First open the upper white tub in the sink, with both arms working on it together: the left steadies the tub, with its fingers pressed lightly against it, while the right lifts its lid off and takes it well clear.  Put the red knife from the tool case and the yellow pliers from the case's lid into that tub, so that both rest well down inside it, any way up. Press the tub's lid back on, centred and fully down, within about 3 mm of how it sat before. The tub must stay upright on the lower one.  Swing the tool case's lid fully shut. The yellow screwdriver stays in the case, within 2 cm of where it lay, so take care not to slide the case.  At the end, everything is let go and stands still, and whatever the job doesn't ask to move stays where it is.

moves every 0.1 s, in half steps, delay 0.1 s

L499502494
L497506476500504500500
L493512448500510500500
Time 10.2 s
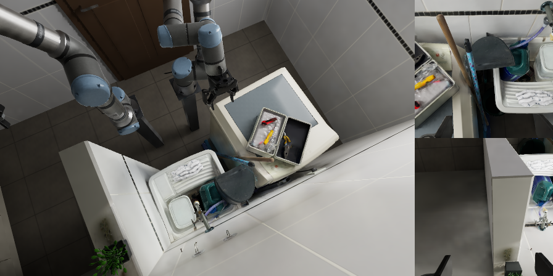C577 R351655289523587456591497541087 L517726338519586453408499461088

L488522413498518499500
L482534377500526497500
L476548341498534496500
L470568311498542496500
L463588287496548495500
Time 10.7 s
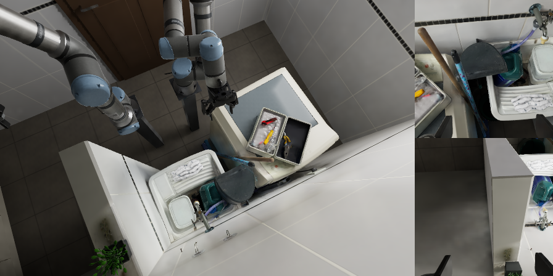C577 R351655289523587456591497541087 L515730321514586451404500472088

L458610269495554494500
L466592321495542497500
L461610313493546495500
L455632308492550494500
L445664291489558492500
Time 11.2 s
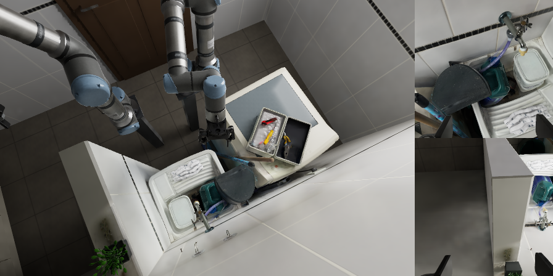C577 R351655289523587456591497541087 L509745291503584446400502497088

L455636335490546493500
L448660335489550492500
L443682339487554491500
L434714338485562490500
L445676375487550491500
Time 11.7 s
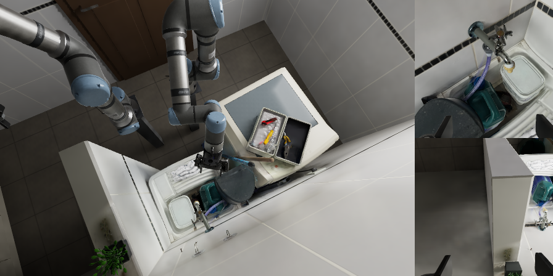C577 R351655289523587456591497541087 L501769264491581442403507524088

L439696385485552490500
L436710400484554488500
L428734412479558488500
L442690437483546490500
L439698451481548489500
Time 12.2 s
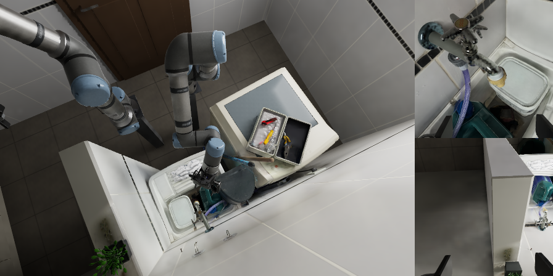C577 R351655289523587456591497541087 L493797248480577440413514547088

L438702470481548489500
L432714486479552488500
L430720502478552487500
L433712518477550488500
L436696531477546488500
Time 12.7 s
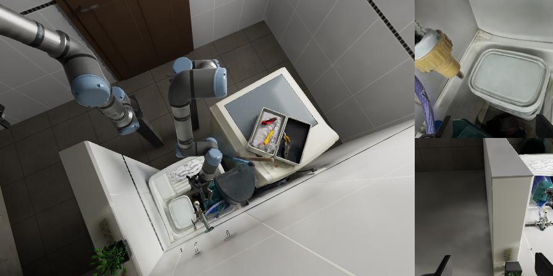C577 R351655289523587456591497541087 L483827243469572438429525566088

L443672538478542489500
L451644541481534492500
L462614539486528492500
L472582532489520495500
L482552522492512497500
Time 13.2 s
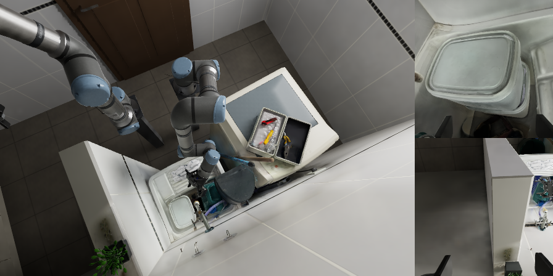C577 R351655289523587456591497541087 L475853248459567438446537576088

L489530512497508498500
L494516508
L497510505
L498506503
L499504502
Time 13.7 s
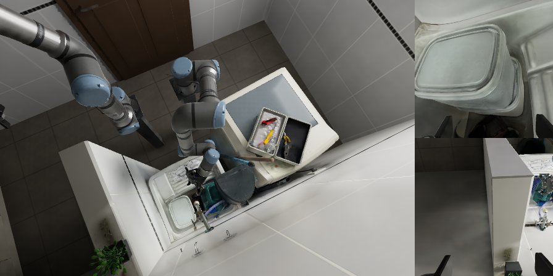C577 R351655289523587456591497541087 L474856250458567438449539577088

hold
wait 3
R502502497
R510510493503494500500
R522522483504484498500
R539538473507474500500
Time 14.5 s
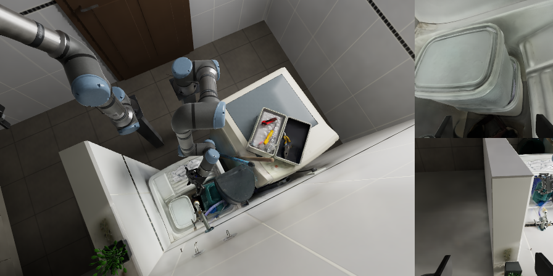C577 R351655289523587457591497542087 L474857250458567439449538577088

R557558462510464500500
R578578452513452499500
R600598446516444499500
R627620443517434500500
R652640446520426502500
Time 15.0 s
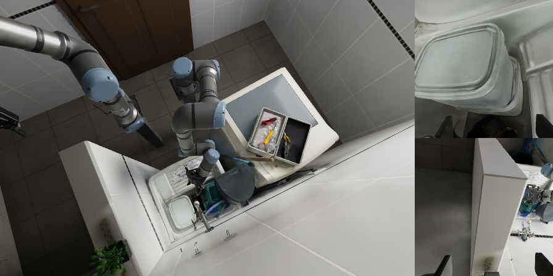C577 R360664283531589467581493559087 L474857250458567439449538577088

R679660453522420503500
R701680466523416506500
R662642480518434506500
R676654498517432507500
R688668519517428510500
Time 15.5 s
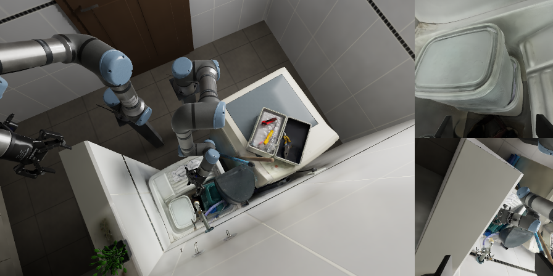C577 R387689276538592493549486586087 L474857250458567439449538577088

R651634522514442508500
R671654543515436510500
R682670566515432510500
R646638560510446510500
R657654583512440511500
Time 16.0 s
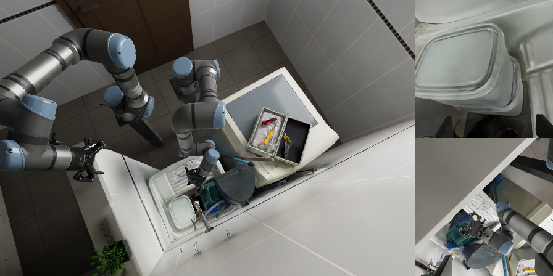C577 R413713281533594513519480596087 L474857250458567439449538577088

R658666605511436513500
R624632588509448511500
R626644609509444511500
R618646624508444513500
R614654640508442513500
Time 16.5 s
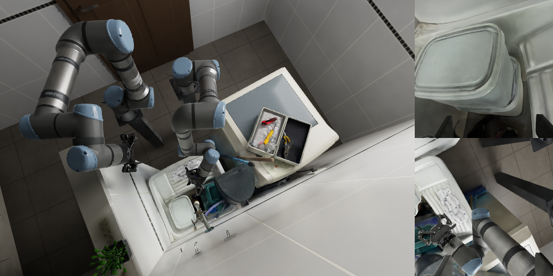C577 R434735295521594526492475597087 L474857250458567439449538577088

R602650646505442513500
R583636638505448513500
R563612618503456510500
R542582589503468507500
R526552560501480506500
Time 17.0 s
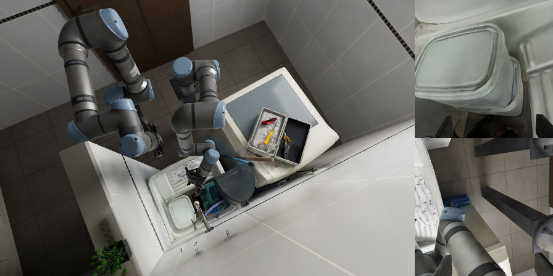C577 R447753313508594532469471591087 L474857250458567439449538577088

R514530535500488503500
R506516519500494503500
R503508510
R502504504
hold
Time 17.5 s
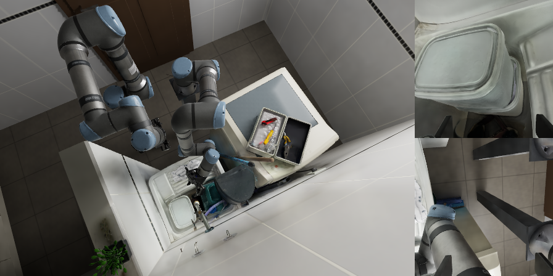C577 R449758319504594533464470588087 L474857250458567439449538577088

hold
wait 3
R500504490
R507522463496500499500
R515548424492498501500
R524582377485498504500
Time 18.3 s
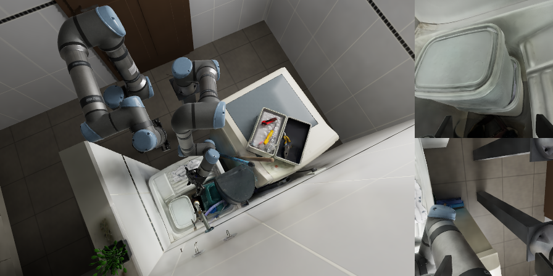C577 R449760318504594533464471588087 L474857250458567439449538577088

R531618336481496506500
R537654300477496508500
R528628336481498506500
R529654322479498509500
R529678312476498510500
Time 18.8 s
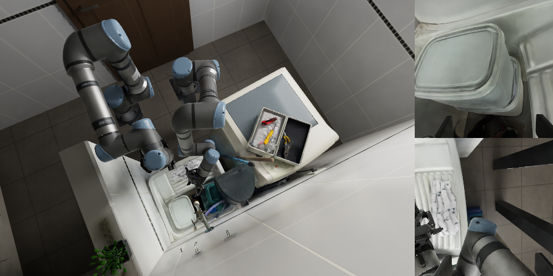C577 R454776294501597524463478590087 L474857250458567439449538577088

R522646349480498508500
R521674336477498508500
R516694332476498510500
R512658369480498508500
R508676365479498509500
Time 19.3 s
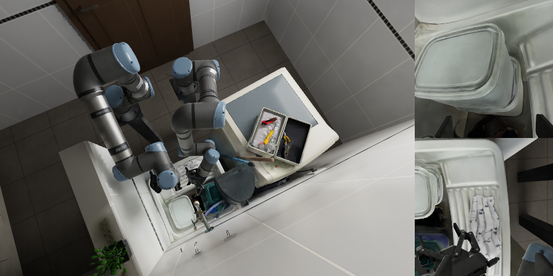C577 R458802269496599513463487592087 L474857250458567439449538577088

R504684370477498508500
R501694375476500510500
R498688386476500510500
R495664408480500508500
R494626432485500507500
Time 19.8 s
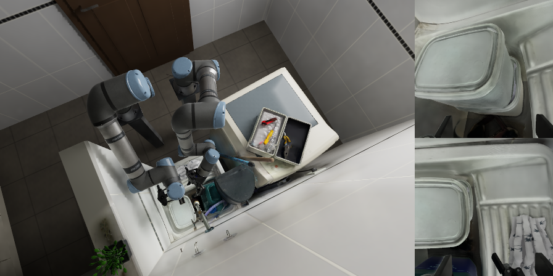C577 R458832249490600500463496593087 L474857250458567439449538577088

R494582457489500505500
R497546473493500503500
R498522486
R499510492
R499504494
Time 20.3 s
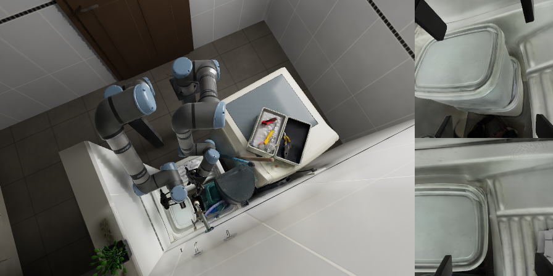C577 R458842244488599496463500593087 L474857250458567439449538577088

hold
hold
hold
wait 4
R500506500500500500488 L497504498497502498485
R501514498500500500488 L495510494495506494485
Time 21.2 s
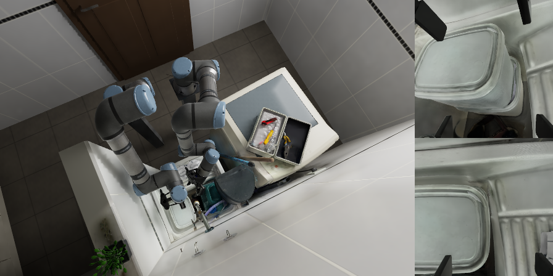C577 R458843243488599495463500593087 L474857250458567439449538577088

R501524498500500500473 L491514491493510490466
R502532497500502500473 L488520489491512489466
R502536497500502500467 L488522486490514486460
R501536496500502500469 L488522486490514486462
R501530498500502500481 L491518489493512490474
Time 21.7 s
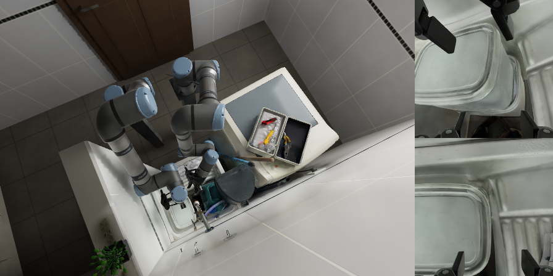C577 R458846243488599495463500593062 L472859249458567438455543578057

R500528497500500500468 L490518490493512490462
R500526497500500500480 L491516491493510490474
R500526497500500500484 L491516491494510491480
R501524498500500500476 L491516489494510491466
R501524498500500500488 L491516489494508491478
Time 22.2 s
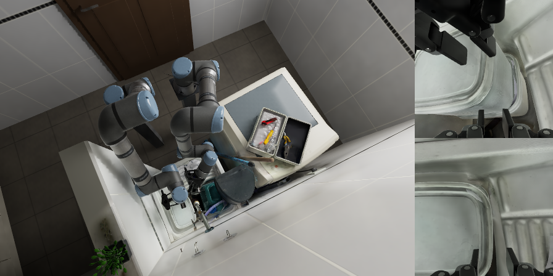C577 R458850243488599495463500593030 L471861248458566438462549579020

R501522498500500500492 L492516487496508492485
R500516500500500500492 L493512490496506495485
R500514500 L493512490498504496495
R500512500 L494510491
R500512500 L494510491
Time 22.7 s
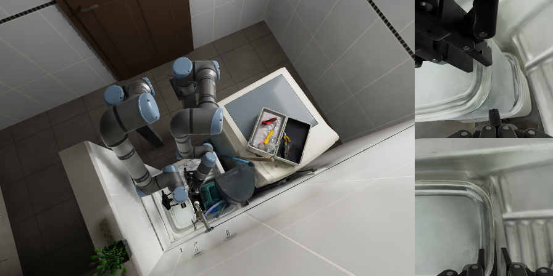C577 R458853242488599495463500593020 L470863246458567438467552579001

R500512500 L494510491500502497500
R500510500 L494510491
R500510500 L494510491
R500508500 L496510492
R500508500 L496508492
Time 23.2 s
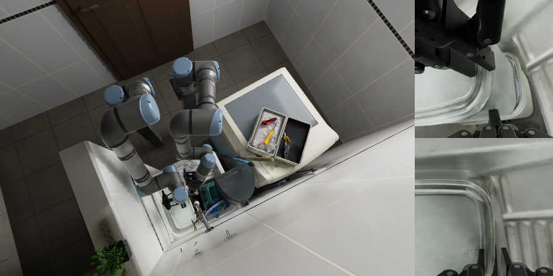C577 R458854242488599495463500593020 L469864245458567439468552579001

R500508500 L496508492
R502508501 L496508492
R502508501 L496508492
R502508501 L497508493
R502506501 L497508493
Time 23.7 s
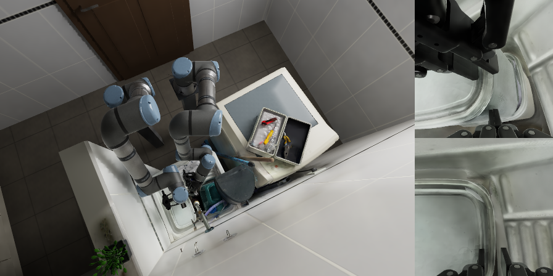C577 R458856242488599495463500593020 L468864244458567439468553579001

R502506501 L497508493
R500506500 L497506493
R500508500 L497506493
R500508500 L497506493
R500508503 L496506495
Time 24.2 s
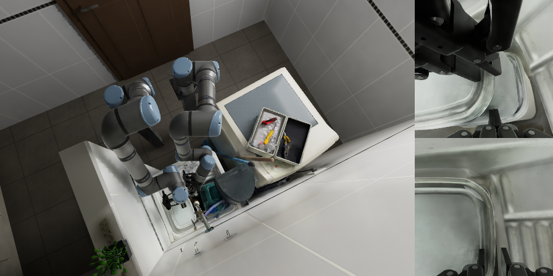C577 R458856242488599495463500593020 L468865243458567439468552579001

R500506503 L498504496
R500504503500500500480 L497504498
R500504503501500498480 L497504498
R499504504501500498480 L498504499
R499504504
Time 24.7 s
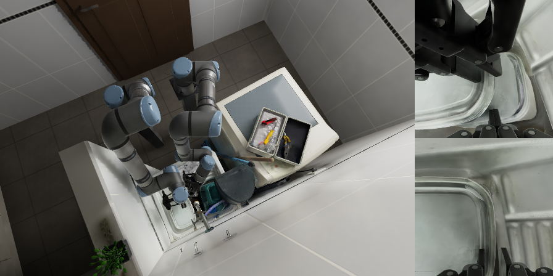C577 R458856242489599495463501593008 L468865242458567439468552579001

R498504506502500501492
R499504504
R499504504
R499504504
R499504504
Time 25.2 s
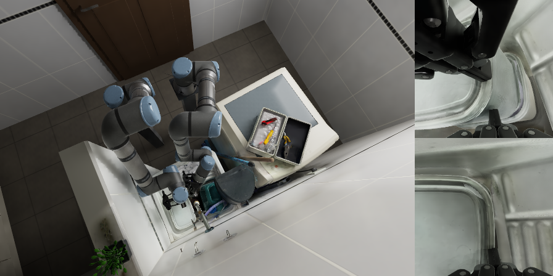C577 R458857242489599495463501593001 L468866242458567439468552579001

R499504504
R499504504
R499504504
R499504504
R499504504
R499504504
R499504504
R499504504
R499504504
R499504504
R499504504
R499504504
R499504504
R499504504
R499504504
R499504504
R499500504 L498498499
R499496504 L500498497
R499492504
R499486504 L498500496
R498480503
R499474502 L498500496
R497468500
R496466499499500502499
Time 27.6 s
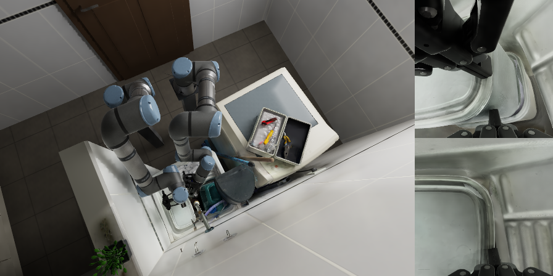C577 R458855242488599495463500593001 L468866242458567439468552579001

R494468498
R491468499498500503499
R490470497497500505499
R488472496497500505499
R488476499498500506499
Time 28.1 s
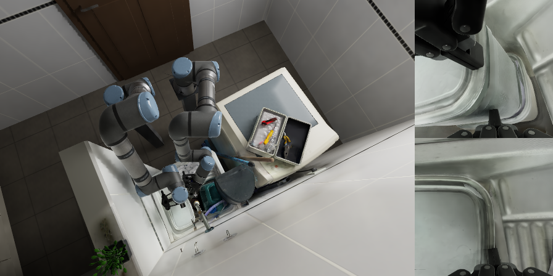C577 R457850242487599494463500593001 L468865242458567439468553579001

R490480500
R492482501498500506499
R493482500
R494482498
R494482498
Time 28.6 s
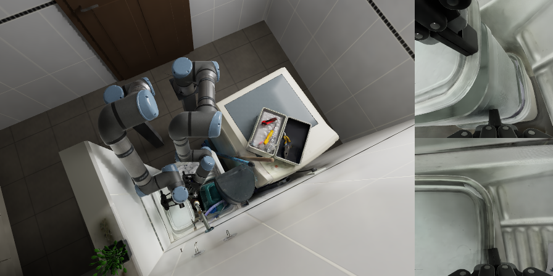C577 R455848242484599494463500593001 L468866242458567439468552579001

R494484498498500503499
R494484498
R494486498
R496486499
R497488500
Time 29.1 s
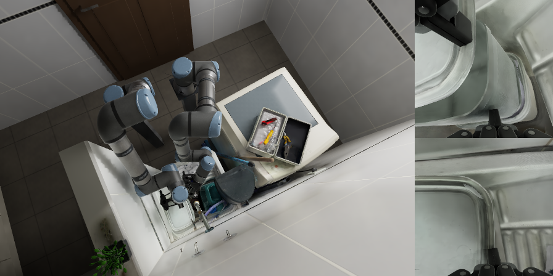C577 R454846241483598493463500593001 L468866242458567439468552579001

R497490500499500502499
R497490500
R497490500
R497490500
R499488502
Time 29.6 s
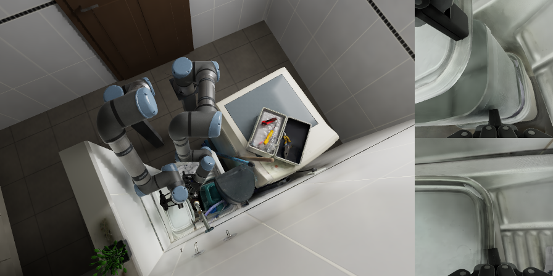C577 R454845241482598493463500593001 L468866242458567439468552579001

R499488502499500502499 L501498498
R499488502 L501498498
R497488500 L500498497
R500488500 L500498497
R500490500 L500498497
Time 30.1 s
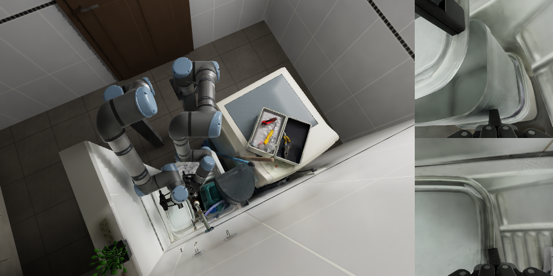C577 R453844241482598492463500593001 L468866242458567439468552579001

R500492500 L500498497
R500494500
R500494500
R500496500
hold
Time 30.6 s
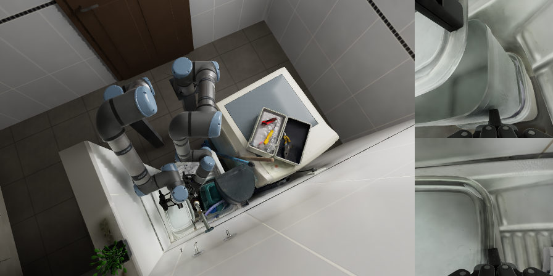C577 R453843241481598492463500593001 L468866241458567439468552579001

hold
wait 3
R499492502
R495470507499502502499
R490434515500504500499
R483390527500508500499
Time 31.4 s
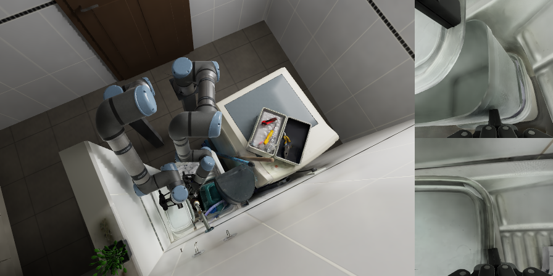C577 R453841241481598492464501593001 L468866241458567439468552579001

R474344543501512498499
R463304562500514497499
R451270586501518496499
R458316573500514497499
R449300596502516497499
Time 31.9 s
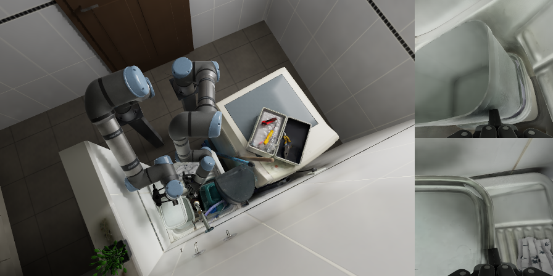C577 R449814250482598493470501595001 L468865241458567439468553579001

R437288622502516497499
R449330603502514497499
R436312634502516497499
R426304666502518497499
R439344638502514497499
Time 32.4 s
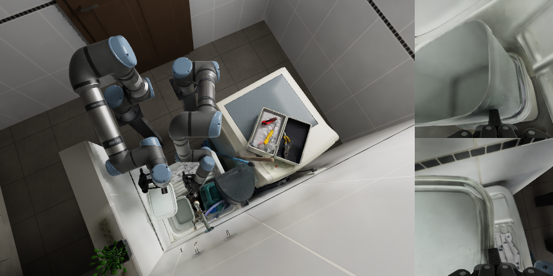C577 R440785266483598495477501597001 L468865241458567439468553579001

R427336671502516497499
R417338699501518496499
R432374665501516498499
R424374694501518496499
R418384712502518497499
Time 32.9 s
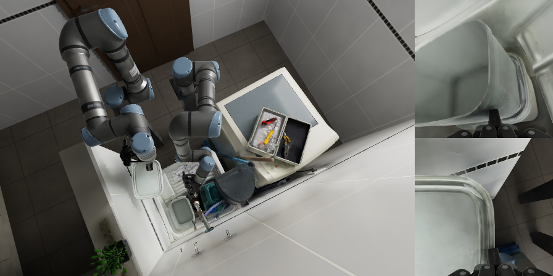C577 R430763290484599497485500599001 L468865241458567439468552579001

R434414672502514497499
R429420693502516497499
R428432701501516498499
R427442713501516498499
R428454711501516498499
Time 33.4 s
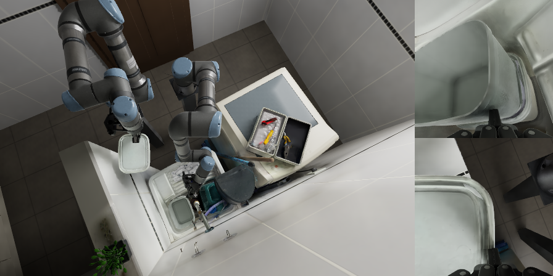C577 R419749319485599499493500600001 L468865241458567439468552579001

R436468693501514498499
R447480661501512498499
R462490618501510498499
R475496576501506498499
R486498544
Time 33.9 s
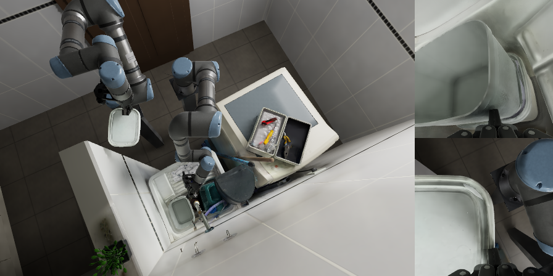C577 R410744347486599501500500600001 L468865241458567439468552579001

R492500521
R497500510
R499500504
hold
hold
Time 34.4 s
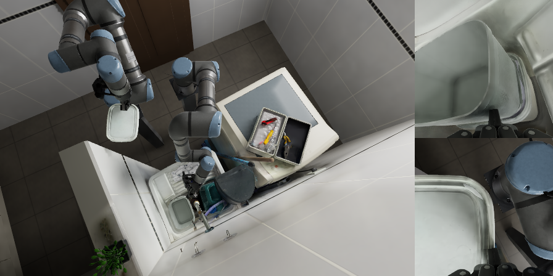C577 R409743350487599501501499600001 L468866241458567439468552579001

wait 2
L504494501
L518476498499500494500
L540448496499502487500
L564410496501502478500
L591376503502504470500
L615344518503506461500
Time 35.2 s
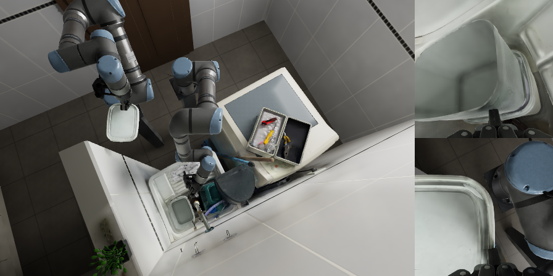C577 R409743350487599501501499600001 L471860241461569439471554579001

L635318542505508455500
L651298571509510450500
L618342565507510459500
L623336593510512458500
L627334625513514455500
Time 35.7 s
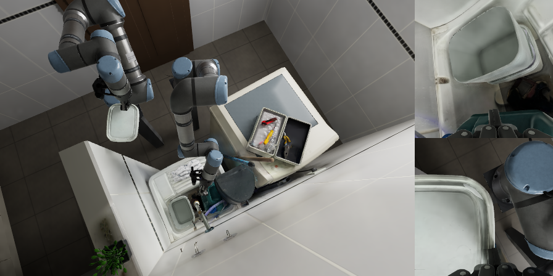C577 R409744350487599501501499600001 L492833248476579443488556582001

L636322661518518451500
L608360638515514462500
L608362663519516460500
L601372685521518461500
L601374710523520457500
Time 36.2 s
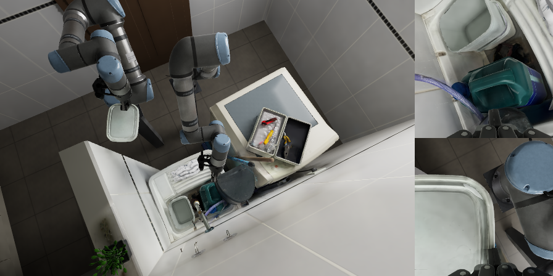C577 R409744350487599501501499600001 L508812267489586450505550586001

L577404671518516468500
L568414676519518470500
L558426674520518472500
L552436672519518474500
L543446656518516478500
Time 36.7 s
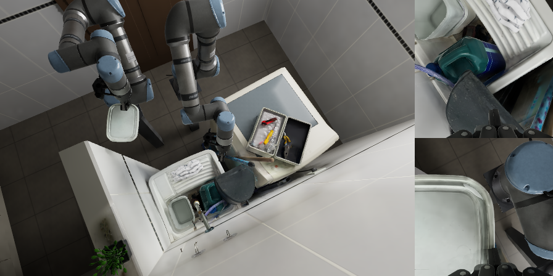C577 R409743350487599501501499600001 L520796294501592460522539590001

L532462624514512483500
L521476581510508490500
L512488548505504493500
L506494526
L504498512
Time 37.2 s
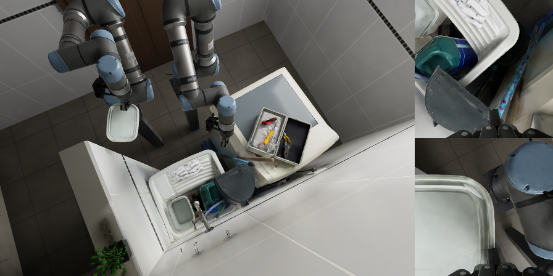C577 R409743350487599501501499600001 L525791311506594466530531590001

L503498507
L502500504
hold
hold
hold
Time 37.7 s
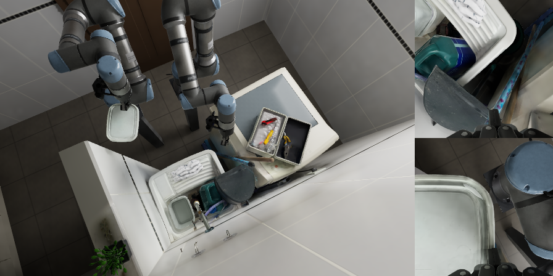C577 R409743350487599501501499600001 L525790312507594466530530590001

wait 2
L516502502503496500500
L561510511509484501500
L626522531518468506500
L698536560526448509500
L760552597534432514500
L717546588528444513500
L741556623530436516500
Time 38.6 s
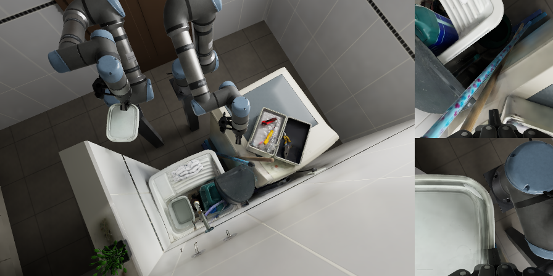C577 R409743350487599501501499600001 L546794318509597477512522597001

L674544597521454512500
L694554631523448516500
L698562656523444519500
L660550631518454516500
L648552637518456516500
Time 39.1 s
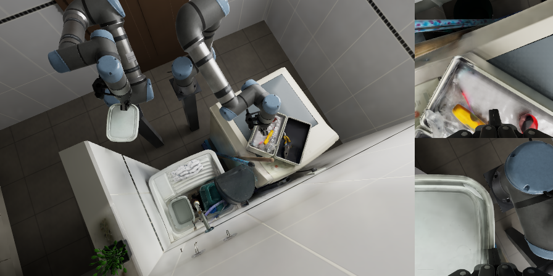C577 R409743350487599501501499600001 L580803338505600493480507598001

L612542614513466512500
L577530582510476510500
L549520552505484506500
L526510529505492503500
L513506512
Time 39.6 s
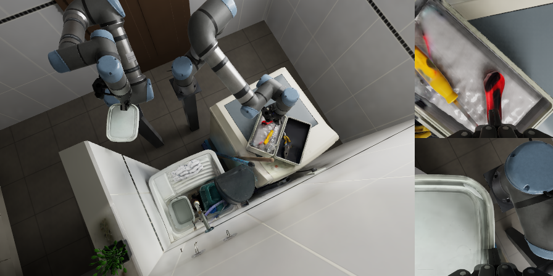C577 R409743350487599501501499600001 L593808351500600499466501594001

L507502505
hold
hold
hold
hold
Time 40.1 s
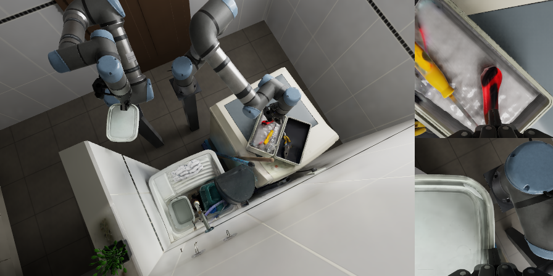C577 R409743350487599501501499600001 L594808353500600501465499594001

hold
hold
L498508499498500499514
L498516499498500499508
L497524500498500499517
L496534502500500500517
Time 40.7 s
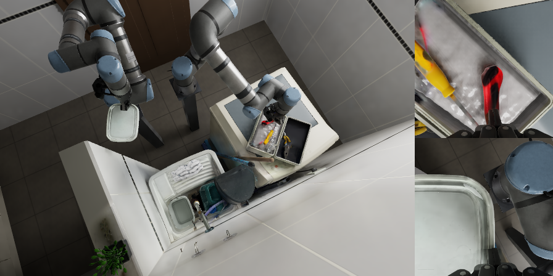C577 R409743350487599501501499600001 L594809352500600500465500594011

L497538500499500502517
L497540500499500502518
L497542500499500502523
L496542502500500500520
L498540503500500500515
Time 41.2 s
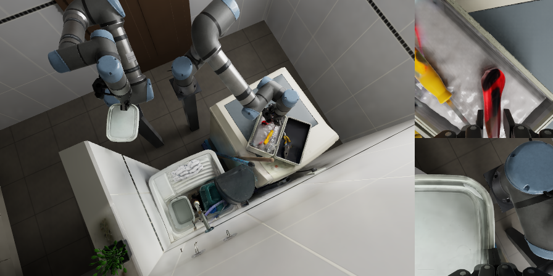C577 R409743350487599501501499600001 L594814352500600500465500594028

L498540503500500500512
L499536502500500500505
L499534502
L499530502
L499528502
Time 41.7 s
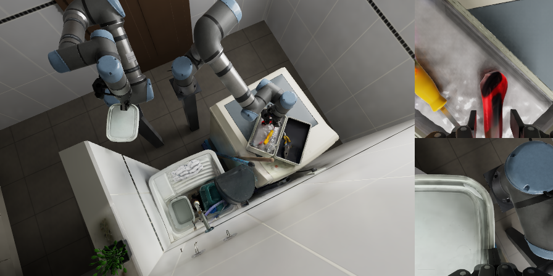C577 R409743350487599501501499600001 L594820352500600500465500594040

L499524502
L499522502
L499516502
L499512502
L499508502500500500461
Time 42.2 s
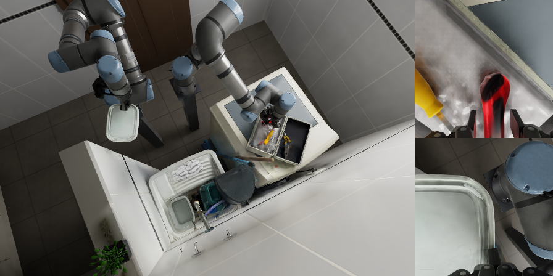C577 R409743350487599501501499600001 L594822352500600500465500594040

L499506502500500500461
L499504502500500500461
hold
L499500502502500501473
L499500502502500501476
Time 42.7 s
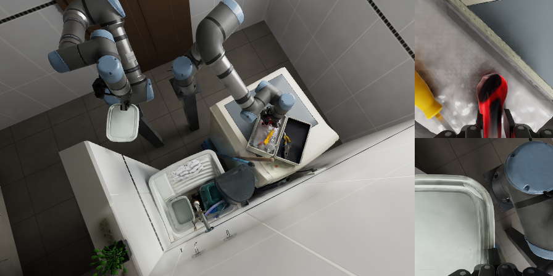C577 R409743350487599501501499600001 L594823352500600500465500594025

L499500502502500501476
L499500502502500501476
L500498500
hold
hold
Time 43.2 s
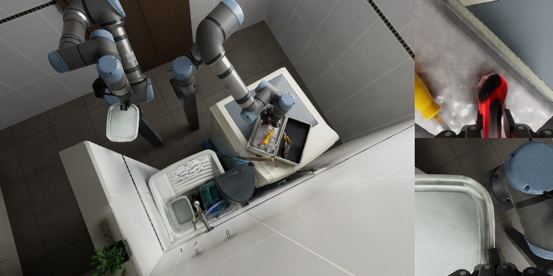C577 R409743350487599501501499600001 L593824353500600500465500594025

hold
L501490498
L501482498
L501470498
L502460497
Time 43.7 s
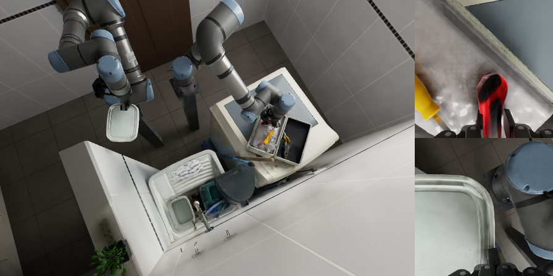C577 R409743350487599501501499600001 L593823353499600501465499594025

L502454497
L502452497
L501452498
L501452498
L501458498
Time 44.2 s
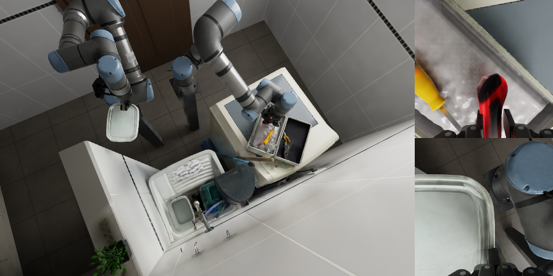C577 R409743350487599501501499600001 L593817353499600501465499594025

L501462498
L501472498
L501480498
L501486498
L502490497
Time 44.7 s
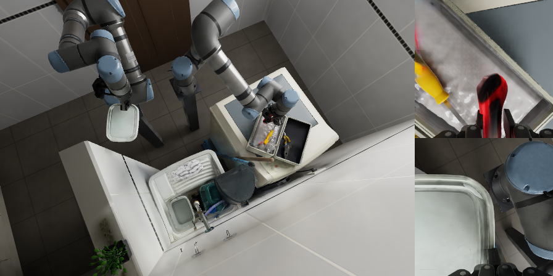C577 R409743350487599501501499600001 L593813353499600501465499594025

L502494497
L501496498
hold
hold
hold
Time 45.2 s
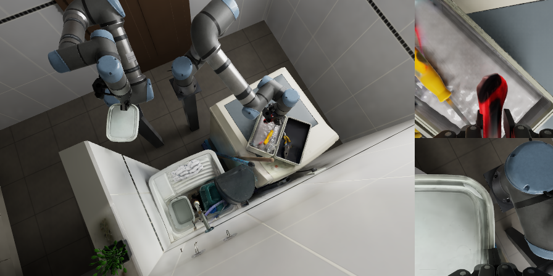C577 R409743350487599501501499600001 L594812353500600500465500594025

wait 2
L491502491
L473500466500504497490
L441494428501508496490
L402488386500512493490
L358482347501516488490
L314476321500520486490
L344480357501516488490
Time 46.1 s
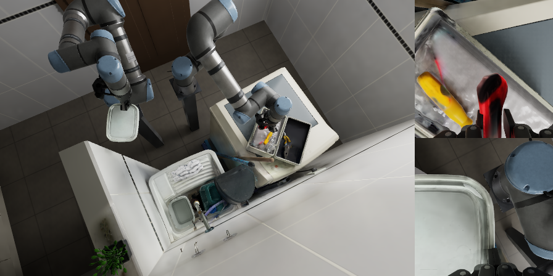C577 R409743350487599501501499600001 L583811340503600500469501595025

L314478350499518487490
L286478352495520487490
L324484385495516489490
L294482383494520488490
L269482390492522487490
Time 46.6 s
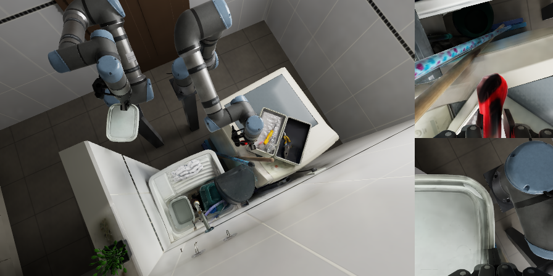C577 R409743350487599501501499600001 L552807315510599498480504598025

L314484417493518490490
L293484421491518489490
L285484433490518490490
L275486443487520491490
L283486456487520494490
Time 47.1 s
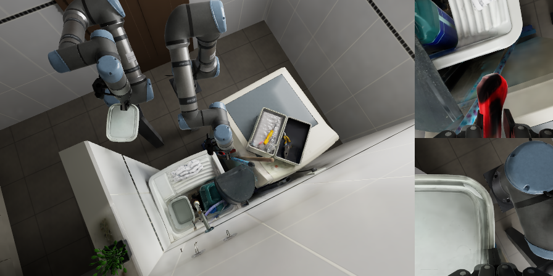C577 R409743350487599501501499600001 L520804302516598492490509599025

L312490471487518494490
L358492482491512496490
L408496491494508498490
L448498497
L474500499
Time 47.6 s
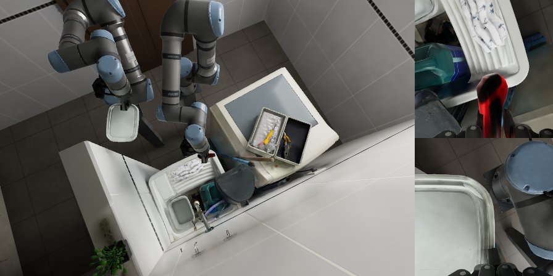C577 R409743350487599501501499600001 L497803298517598486498515599025

L487500501
L494500501
hold
hold
hold
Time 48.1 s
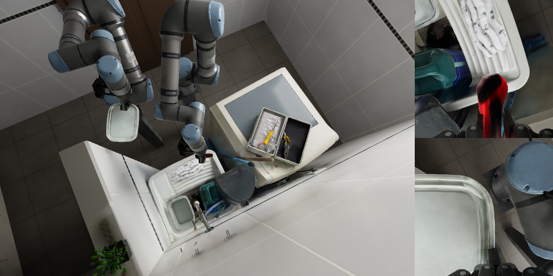C577 R409743350487599501501499600001 L496803298517597485498515599025

L497502493
L488506469503502502490
L470514432505504503490
L451524386510508507490
L428542346512512511490
L409562310515514513490
L394590287517516517490
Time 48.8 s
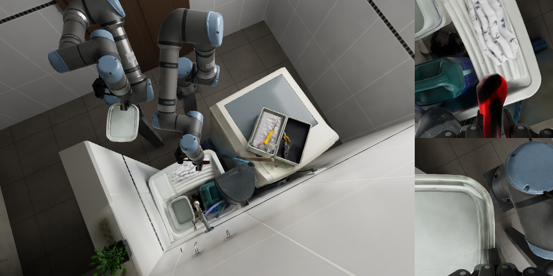C577 R409743350487599501501499600001 L490805286514598488501512599025

L414578331513512512490
L406600325515512513490
L399622325517512514490
L389648318517514517490
L411624356515512513490
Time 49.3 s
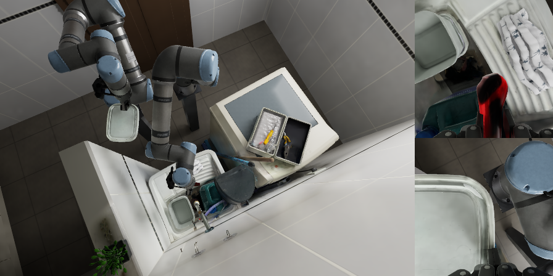C577 R409743350487599501501499600001 L476819259506600496507504600025

L410638365514512515490
L414644380513510512490
L415650388513510512490
L425640405512508511490
L442612429509508509490
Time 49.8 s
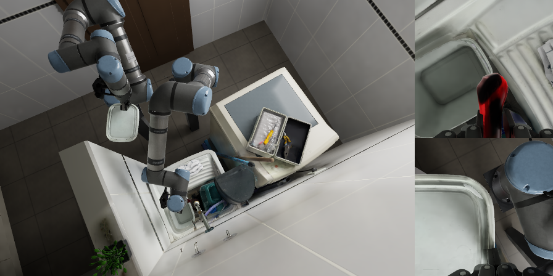C577 R409743350487599501501499600001 L462839238499600503513497599025

L461578455505504506490
L477548474504504505490
L488526486
L495514494
L497508498
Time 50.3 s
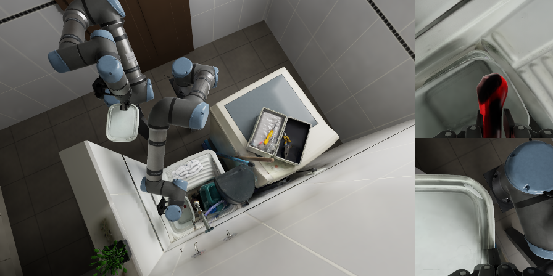C577 R409743350487599501501499600001 L456850231496600506515495599025

L498506499
hold
hold
hold
hold
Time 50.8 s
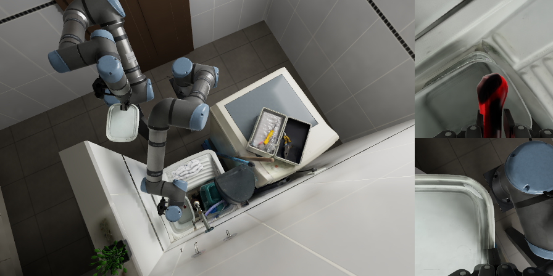C577 R409743350487599501501499600001 L456851231496600507516494599025

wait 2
L503516492497502498490
L507562473489510495490
L512618452478518489490
L517668438470526484490
L517686438467530481490
L516666450473526483490
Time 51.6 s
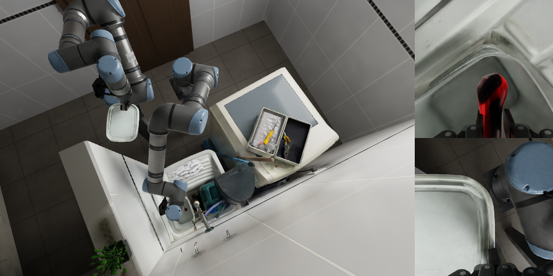C577 R409743350487599501501499600001 L457863225499600499522501598025

L510618468479520488490
L507572483489512492490
L503538492493506495490
L501520498
L500510500
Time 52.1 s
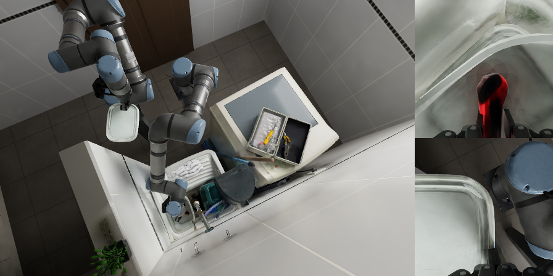C577 R409743350487599501501499600001 L459880220505599489531509595025

L499506502
L499504502
hold
hold
hold
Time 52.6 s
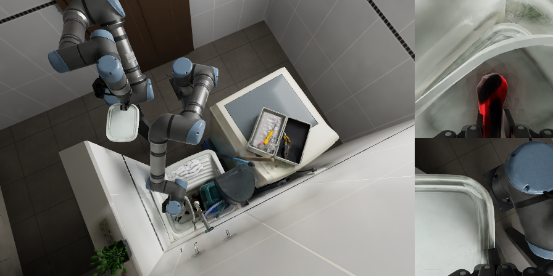C577 R409743350487599501501499600001 L459881220505599488532509594025

hold
L500498500500500500514
L500496500500500500514
L500496500500500500514
L500496500500500500514
L498496499500500500513
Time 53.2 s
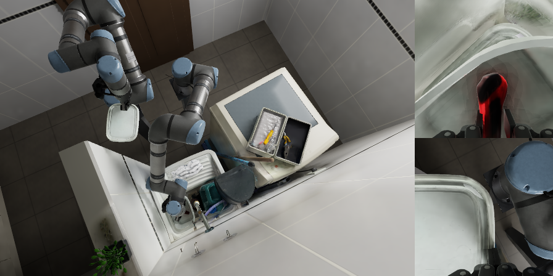C577 R409743350487599501501499600001 L459881221505599488532509594032

L500496497
L500496497
L500496497
L500496497
L500496497
hold
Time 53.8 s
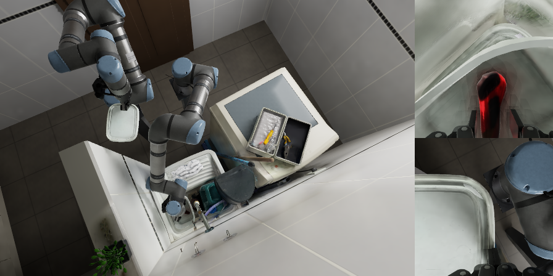C577 R409743350487599501501499600001 L459881221505599489532509594039

hold
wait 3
L502484504502498501500
L507436517506490502500
L515368540510478503500
L525294575517464504500
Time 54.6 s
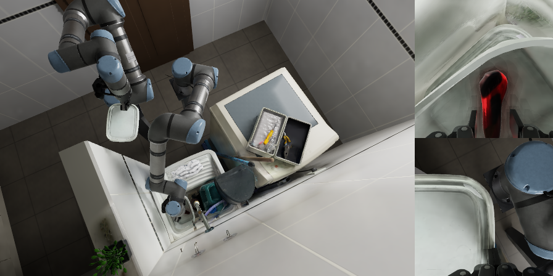C577 R409743350487599501501499600001 L459876221505599490530508595039

L536232614522452503500
L531276601518460503500
L539254631520456502500
L530324602516468502500
L536304632517462500500
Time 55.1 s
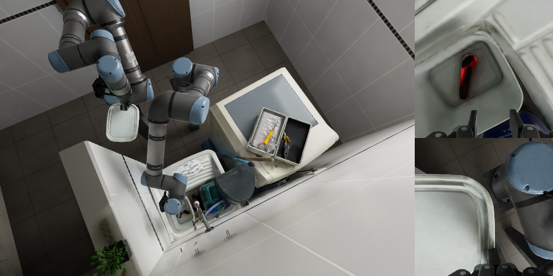C577 R409743350487599501501499600001 L464840236505600500509499600039

L540298651520460500500
L533340626516466499500
L532348631516468499500
L527384607511474498500
L518420579508482499500
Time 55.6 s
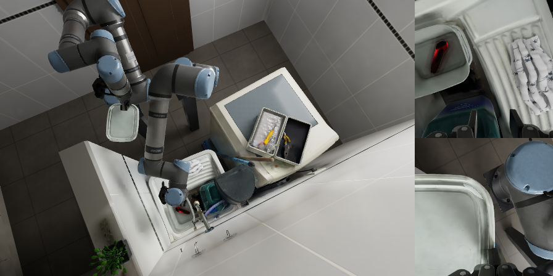C577 R409743350487599501501499600001 L469815254504600509491491599039

L513452551506488499500
L506476529503494500500
L504490515
L503496510
L503500507
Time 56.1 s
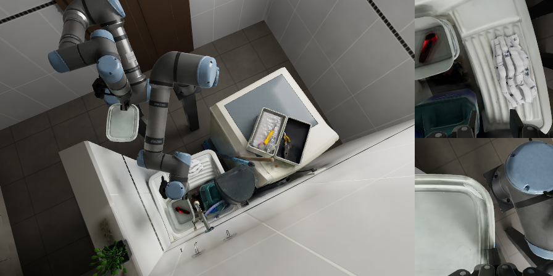C577 R409743350487599501501499600001 L470808260504599511486490598039

L502502504
hold
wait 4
L507498497500496500500
L529490501500486500500
L563478505498470499500
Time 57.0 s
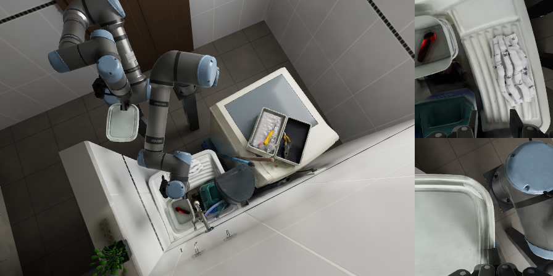C577 R409743350487599501501499600001 L470808261504599511485489598039

L605462511497450498500
L647444521495430497500
L685428533493412495500
L717416551493394495500
L740406570493382493500
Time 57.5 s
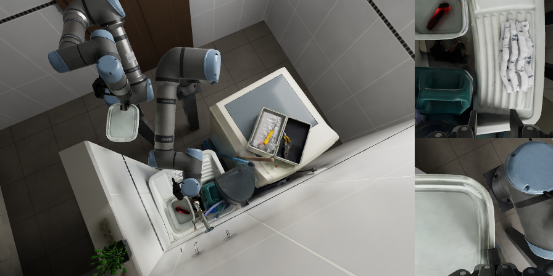C577 R409743350487599501501499600001 L491802264502599511454491588039

L690424561495406494500
L696420576495400494500
L704416593495394494500
L720406615493382495500
L674424597495406497500
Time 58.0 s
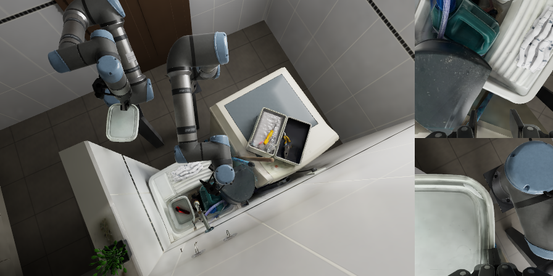C577 R409743350487599501501499600001 L519791274500600509417495555039

L674422611495402497500
L668422622495400497500
L669420635496396495500
L661422639496396495500
L641428633496406495500
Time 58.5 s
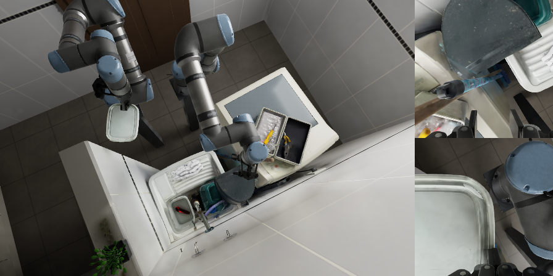C577 R409743350487599501501499600001 L547779291498600506400498505039

L614440616497422498500
L582454588497442498500
L553468557498462499500
L530480534498478499500
L516488516498488499500
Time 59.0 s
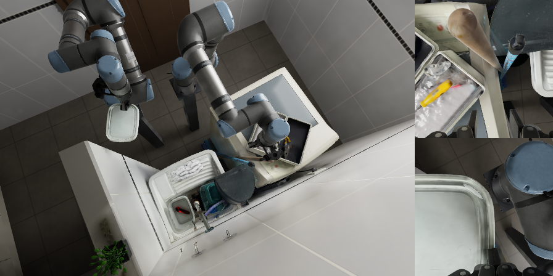C577 R409743350487599501501499600001 L563772307498600504405499467039

L507492507
L503494502
L502496501
hold
hold
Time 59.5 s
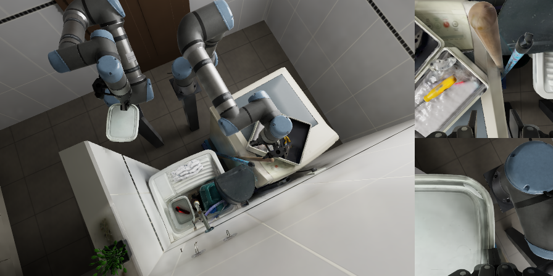C577 R409743350487599501501499600001 L564770309498600503407500464039

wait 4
L533522502500498500500
L617576512500492500500
L725654543498484499500
L709642541498486499500
L665614537498488499500
L707654574497484498500
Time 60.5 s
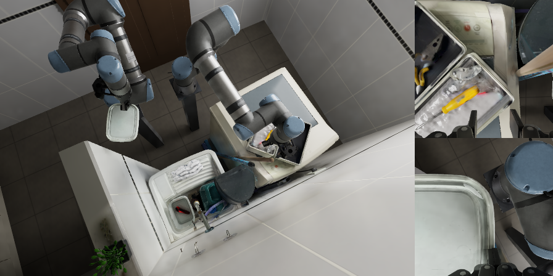C577 R409743350487599501501499600001 L586785312499600502409500459039

L658620561497488498500
L703662598497484498500
L654626580498488499500
L642622584498488499500
L596586561498492499500
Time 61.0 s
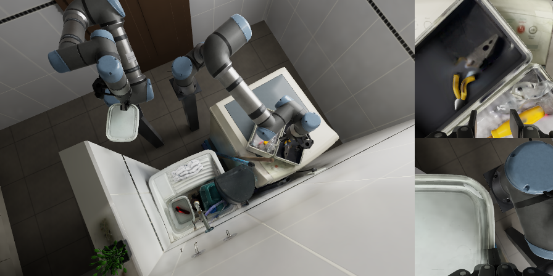C577 R409743350487599501501499600001 L609802322500600501412500453039

L561556541
L535534523
L517518510
L509510504
L503504502
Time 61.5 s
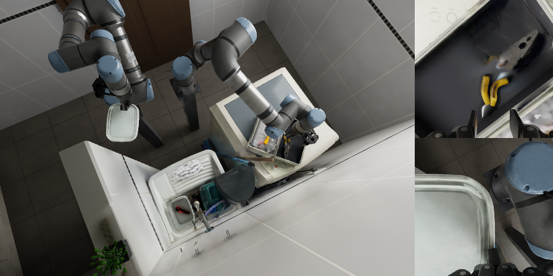C577 R409743350487599501501499600001 L619811328500600500413500451039

hold
hold
L497498498
L497498498
L497498498
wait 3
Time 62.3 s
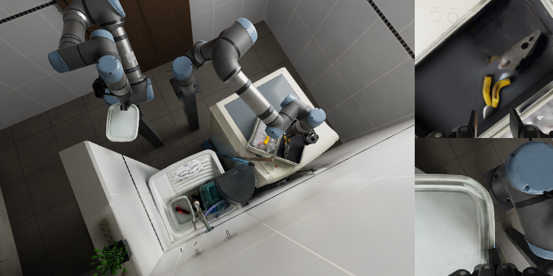C577 R409743350487599501501499600001 L619812328500600500413500451039

hold
hold
hold
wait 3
L503504500502506501512
L502508497503510502512
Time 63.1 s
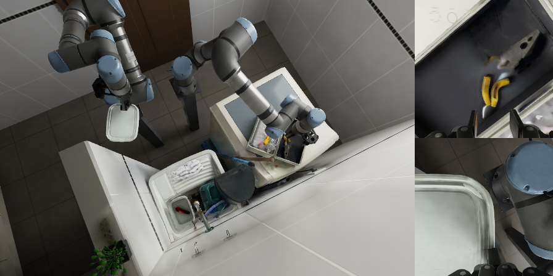C577 R409743350487599501501499600001 L619811328500600500413500451039

L505512493505520503512
L507518490507526505512
L508524486508534506500
L509528484508540506500
L511532481510546507500
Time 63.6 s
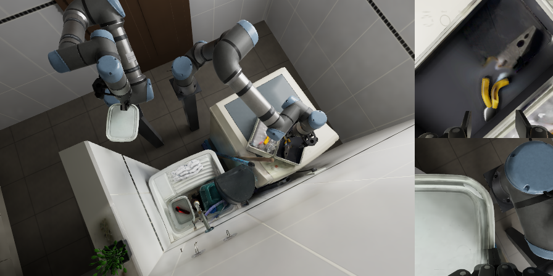C577 R409743350487599501501499600001 L620813327498600503408499462051

L511534481511548508500
L508536481510544507500
L506538485510540507500
L505538489507530505500
L502538494505522503500
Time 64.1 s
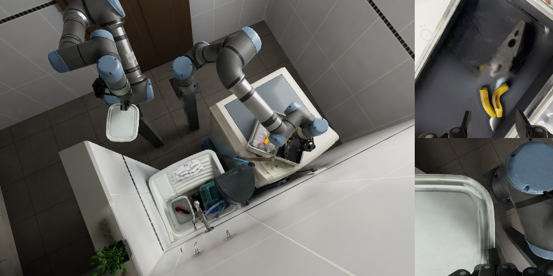C577 R409743350487599501501499600001 L621817325496600508402497482051

L500538497503514502500
L498540499502508501500
L497540500
L495542504
L497540505
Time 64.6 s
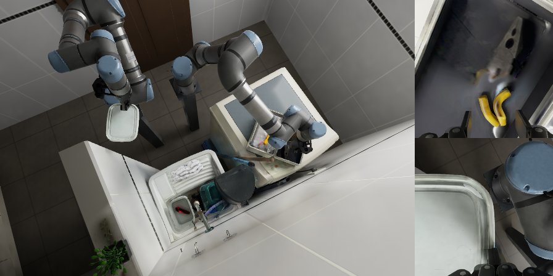C577 R409743350487599501501499600001 L621823325496599510401497489051

L497538505
L498536503
L498534503
L498530503
L499528502
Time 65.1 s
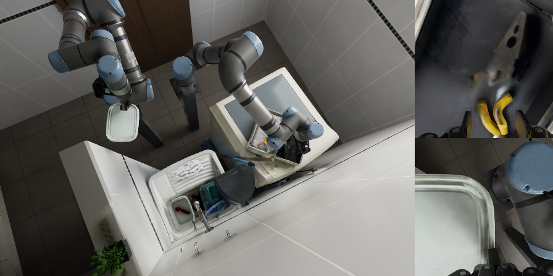C577 R409743350487599501501499600001 L620827325496599510401497489051

L499522502
L499516502
L499512502502500501460
L500508500502500501460
L502508501502500501460
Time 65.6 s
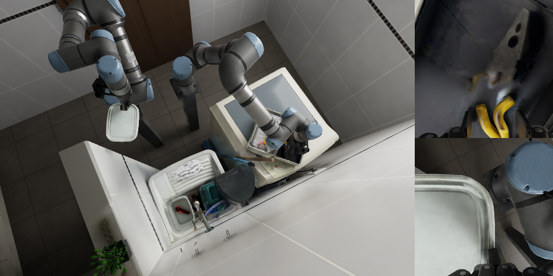C577 R409743350487599501501499600001 L620829325496599510401497489051

L502506501
L499500502500500500460
L499500502500500500460
L500500500500500500460
hold
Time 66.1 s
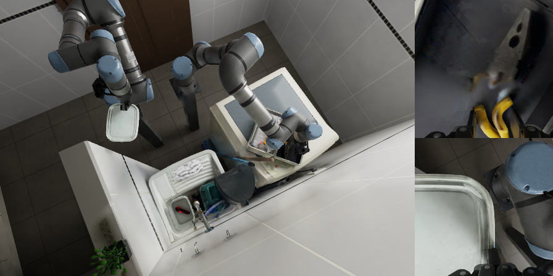C577 R409743350487599501501499600001 L620829325496599510401497489040

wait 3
L502492501
L502484501
L504472501
L507462500
L510454500
L511450498
L511448498
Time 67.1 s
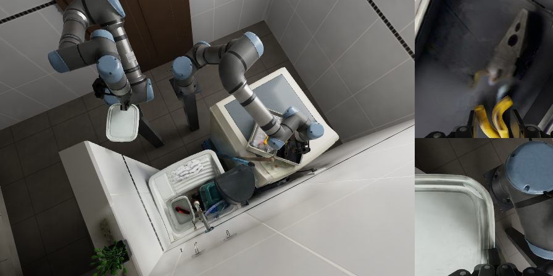C577 R409743350487599501501499600001 L621826326495599510401496489040

L511448498
L511448498
L510448497
L508454499
L508460499
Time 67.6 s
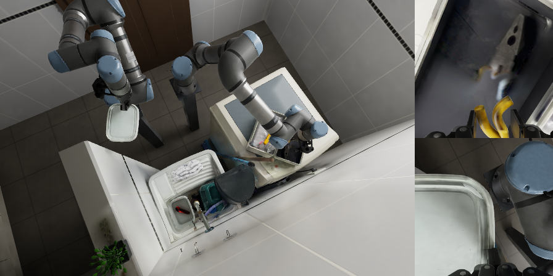C577 R409743350487599501501499600001 L622819325495599510401496489040

L506470499
L506478499
L503484500
L503488500
L503490500
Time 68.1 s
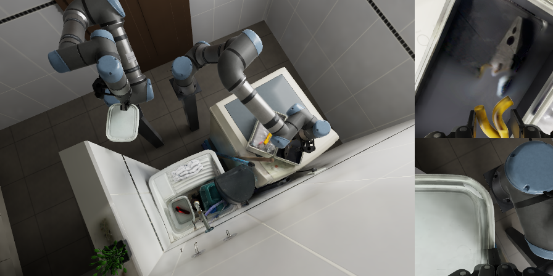C577 R409743350487599501501499600001 L622817325495599510401496489040

L503490500
L503492500
L503494500
hold
hold
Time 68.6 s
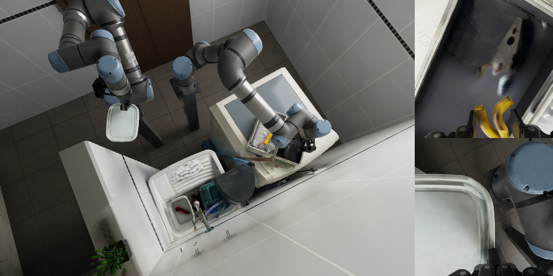C577 R409743350487599501501499600001 L623816325496599510401497489040

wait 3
L489488492498502499490
L458454473492508494490
L412406447482516487490
L357356425471528479490
L307318416461536472490
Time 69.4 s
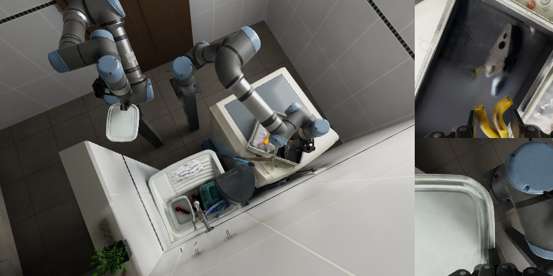C577 R409743350487599501501499600001 L617808321499600506400500493040

L336350434467530477490
L307344446461534475490
L290352464460536474490
L331386475468530480490
L322394488467532481490
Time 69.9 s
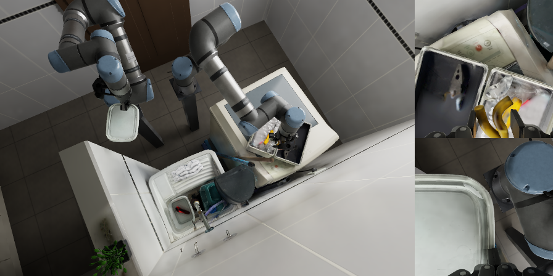C577 R409743350487599501501499600001 L588783312512598485401514510040

L338412500468528482490
L362432505473524486490
L400454505480518490490
L438474505489512495490
L466488503494506498490
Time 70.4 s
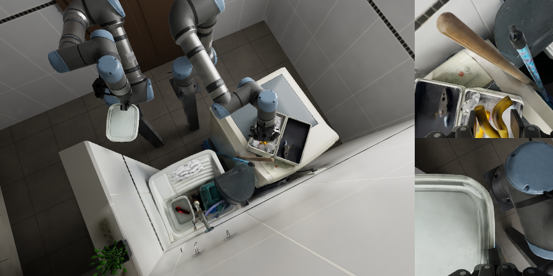C577 R409743350487599501501499600001 L570772312517594471405523519040

L483496500
L491500499
L496502499
L497504500
hold
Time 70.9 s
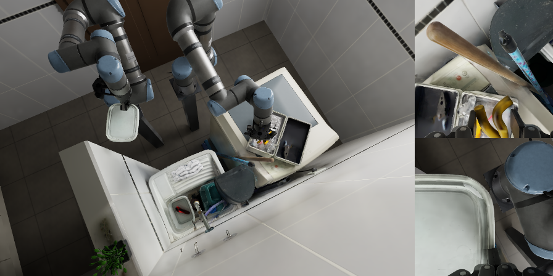C577 R409743350487599501501499600001 L566771312517593468405524520040

hold
L490504486500504500490
L459514447503514500490
L407530392506530502490
L344550333510550503490
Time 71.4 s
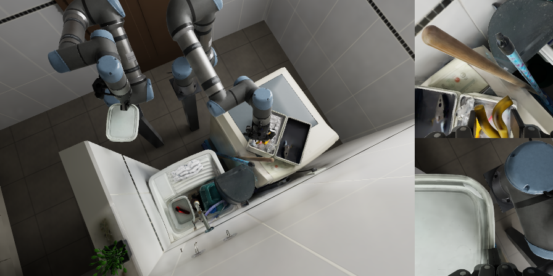C577 R409743350487599501501499600001 L564772310516593468405524522040

L362542353509544501490
L305558322512558501490
L348544369509544501490
L286560342512556501490
L331546382509544501490
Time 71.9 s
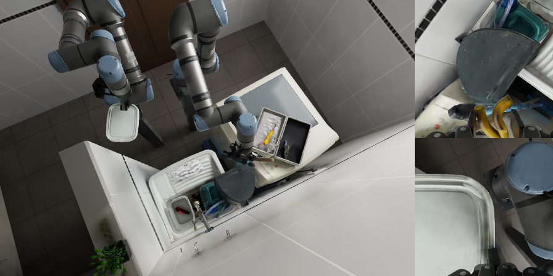C577 R409743350487599501501499600001 L539780285507595470415521548040

L266562360512558501490
L316550396510544500490
L256564385513556499490
L309550416510544500490
L262562414511552498490
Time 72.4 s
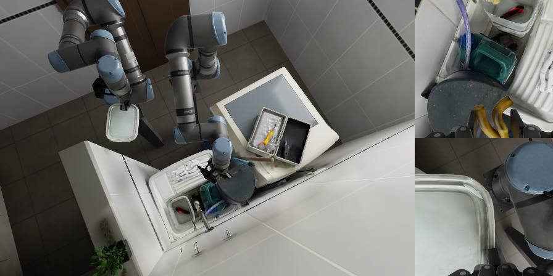C577 R409743350487599501501499600001 L507788267499597475431517570040

L240566423511556498490
L288554442508546499490
L294552454508544499490
L340542469506534499490
L386530480506524499490
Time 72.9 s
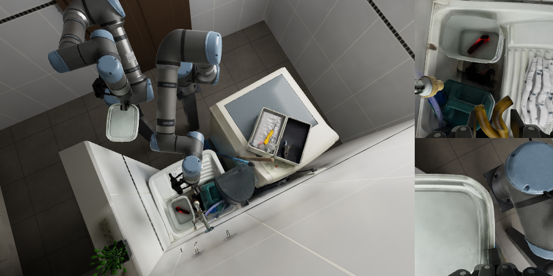C577 R409743350487599501501499600001 L474796257494598480450514586040

L429518489503514500490
L461510492503508500490
L482506497
L492502497
L497502498
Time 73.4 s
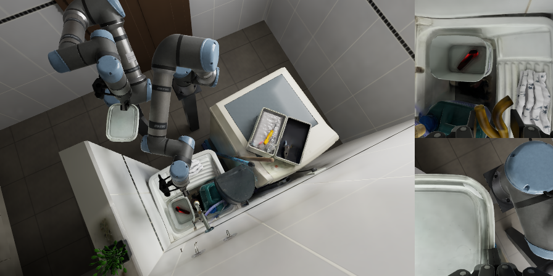C577 R409743350487599501501499600001 L466799256493598482456513589040

hold
hold
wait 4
L501508491
L496532468500496500490
L488572430503490500490
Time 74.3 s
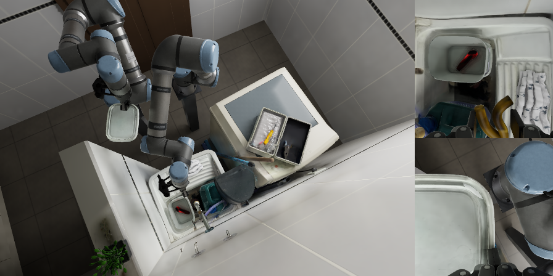C577 R409743350487599501501499600001 L465799256493598483456513589040

L482620391506486499490
L475674359508480499490
L471726341510476500490
L476688375507480500490
L477720378508480499490
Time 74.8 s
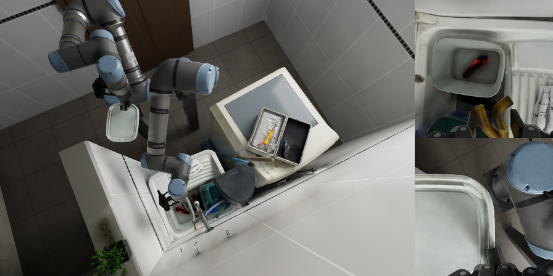C577 R409743350487599501501499600001 L463818239494599485449510586040

L478744389508478499490
L484698415508484499490
L484720422508482499490
L486722436508482499490
L488716447507484497490
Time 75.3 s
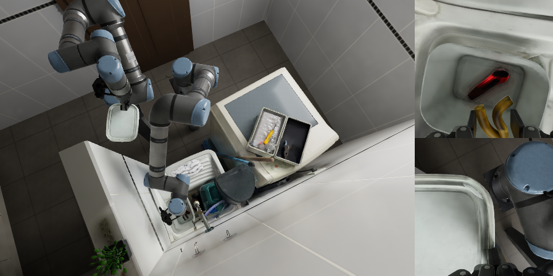C577 R409743350487599501501499600001 L460851224496599489441506580040

L492680463506486499490
L495626477503490500490
L498576486503494500490
L497540493
L500520497
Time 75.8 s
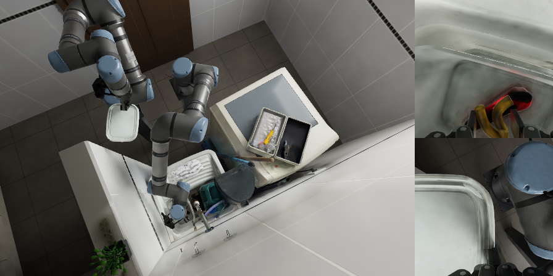C577 R409743350487599501501499600001 L459875218497600492436505576040

L498508499
L500504500
hold
hold
L500498500500500500515
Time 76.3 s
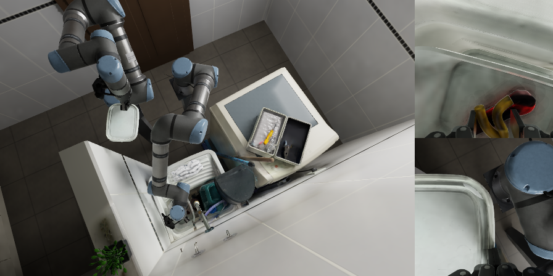C577 R409743350487599501501499600001 L459876218498600492435504576040

L500498500500500500515
L500498500500500500515
L500498500500500500515
L500498500499500502514
hold
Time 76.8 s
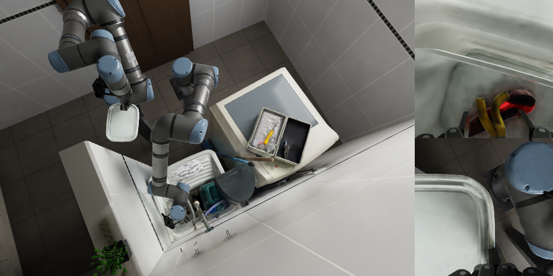C577 R409743350487599501501499600001 L459876218498600492435504576055

hold
hold
hold
hold
hold
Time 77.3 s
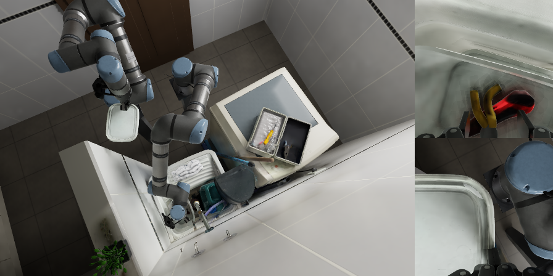C577 R409743350487599501501499600001 L459876218497600492435504576055

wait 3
L500494503501502498500
L500478510504508498500
L502454521508518499500
L505424538514530500500
L507392556519542501500
L510362576524554505500
L512336597527562507500
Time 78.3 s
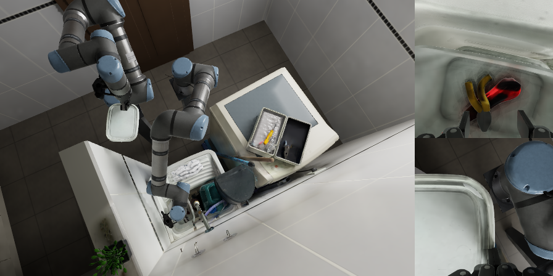C577 R409743350487599501501499600001 L459866223496600498447499584055

L515314616531570512500
L517296638533576516500
L519282656533580519500
L515330626526562516500
L516328636525562520500
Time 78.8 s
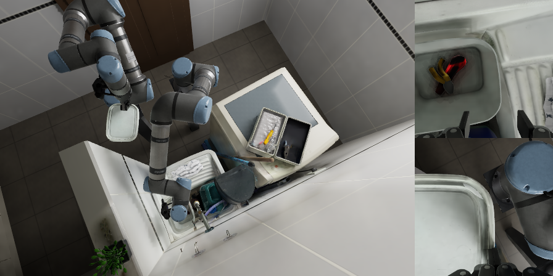C577 R409743350487599501501499600001 L462836241492598517482482597055

L515324648525562523500
L516312666527564527500
L517306679527566531500
L513352640521550525500
L512360639519546526500
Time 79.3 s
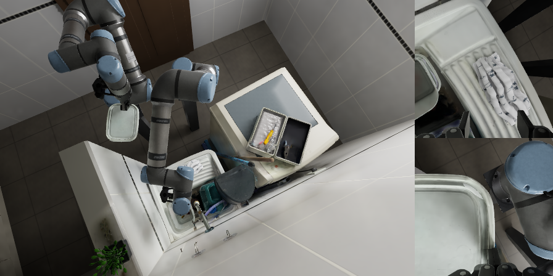C577 R409743350487599501501499600001 L464810264488594533517470594055

L512372631517542524500
L510378627517540524500
L509394615514534522500
L507418591510526517500
L504448560506518512500
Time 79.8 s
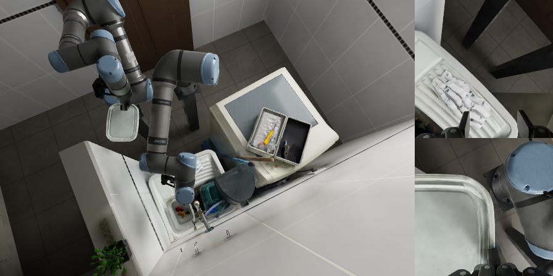C577 R409743350487599501501499600001 L466792282485589543539466585055

L502470536504510508500
L502486518502506504500
L500494510
L499498504
hold
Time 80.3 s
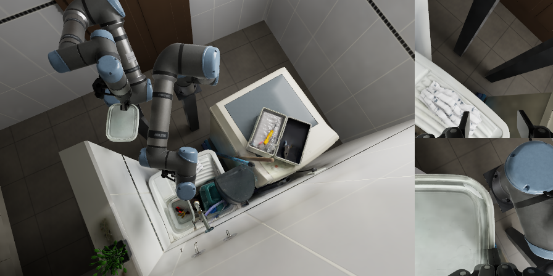C577 R409743350487599501501499600001 L466788287484588545544466583055

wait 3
L512502501
L545506505499504502500
L597514512498510506500
L656520525497516508500
L711528542496522512500
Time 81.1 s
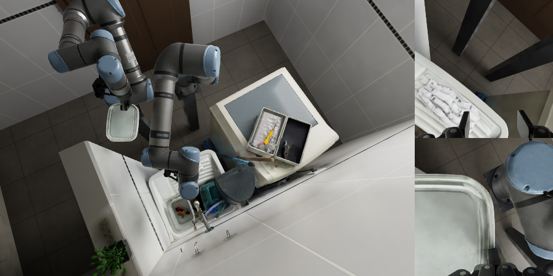C577 R409743350487599501501499600001 L473789288484588545547467582055

L753532565497528515500
L706528559498522513500
L724530579498526516500
L733530600497528518500
L685526585500522514500
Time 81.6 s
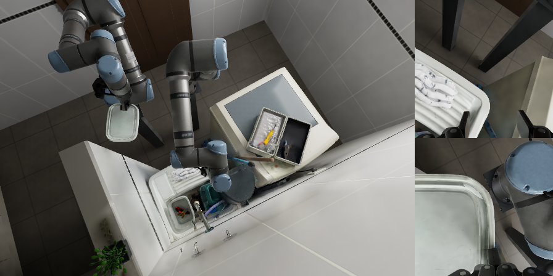C577 R409743350487599501501499600001 L506792297483588545559472576055

L695526605498524516500
L692526617500524517500
L689526627500524517500
L670522623500522517500
L632518601500518514500
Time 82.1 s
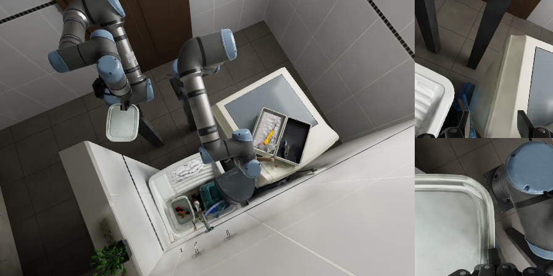C577 R409743350487599501501499600001 L533795311481586547569478568055

L587514572500512510500
L550510543501508506500
L525506523
L513504512
L507504505
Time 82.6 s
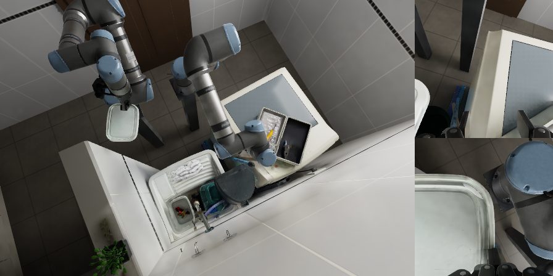C577 R409743350487599501501499600001 L545797321480586548575482564055

L505504503
L503504502
hold
hold
hold
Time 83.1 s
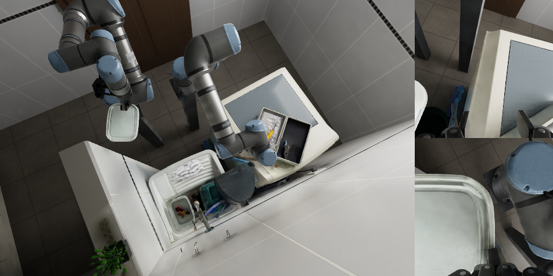C577 R409743350487599501501499600001 L546798322480585548575481563055

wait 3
L506500499498496503500
L527506507492492514500
L558512515484484530500
L602518526470474545500
L646522543455466559500
L690524561438458566500
L729524585419452565500
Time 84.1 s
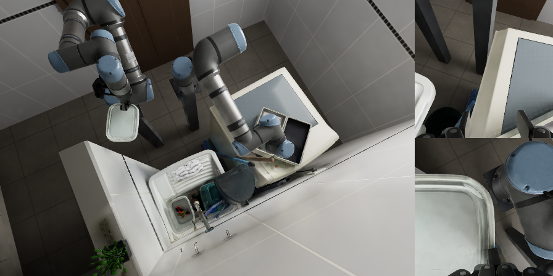C577 R409743350487599501501499600001 L560800326457584533568505573055

L689518573432460547500
L710514595423456539500
L723510617417454527500
L680506599433462518500
L693504623429460511500
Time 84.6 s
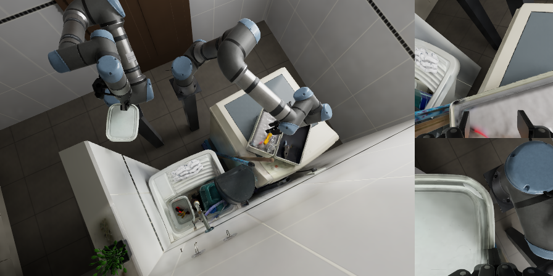C577 R409743350487599501501499600001 L591803340435575488544550575055

L688502636429460503500
L679500642434460497500
L645500623445466495500
L601498589462476495500
L561498556478486497500
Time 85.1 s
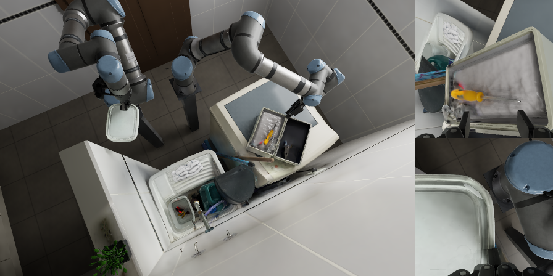C577 R409743350487599501501499600001 L616804358440565453530573562055

L532498530488492496500
L515498513494496498500
L508498506
L503498502
hold
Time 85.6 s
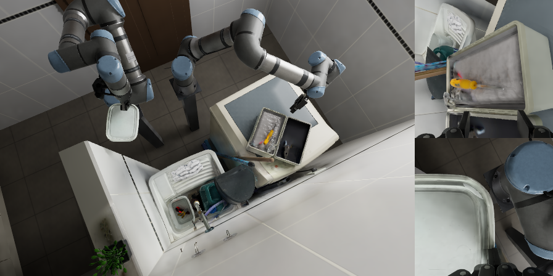C577 R409743350487599501501499600001 L620804362443563448529575559055

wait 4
L511510491496500502500
L544536473484494506500
L584572452467488511500
L615606439455480515500
L627624438450476516500
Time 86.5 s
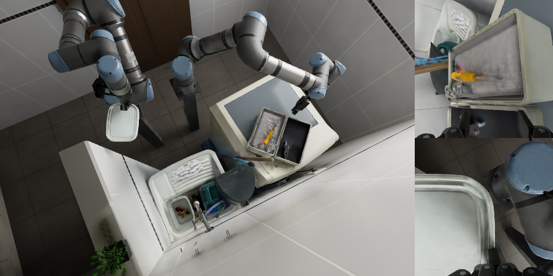C577 R409743350487599501501499600001 L626809358443557441525581553055

L612614450456476513500
L579586468469482510500
L549554483481488506500
L526530491490494503500
L512516496
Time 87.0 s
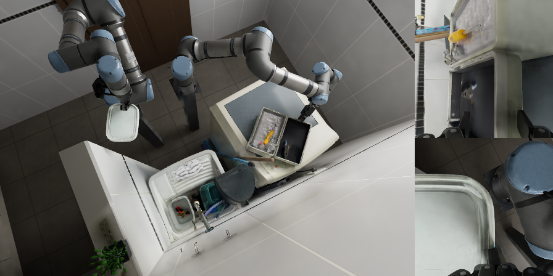C577 R409743350487599501501499600001 L640822352447541426516591539055

L506508499
L503504500
hold
hold
hold
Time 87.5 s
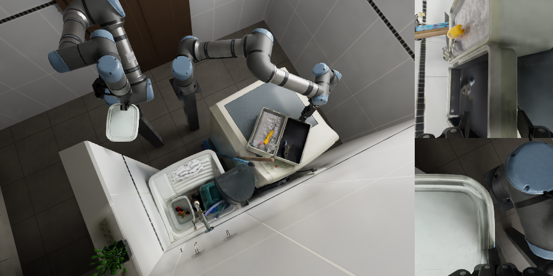C577 R409743350487599501501499600001 L641823352447541426516591538055

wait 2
R503500492
R511502471500498500499
R524504436500496497499
R542510393500492497499
R561518349500488497499
R578534308498486496499
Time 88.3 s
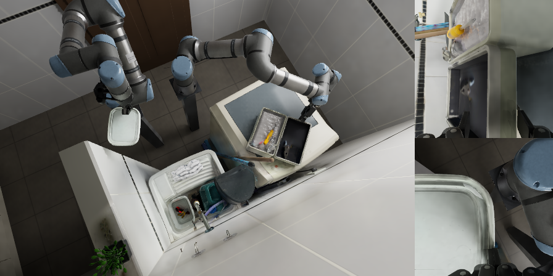C577 R412744341487599501499499600001 L640823352447541426515591539055

R595554270499484494499
R578550315499486494499
R589572296499484494499
R599598278499482494499
R580584322498486496499
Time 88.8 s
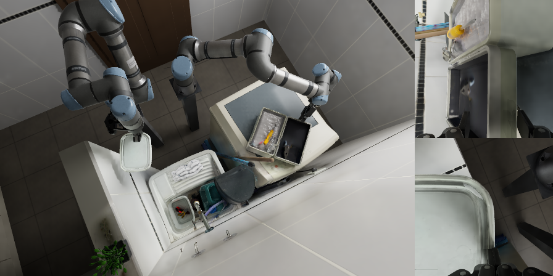C577 R425752311490599499491500600001 L640823352447541426516591539055

R592616298498484496499
R602650285498482496499
R581628327498484496499
R592664313499482494499
R599698310499480494499
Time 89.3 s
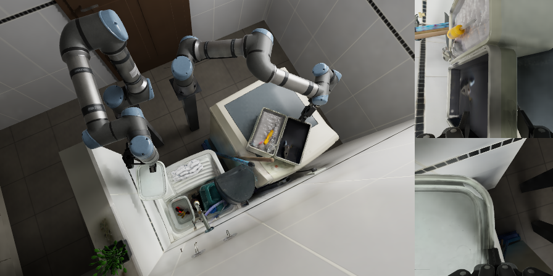C577 R438769283492600498484501599001 L640823352447541426516591539055

R578664349499484494499
R585698347499482494499
R584724354498482496499
R566682387498486496499
R568708391498484496499
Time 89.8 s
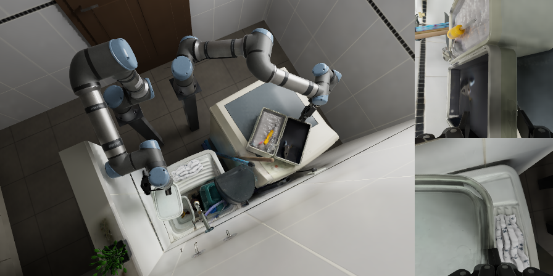C577 R450797259495600497475502597001 L640823352447541426516591539055

R564722403498484496499
R564738410498484496499
R548690436498486496499
R542684449498488496499
R535666461500488497499
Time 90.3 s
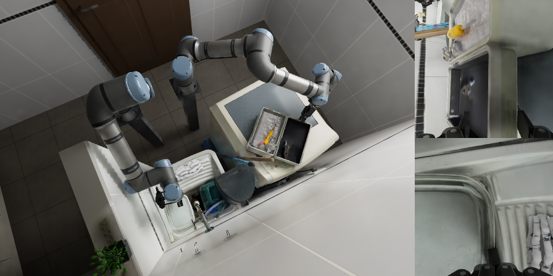C577 R460828245497600496467503594001 L641823352447541426516591538055

R529650469500490497499
R522618479500492497499
R515580486
R509548494
R505526496
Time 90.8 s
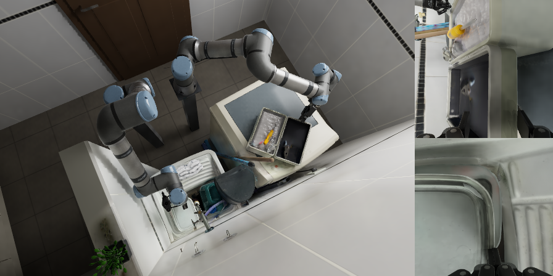C577 R464849240499600495463504593001 L641823352447541426516591538055

R504512498
R501506498
hold
hold
hold
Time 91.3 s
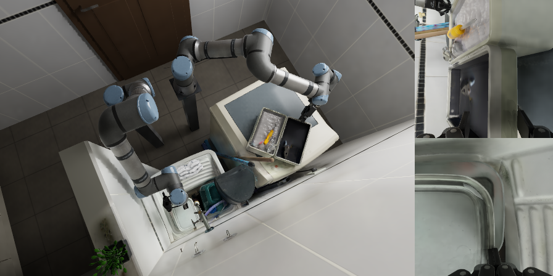C577 R464851240499600495462504592001 L641823352447541426516591538055

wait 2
R493502503499500504499
R489504505498500506499
R481508506499500509499
R476510510499500512499
R472512512498500513499
R472512512498500513499
R475510511499500512499
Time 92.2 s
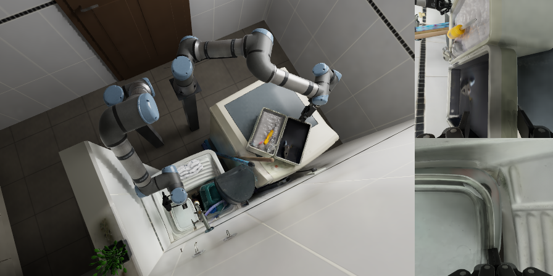C577 R461852241494600494462503592001 L641823352447541426516591538055

R479510509500500510499
R484512508500500507499
R490514507
R493516507
R497516505
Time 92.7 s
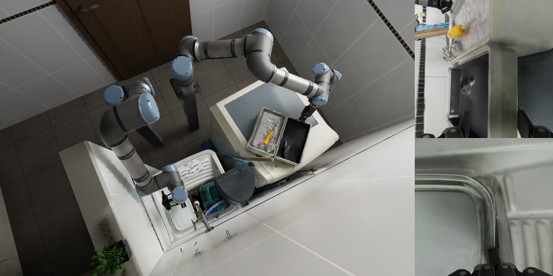C577 R459853241490599493462502592001 L641823352447541426516591538055

R498514503
R499512502
R497508498
R496506495
R494504491
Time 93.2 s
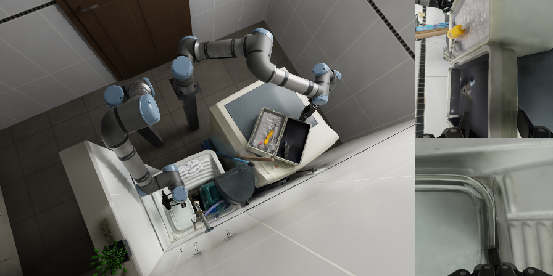C577 R458855242489599493462502592001 L641823352447541426516591538055

R494502488
R493502490
R493502493503500500499
R495502497
R497502498507500497499
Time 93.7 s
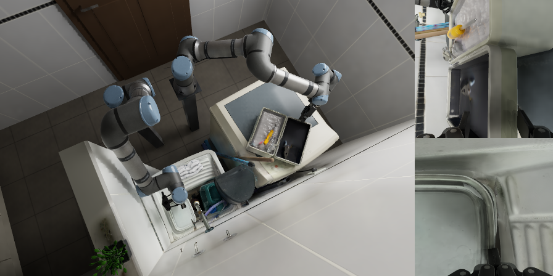C577 R458855240490599494461502592001 L641823352447541426516591538055

R496504499508500496499
R496502499511500495499
R497502500511500495499
R497502500508500499499
R497502500506500499499
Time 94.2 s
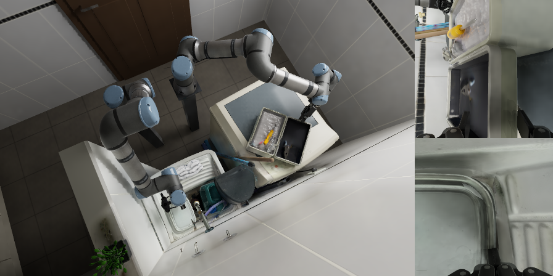C577 R458855240492600497461499592001 L641823352447541426516591538055

R497500500504500501514
R497500500503500500514
R497496500502500501514
R497492500502502501514
R497484500
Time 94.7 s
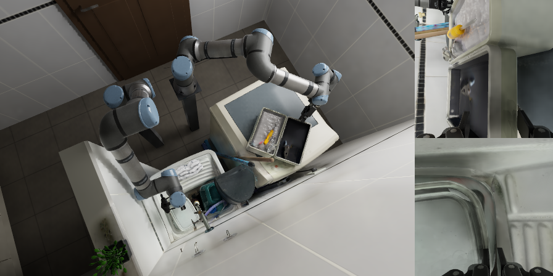C577 R458855240492600499461497592015 L641823352447541426516591538055

R497474500
R497476500
R498478499
R498486499
R498490499
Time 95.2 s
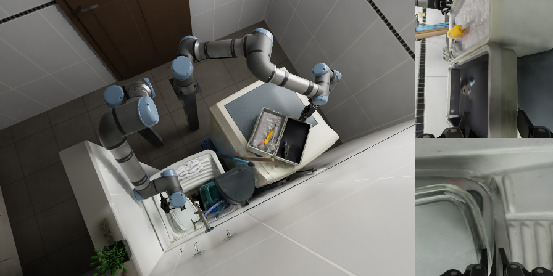C577 R458853240491600500462497592015 L641823352447541426516591539055

R498494499
R498494499
R498496499
hold
hold
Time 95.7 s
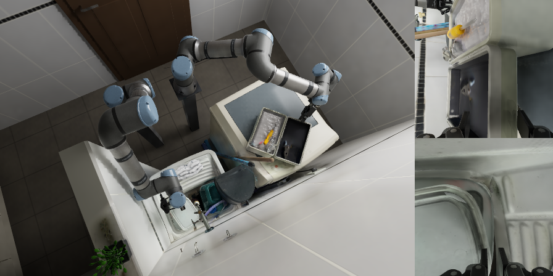C577 R457852240491600500462497592015 L641823352447541426516591538055

hold
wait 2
R502500501499494502506
R503500500498490503506
R503500500497482508506
R506502499496476509506
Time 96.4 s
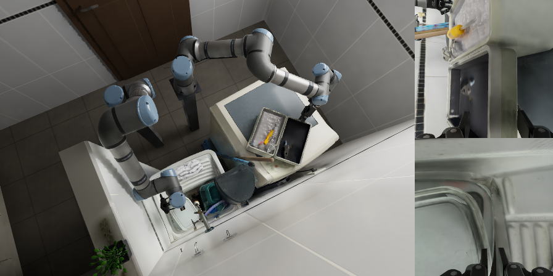C577 R457852240490600499460497592019 L641823352447541426516591538055

R506502499495470514500
R507504497495468514500
R506508499495472514500
R506510499496476512500
R504510501497482508500
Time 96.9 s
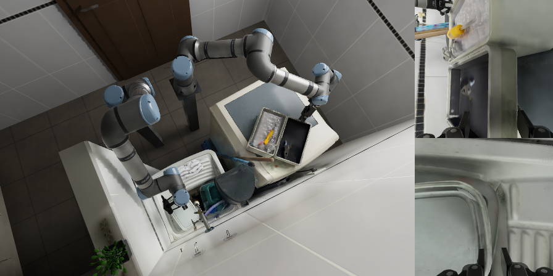C577 R458852239484599495447496585021 L641823352447541426516591539055

R503510500498488506500
R502510501500492503500
R502512501
R502512501
R502512501
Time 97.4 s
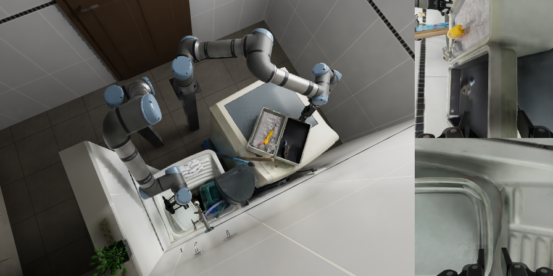C577 R458853239482598493443495582021 L641823352447541426516591538055

R502512501
R502512501
R502512501
R502512501
R502512501
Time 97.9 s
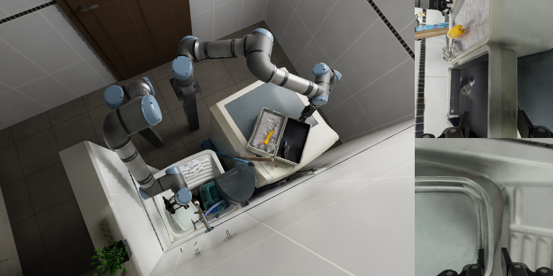C577 R458854239482598493443495582021 L641823352447541426516591538055

R502512501
R502510501
R502510501
R502508501
R502506501500500500479
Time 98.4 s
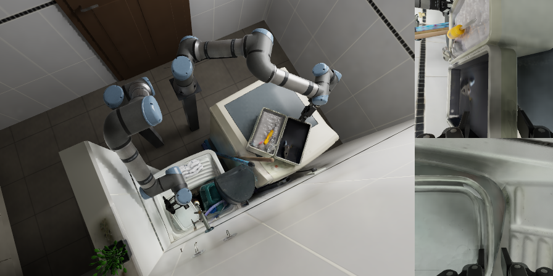C577 R458855239482598493443495582021 L641823352447541426516591538055

R502506501500500500480
R502506501500500500480
R502504501
R500504503500500500492
R500504503
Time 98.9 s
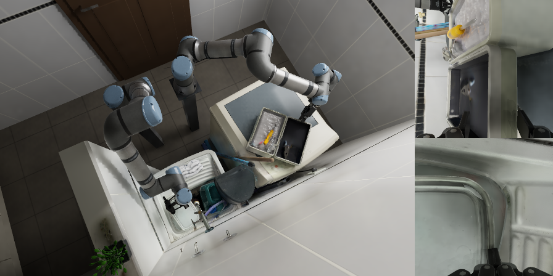C577 R458855239483598493443496582001 L641823352447541426516591538055

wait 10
R500492500
R500484500
R500478500
R500470500
R502468497498502499499
R505466496497504498499
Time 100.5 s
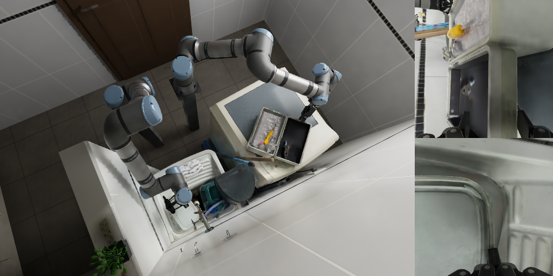C577 R458854240482598494443495582001 L641823352447541426516591538055

R509474494495510497499
R513480495495512494499
R516486494495514494499
R516490494495516494499
R512492494495512494499
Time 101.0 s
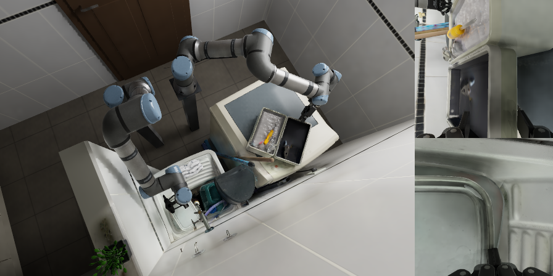C577 R459852240484598493448497585001 L641823352447541426516591538055

R512492494495512494499
R512492494495510494499
R512492494495510494499
R512492494496510495499
R512492494495510497499
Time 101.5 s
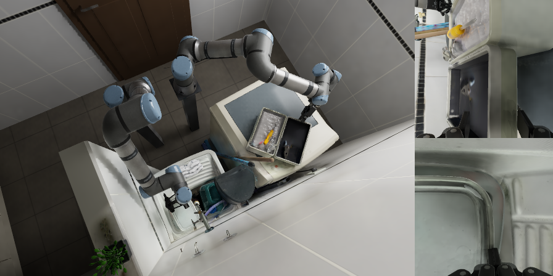C577 R461852240486599492452500588001 L641823352447541426516591538055

R512494494495510497499
R510494493495508497499
R510494493495508497499
R509494494496508495499
R509496494496508495499
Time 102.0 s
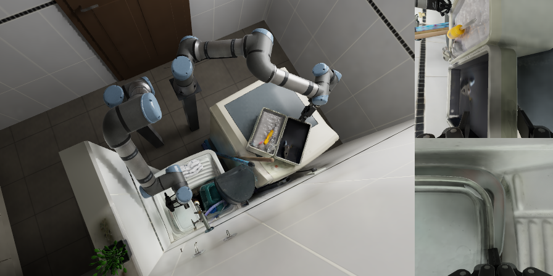C577 R462852239487599491457502590001 L641823352447541426516591538055

R508496496496508495499
R508496496495508497499
R508496496495508497499
R509496494495508497499
R508496496497506498499
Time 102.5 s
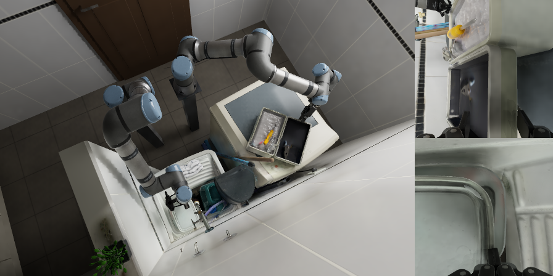C577 R463852239489599490460505592001 L641823352447541426516591538055

R506496495
R505496496
R503496495
R503496495
R502496494
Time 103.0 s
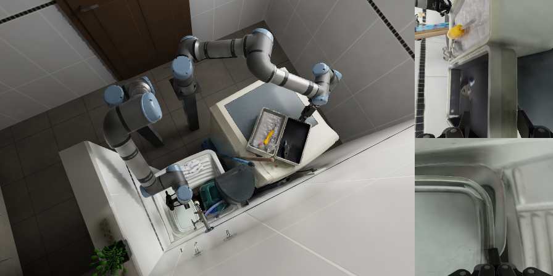C577 R464852239489599489463506593001 L641823352447541426516591538055

R501496496
hold
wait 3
R493502507500500503499
R486504510501500506499
R480508515501500508499
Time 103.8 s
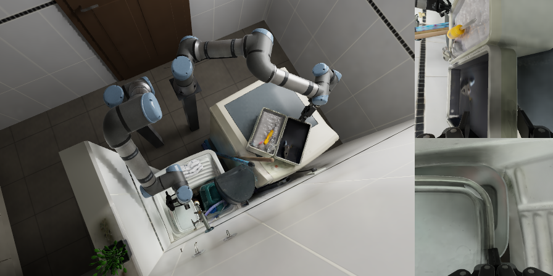C577 R464851239489599489463506593001 L641823352447541426516591538055

R474508519502500511499
R477508518502500511499
R477506518501500513499
R478506517502500511499
R481506516502500511499
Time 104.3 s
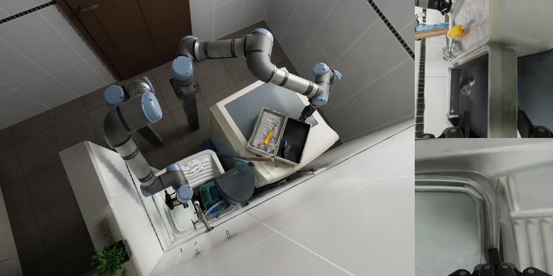C577 R460852241484598490462503593001 L641823352447541426516591538055

R485504514501500508499
R486504512500500507499
R486506512500500507499
R490504510
R493506507
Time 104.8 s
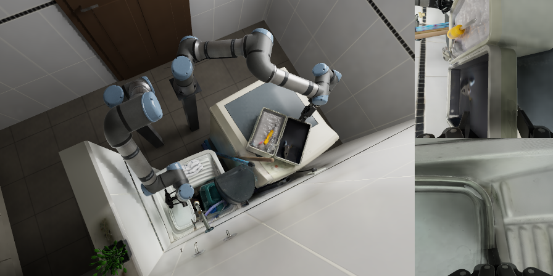C577 R458853243479597490462501593001 L641823352447541426516591538055

R497508505
R498510503
R500512503
R499514504
R500514503
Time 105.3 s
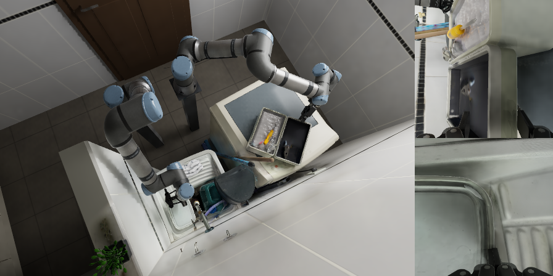C577 R457854243478597490462501593001 L641823352447541426516591538055

R499512502
R499512502
R498508499
R497506498
R498506496
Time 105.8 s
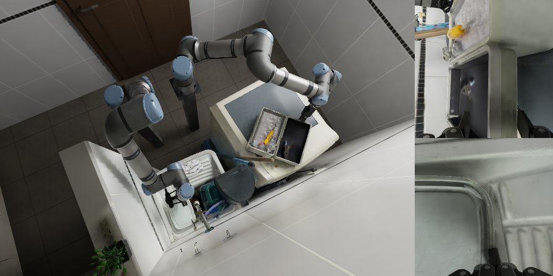C577 R457855243478597490462501593001 L641823352447541426516591538055

R496504495
R497504493
R496502495
R497502493
R496502492
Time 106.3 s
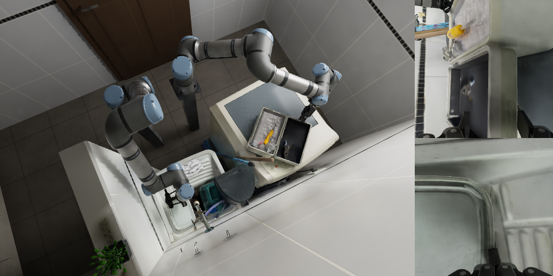C577 R457855242478597490462501593001 L641823352447541426516591538055

R496502495
R498504496503500500499
R498504499
R498504499507500497499
R498504499508500496499
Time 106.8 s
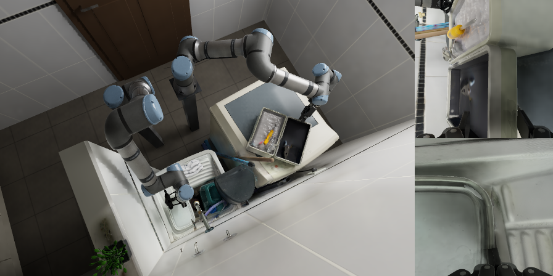C577 R457856241479597491462500593001 L641823352447541426516591538055

R497504500512502494499
R499504502513502492499
R499504502509502494499
R499504502508500496499
hold
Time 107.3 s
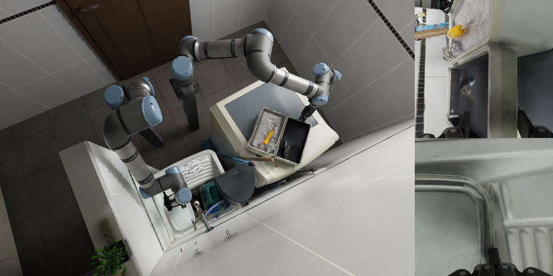C577 R457856241482598496463497593001 L641823352447541426516591538055

hold
hold
hold
hold
hold
R499500502500500500514
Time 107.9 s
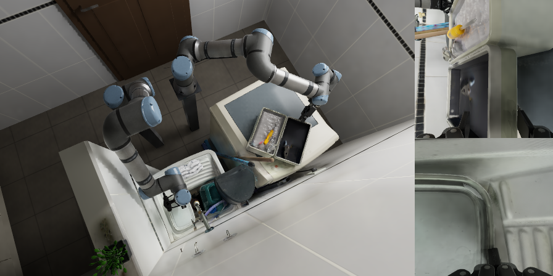C577 R457856241482598497462496592001 L641823352447541426516591538055

R499500502500500500514
R499496502500500500514
R499492502500500500514
R499484502
R499474502
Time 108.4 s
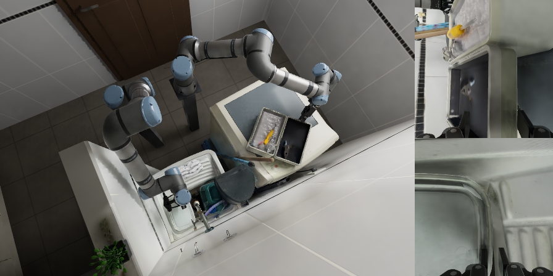C577 R457856241482598497462496592015 L641823352447541426516591538055

R500476500
R500482500
R500488500
R500492500
R500494500
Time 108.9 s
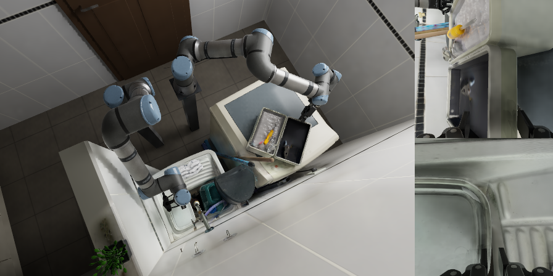C577 R456853241482598498462495592015 L641823352447541426516591538055

R500496500
hold
hold
hold
hold
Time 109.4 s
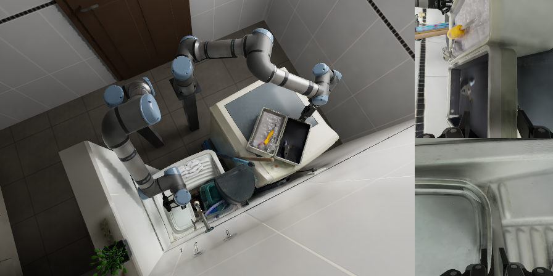C577 R456852241482598497462496592015 L641823352447541426516591538055

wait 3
R501494498
R501486496497500500500
R503488485491500499500
R506490475485500497500
R509496467482502494500
R511500461477502494500
R510502458476502493494
R511504457476500493494
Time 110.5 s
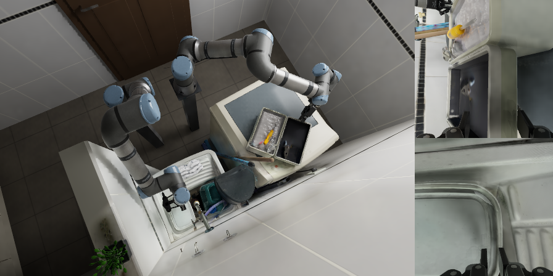C577 R457851237484598490463504593015 L641823352447541426516591538055

R510508458476500493492
R510508455476500493490
R509508457476500493495
R509508457476500493500
R509508457476502493500
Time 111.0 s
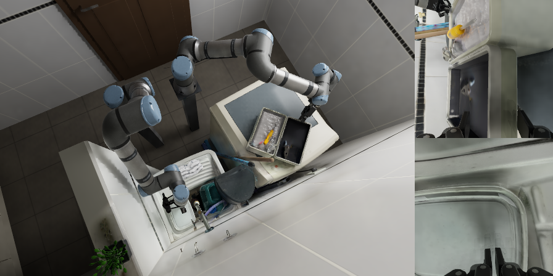C577 R459851231488597477463517591007 L641823352447541426516591538055

R509508457476502493500
R510508455476502493500
R510508455476502493500
R507510459477500494490
R507512463479500495495
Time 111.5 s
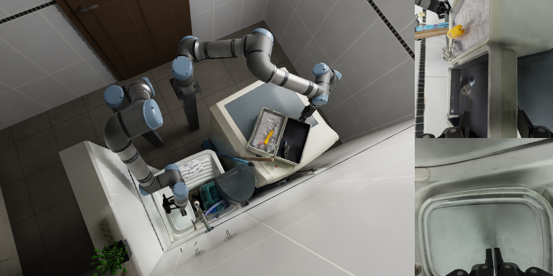C577 R461852224492593464465531588005 L641823352447541426516591538055

R505516472485500497495
R502520480490500497495
R501524488494500498500
R500524493
R501524496
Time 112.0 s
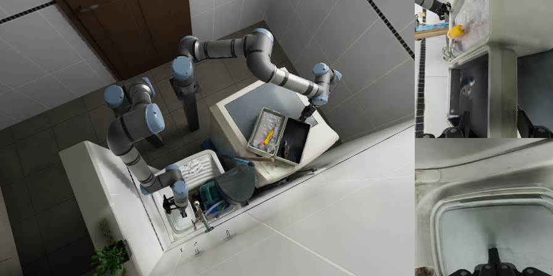C577 R461854220494590457466538586000 L641823352447541426516591538055

R500524497
R501518498
R500514500
R500502500
R500492500
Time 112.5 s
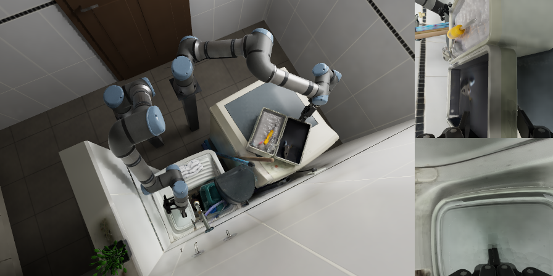C577 R461856219494590457466539585000 L641823352447541426516591538055

R499482502
R500472503503500502500
R499466509509500501514
R498464516513500502511
R498466520518500503523
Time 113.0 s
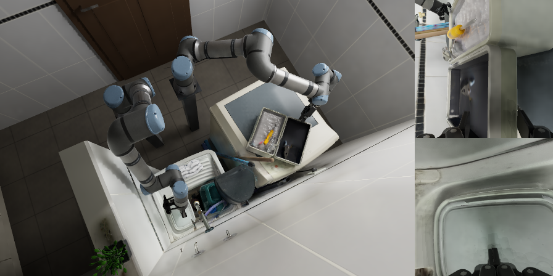C577 R461854220494591458466538586000 L641823352447541426516591538055

R499466526520498502523
R496470529522498503524
R497470532525498503524
R497470532527498504527
R497470532527498504525
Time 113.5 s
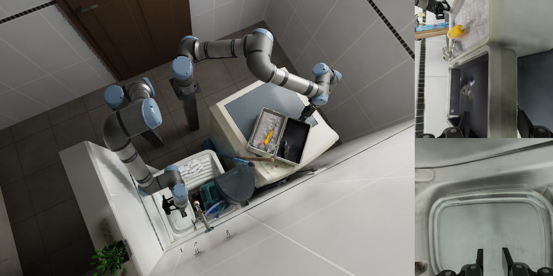C577 R461849225492595469464526590033 L641823352447541426516591538055

R497470532527500504527
R497470532527500504525
R497470532527500504527
R497470532527498504524
R497472532525498503525
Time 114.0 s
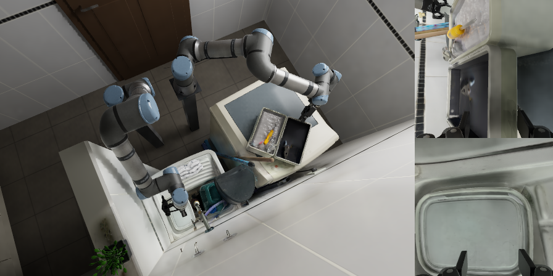C577 R460844230490598483464513592060 L641823352447541426516591538055

R497472532525498503523
R496476527520500502517
R498480520518500503515
R498486513512500501507
R500490507507500500505
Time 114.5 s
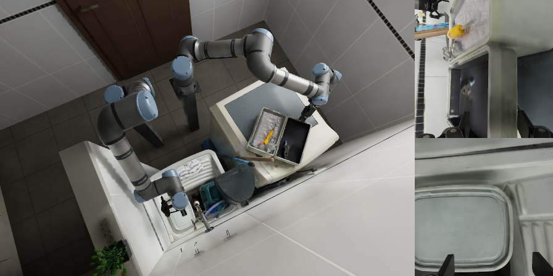C577 R460841234489599494463502593086 L641823352447541426516591538055

R500494503
R502496501
hold
hold
hold
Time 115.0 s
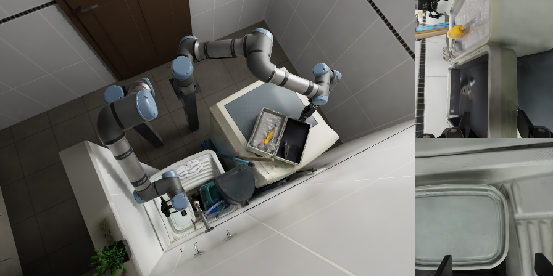C577 R460841234489599495463500593087 L641823352447541426516591538055

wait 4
L500502493500500500506
L502504487500500500506
L503508478500498500515
L505510469502498501515
L506512465502498501519
L505514462500498503517
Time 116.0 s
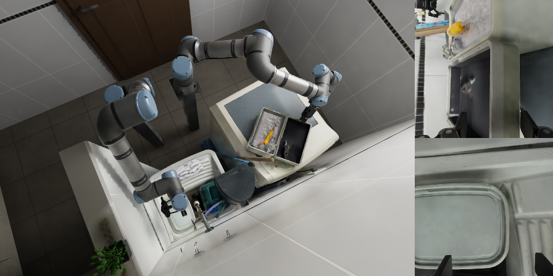C577 R460840234489599495463500593087 L641823349447541426516591539067

L505514462500500503519
L506512460500500503517
L505508462502500501513
L499508463502500501510
L497504466500500500500
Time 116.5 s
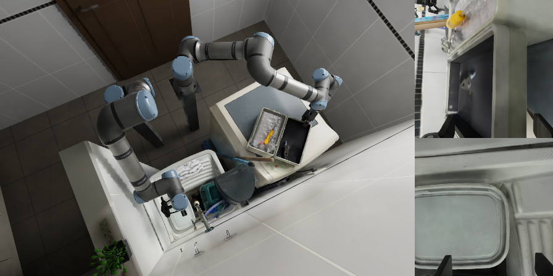C577 R460840234489599495463500593087 L642825343447541426515591539087

L493500468497500498500
L492488480491506489500
L494474488483512478500
L496466495483512476500
L497460500479516470500
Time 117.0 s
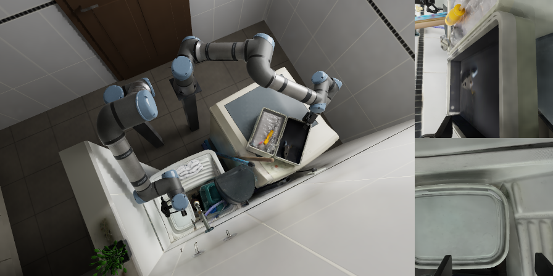C577 R460840234489599495463500593087 L641824340447541426520591535088

L495456504479516468500
L497460505481514472500
L494458508479516470500
L493456510479516468500
L493460510481514472500
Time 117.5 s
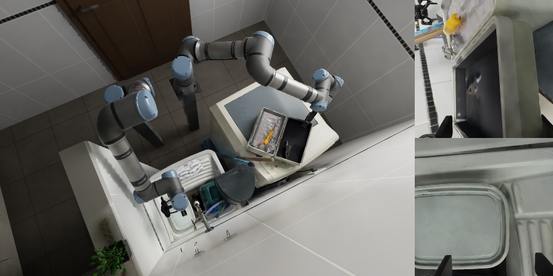C577 R460840234489599495463500593087 L640819341447541426537590523088

L490458510480514469500
L489458512479516468500
L490464510481514472500
L489462512480514469500
L486460512482514467500
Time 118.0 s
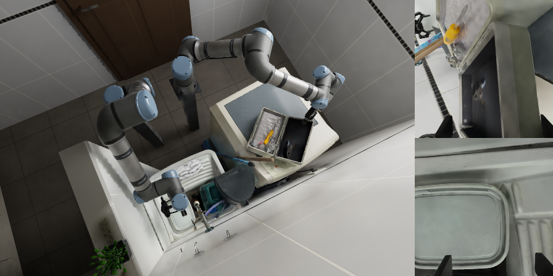C577 R460840234489599495463500593087 L639813342448541425552585511088

L486464512484512471500
L485462514482514470500
L482462514482514467500
L485468514484512471500
L481466516482514470500
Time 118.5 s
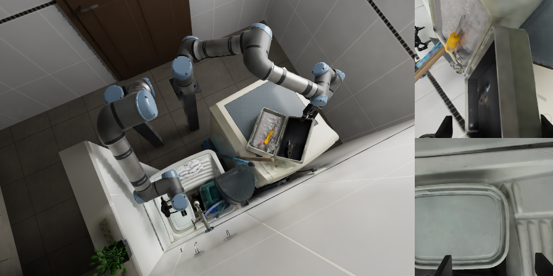C577 R460840234489599495463500593087 L637809344449542425564577500088

L478466517483514468500
L481470516485512472500
L478470517485514470500
L476470517484514467500
L478474517486512471500
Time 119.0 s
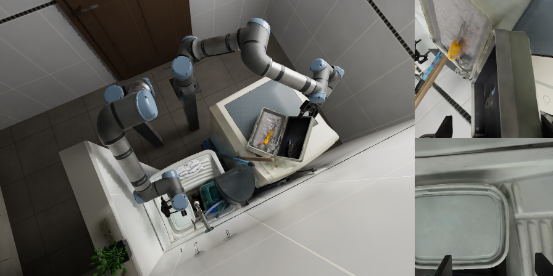C577 R460840234489599495463500593087 L634805346450544425574566489088

L476474517486512468500
L473474520486512465500
L477478515489510470500
L474478519490512466500
L472480519489512463500
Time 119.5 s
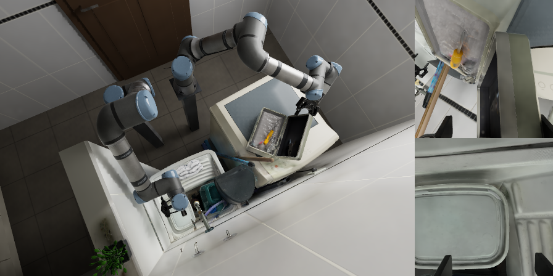C577 R460840234489599495463500593087 L630801348453547425584550479088

L476482517492510470500
L472484519492510467500
L469484520491512464500
L473486517492510470500
L470488521492512467500
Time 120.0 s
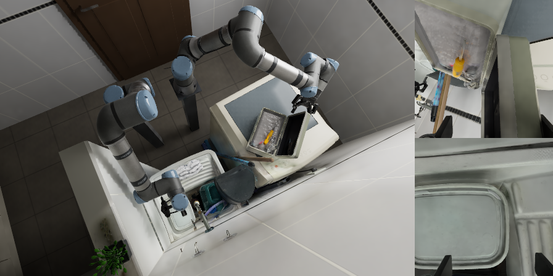C577 R460840234489599495463500593087 L625799351457551425590534472088

L468488521491512464500
L472490519492510470500
L470492521492510467500
L468492521490512466500
L472494519491510471500
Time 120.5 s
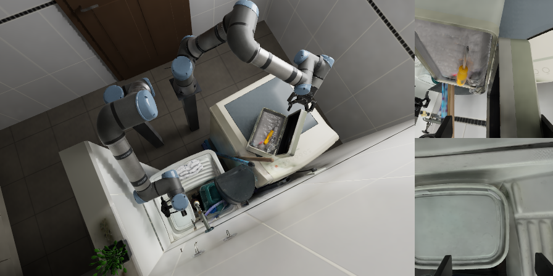C577 R460840234489599495463500593087 L621798353462555425592517466088

L469496520489510470500
L466496520488510469500
L470498518489508475500
L470498518486508471500
L468500517485508470500
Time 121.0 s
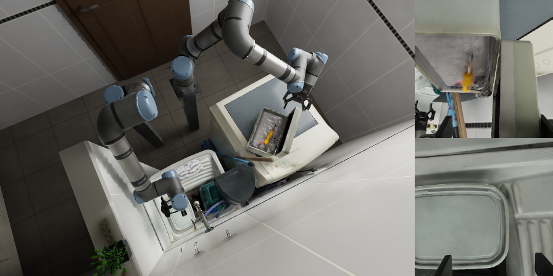C577 R460840234489599495463500593087 L616798356466556424592501460088

L474500513482508467500
L479502509479508463500
L489502502478506462500
L495500497478506462500
L499500494478504462500
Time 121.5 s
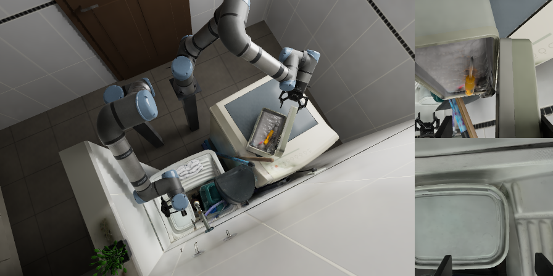C577 R460840234489599495463500593087 L613798357472554420589483458088

L502498494478504462500
L499500494481504462500
L495500497482502460500
L484504501483504458500
L474508506484504457500
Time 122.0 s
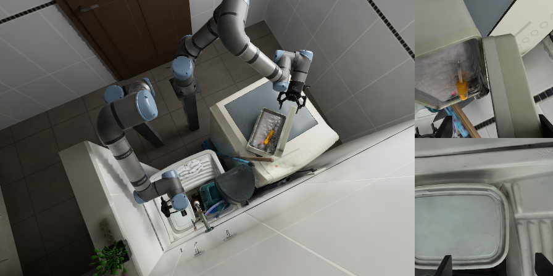C577 R460840234489599495463500593087 L613799356481550415582461459088

L467514511484506457500
L464518513487506456500
L470514511490506466500
L470518511490506466500
L470520511491506464500
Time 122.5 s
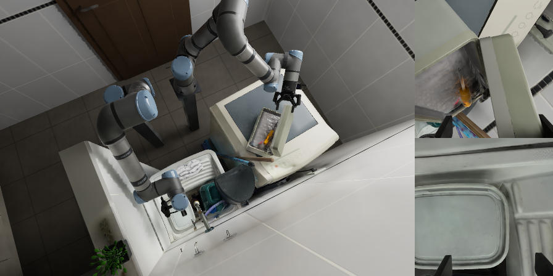C577 R460840234489599495463500593087 L609801358489547412571442460088

L475516507494506471500
L474522509493506468500
L473528507494506467500
L478524507495506472500
L478528507495506469500
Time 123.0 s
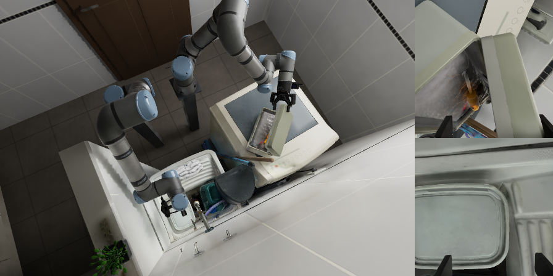C577 R460840234489599495463500593087 L605804359494545411558429460088

L478532507494506467500
L481528506495506472500
L479532505496506468500
L480534503497508466500
L483530503498506472500
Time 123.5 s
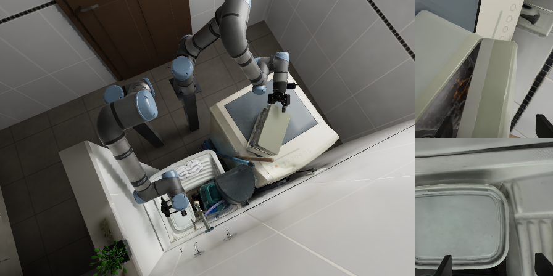C577 R460840234489599495463500593087 L602808359498543410545420461088

L489520512498506479500
L492508519499504487500
L496498529499502494500
L496492537
L498488530
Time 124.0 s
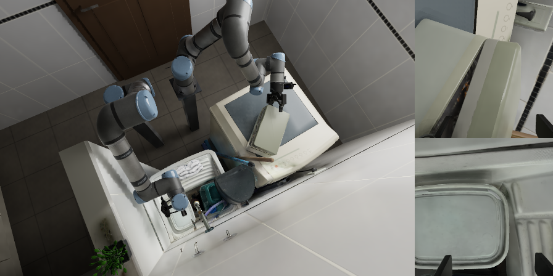C577 R460840234489599495463500593087 L600811361500543410535415460088

L498486530
L499484529
L499484529
L499486526
L499484529
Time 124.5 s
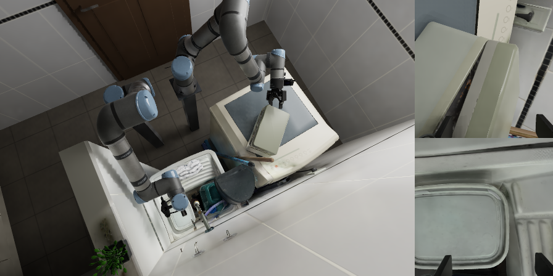C577 R460840234489599495463500593087 L600809366500543409535415460088

L498480533
L500480534
L499476536
L501474537
L501472537
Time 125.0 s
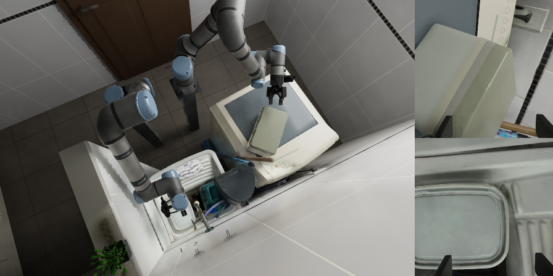C577 R460840234489599495463500593087 L600807371500543409535415460088

L502476528
L500482520
L502488511
L501492506
L500494503
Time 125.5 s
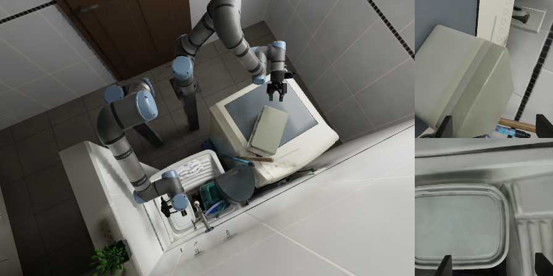C577 R460840234489599495463500593087 L600804374500543409535415460088

L502494501
L502496501
hold
hold
hold
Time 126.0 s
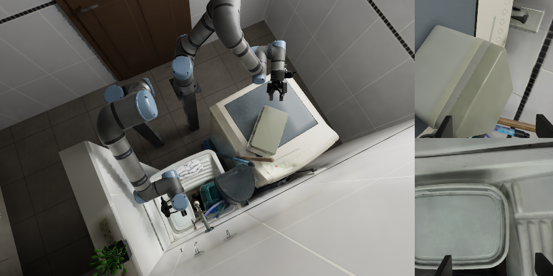C577 R460840234489599495463500593087 L600804375500542409535415460088

hold
hold
hold
hold
hold
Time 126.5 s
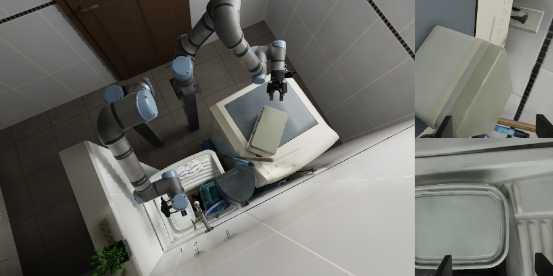C577 R460840234489599495463500593087 L600804375500542409535415460088

hold
hold
hold
hold
hold
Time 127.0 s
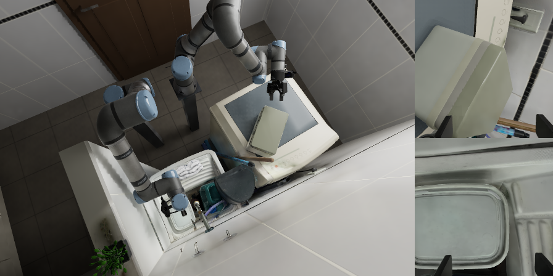C577 R460840234489599495463500593087 L600804375500542409535415460088

done
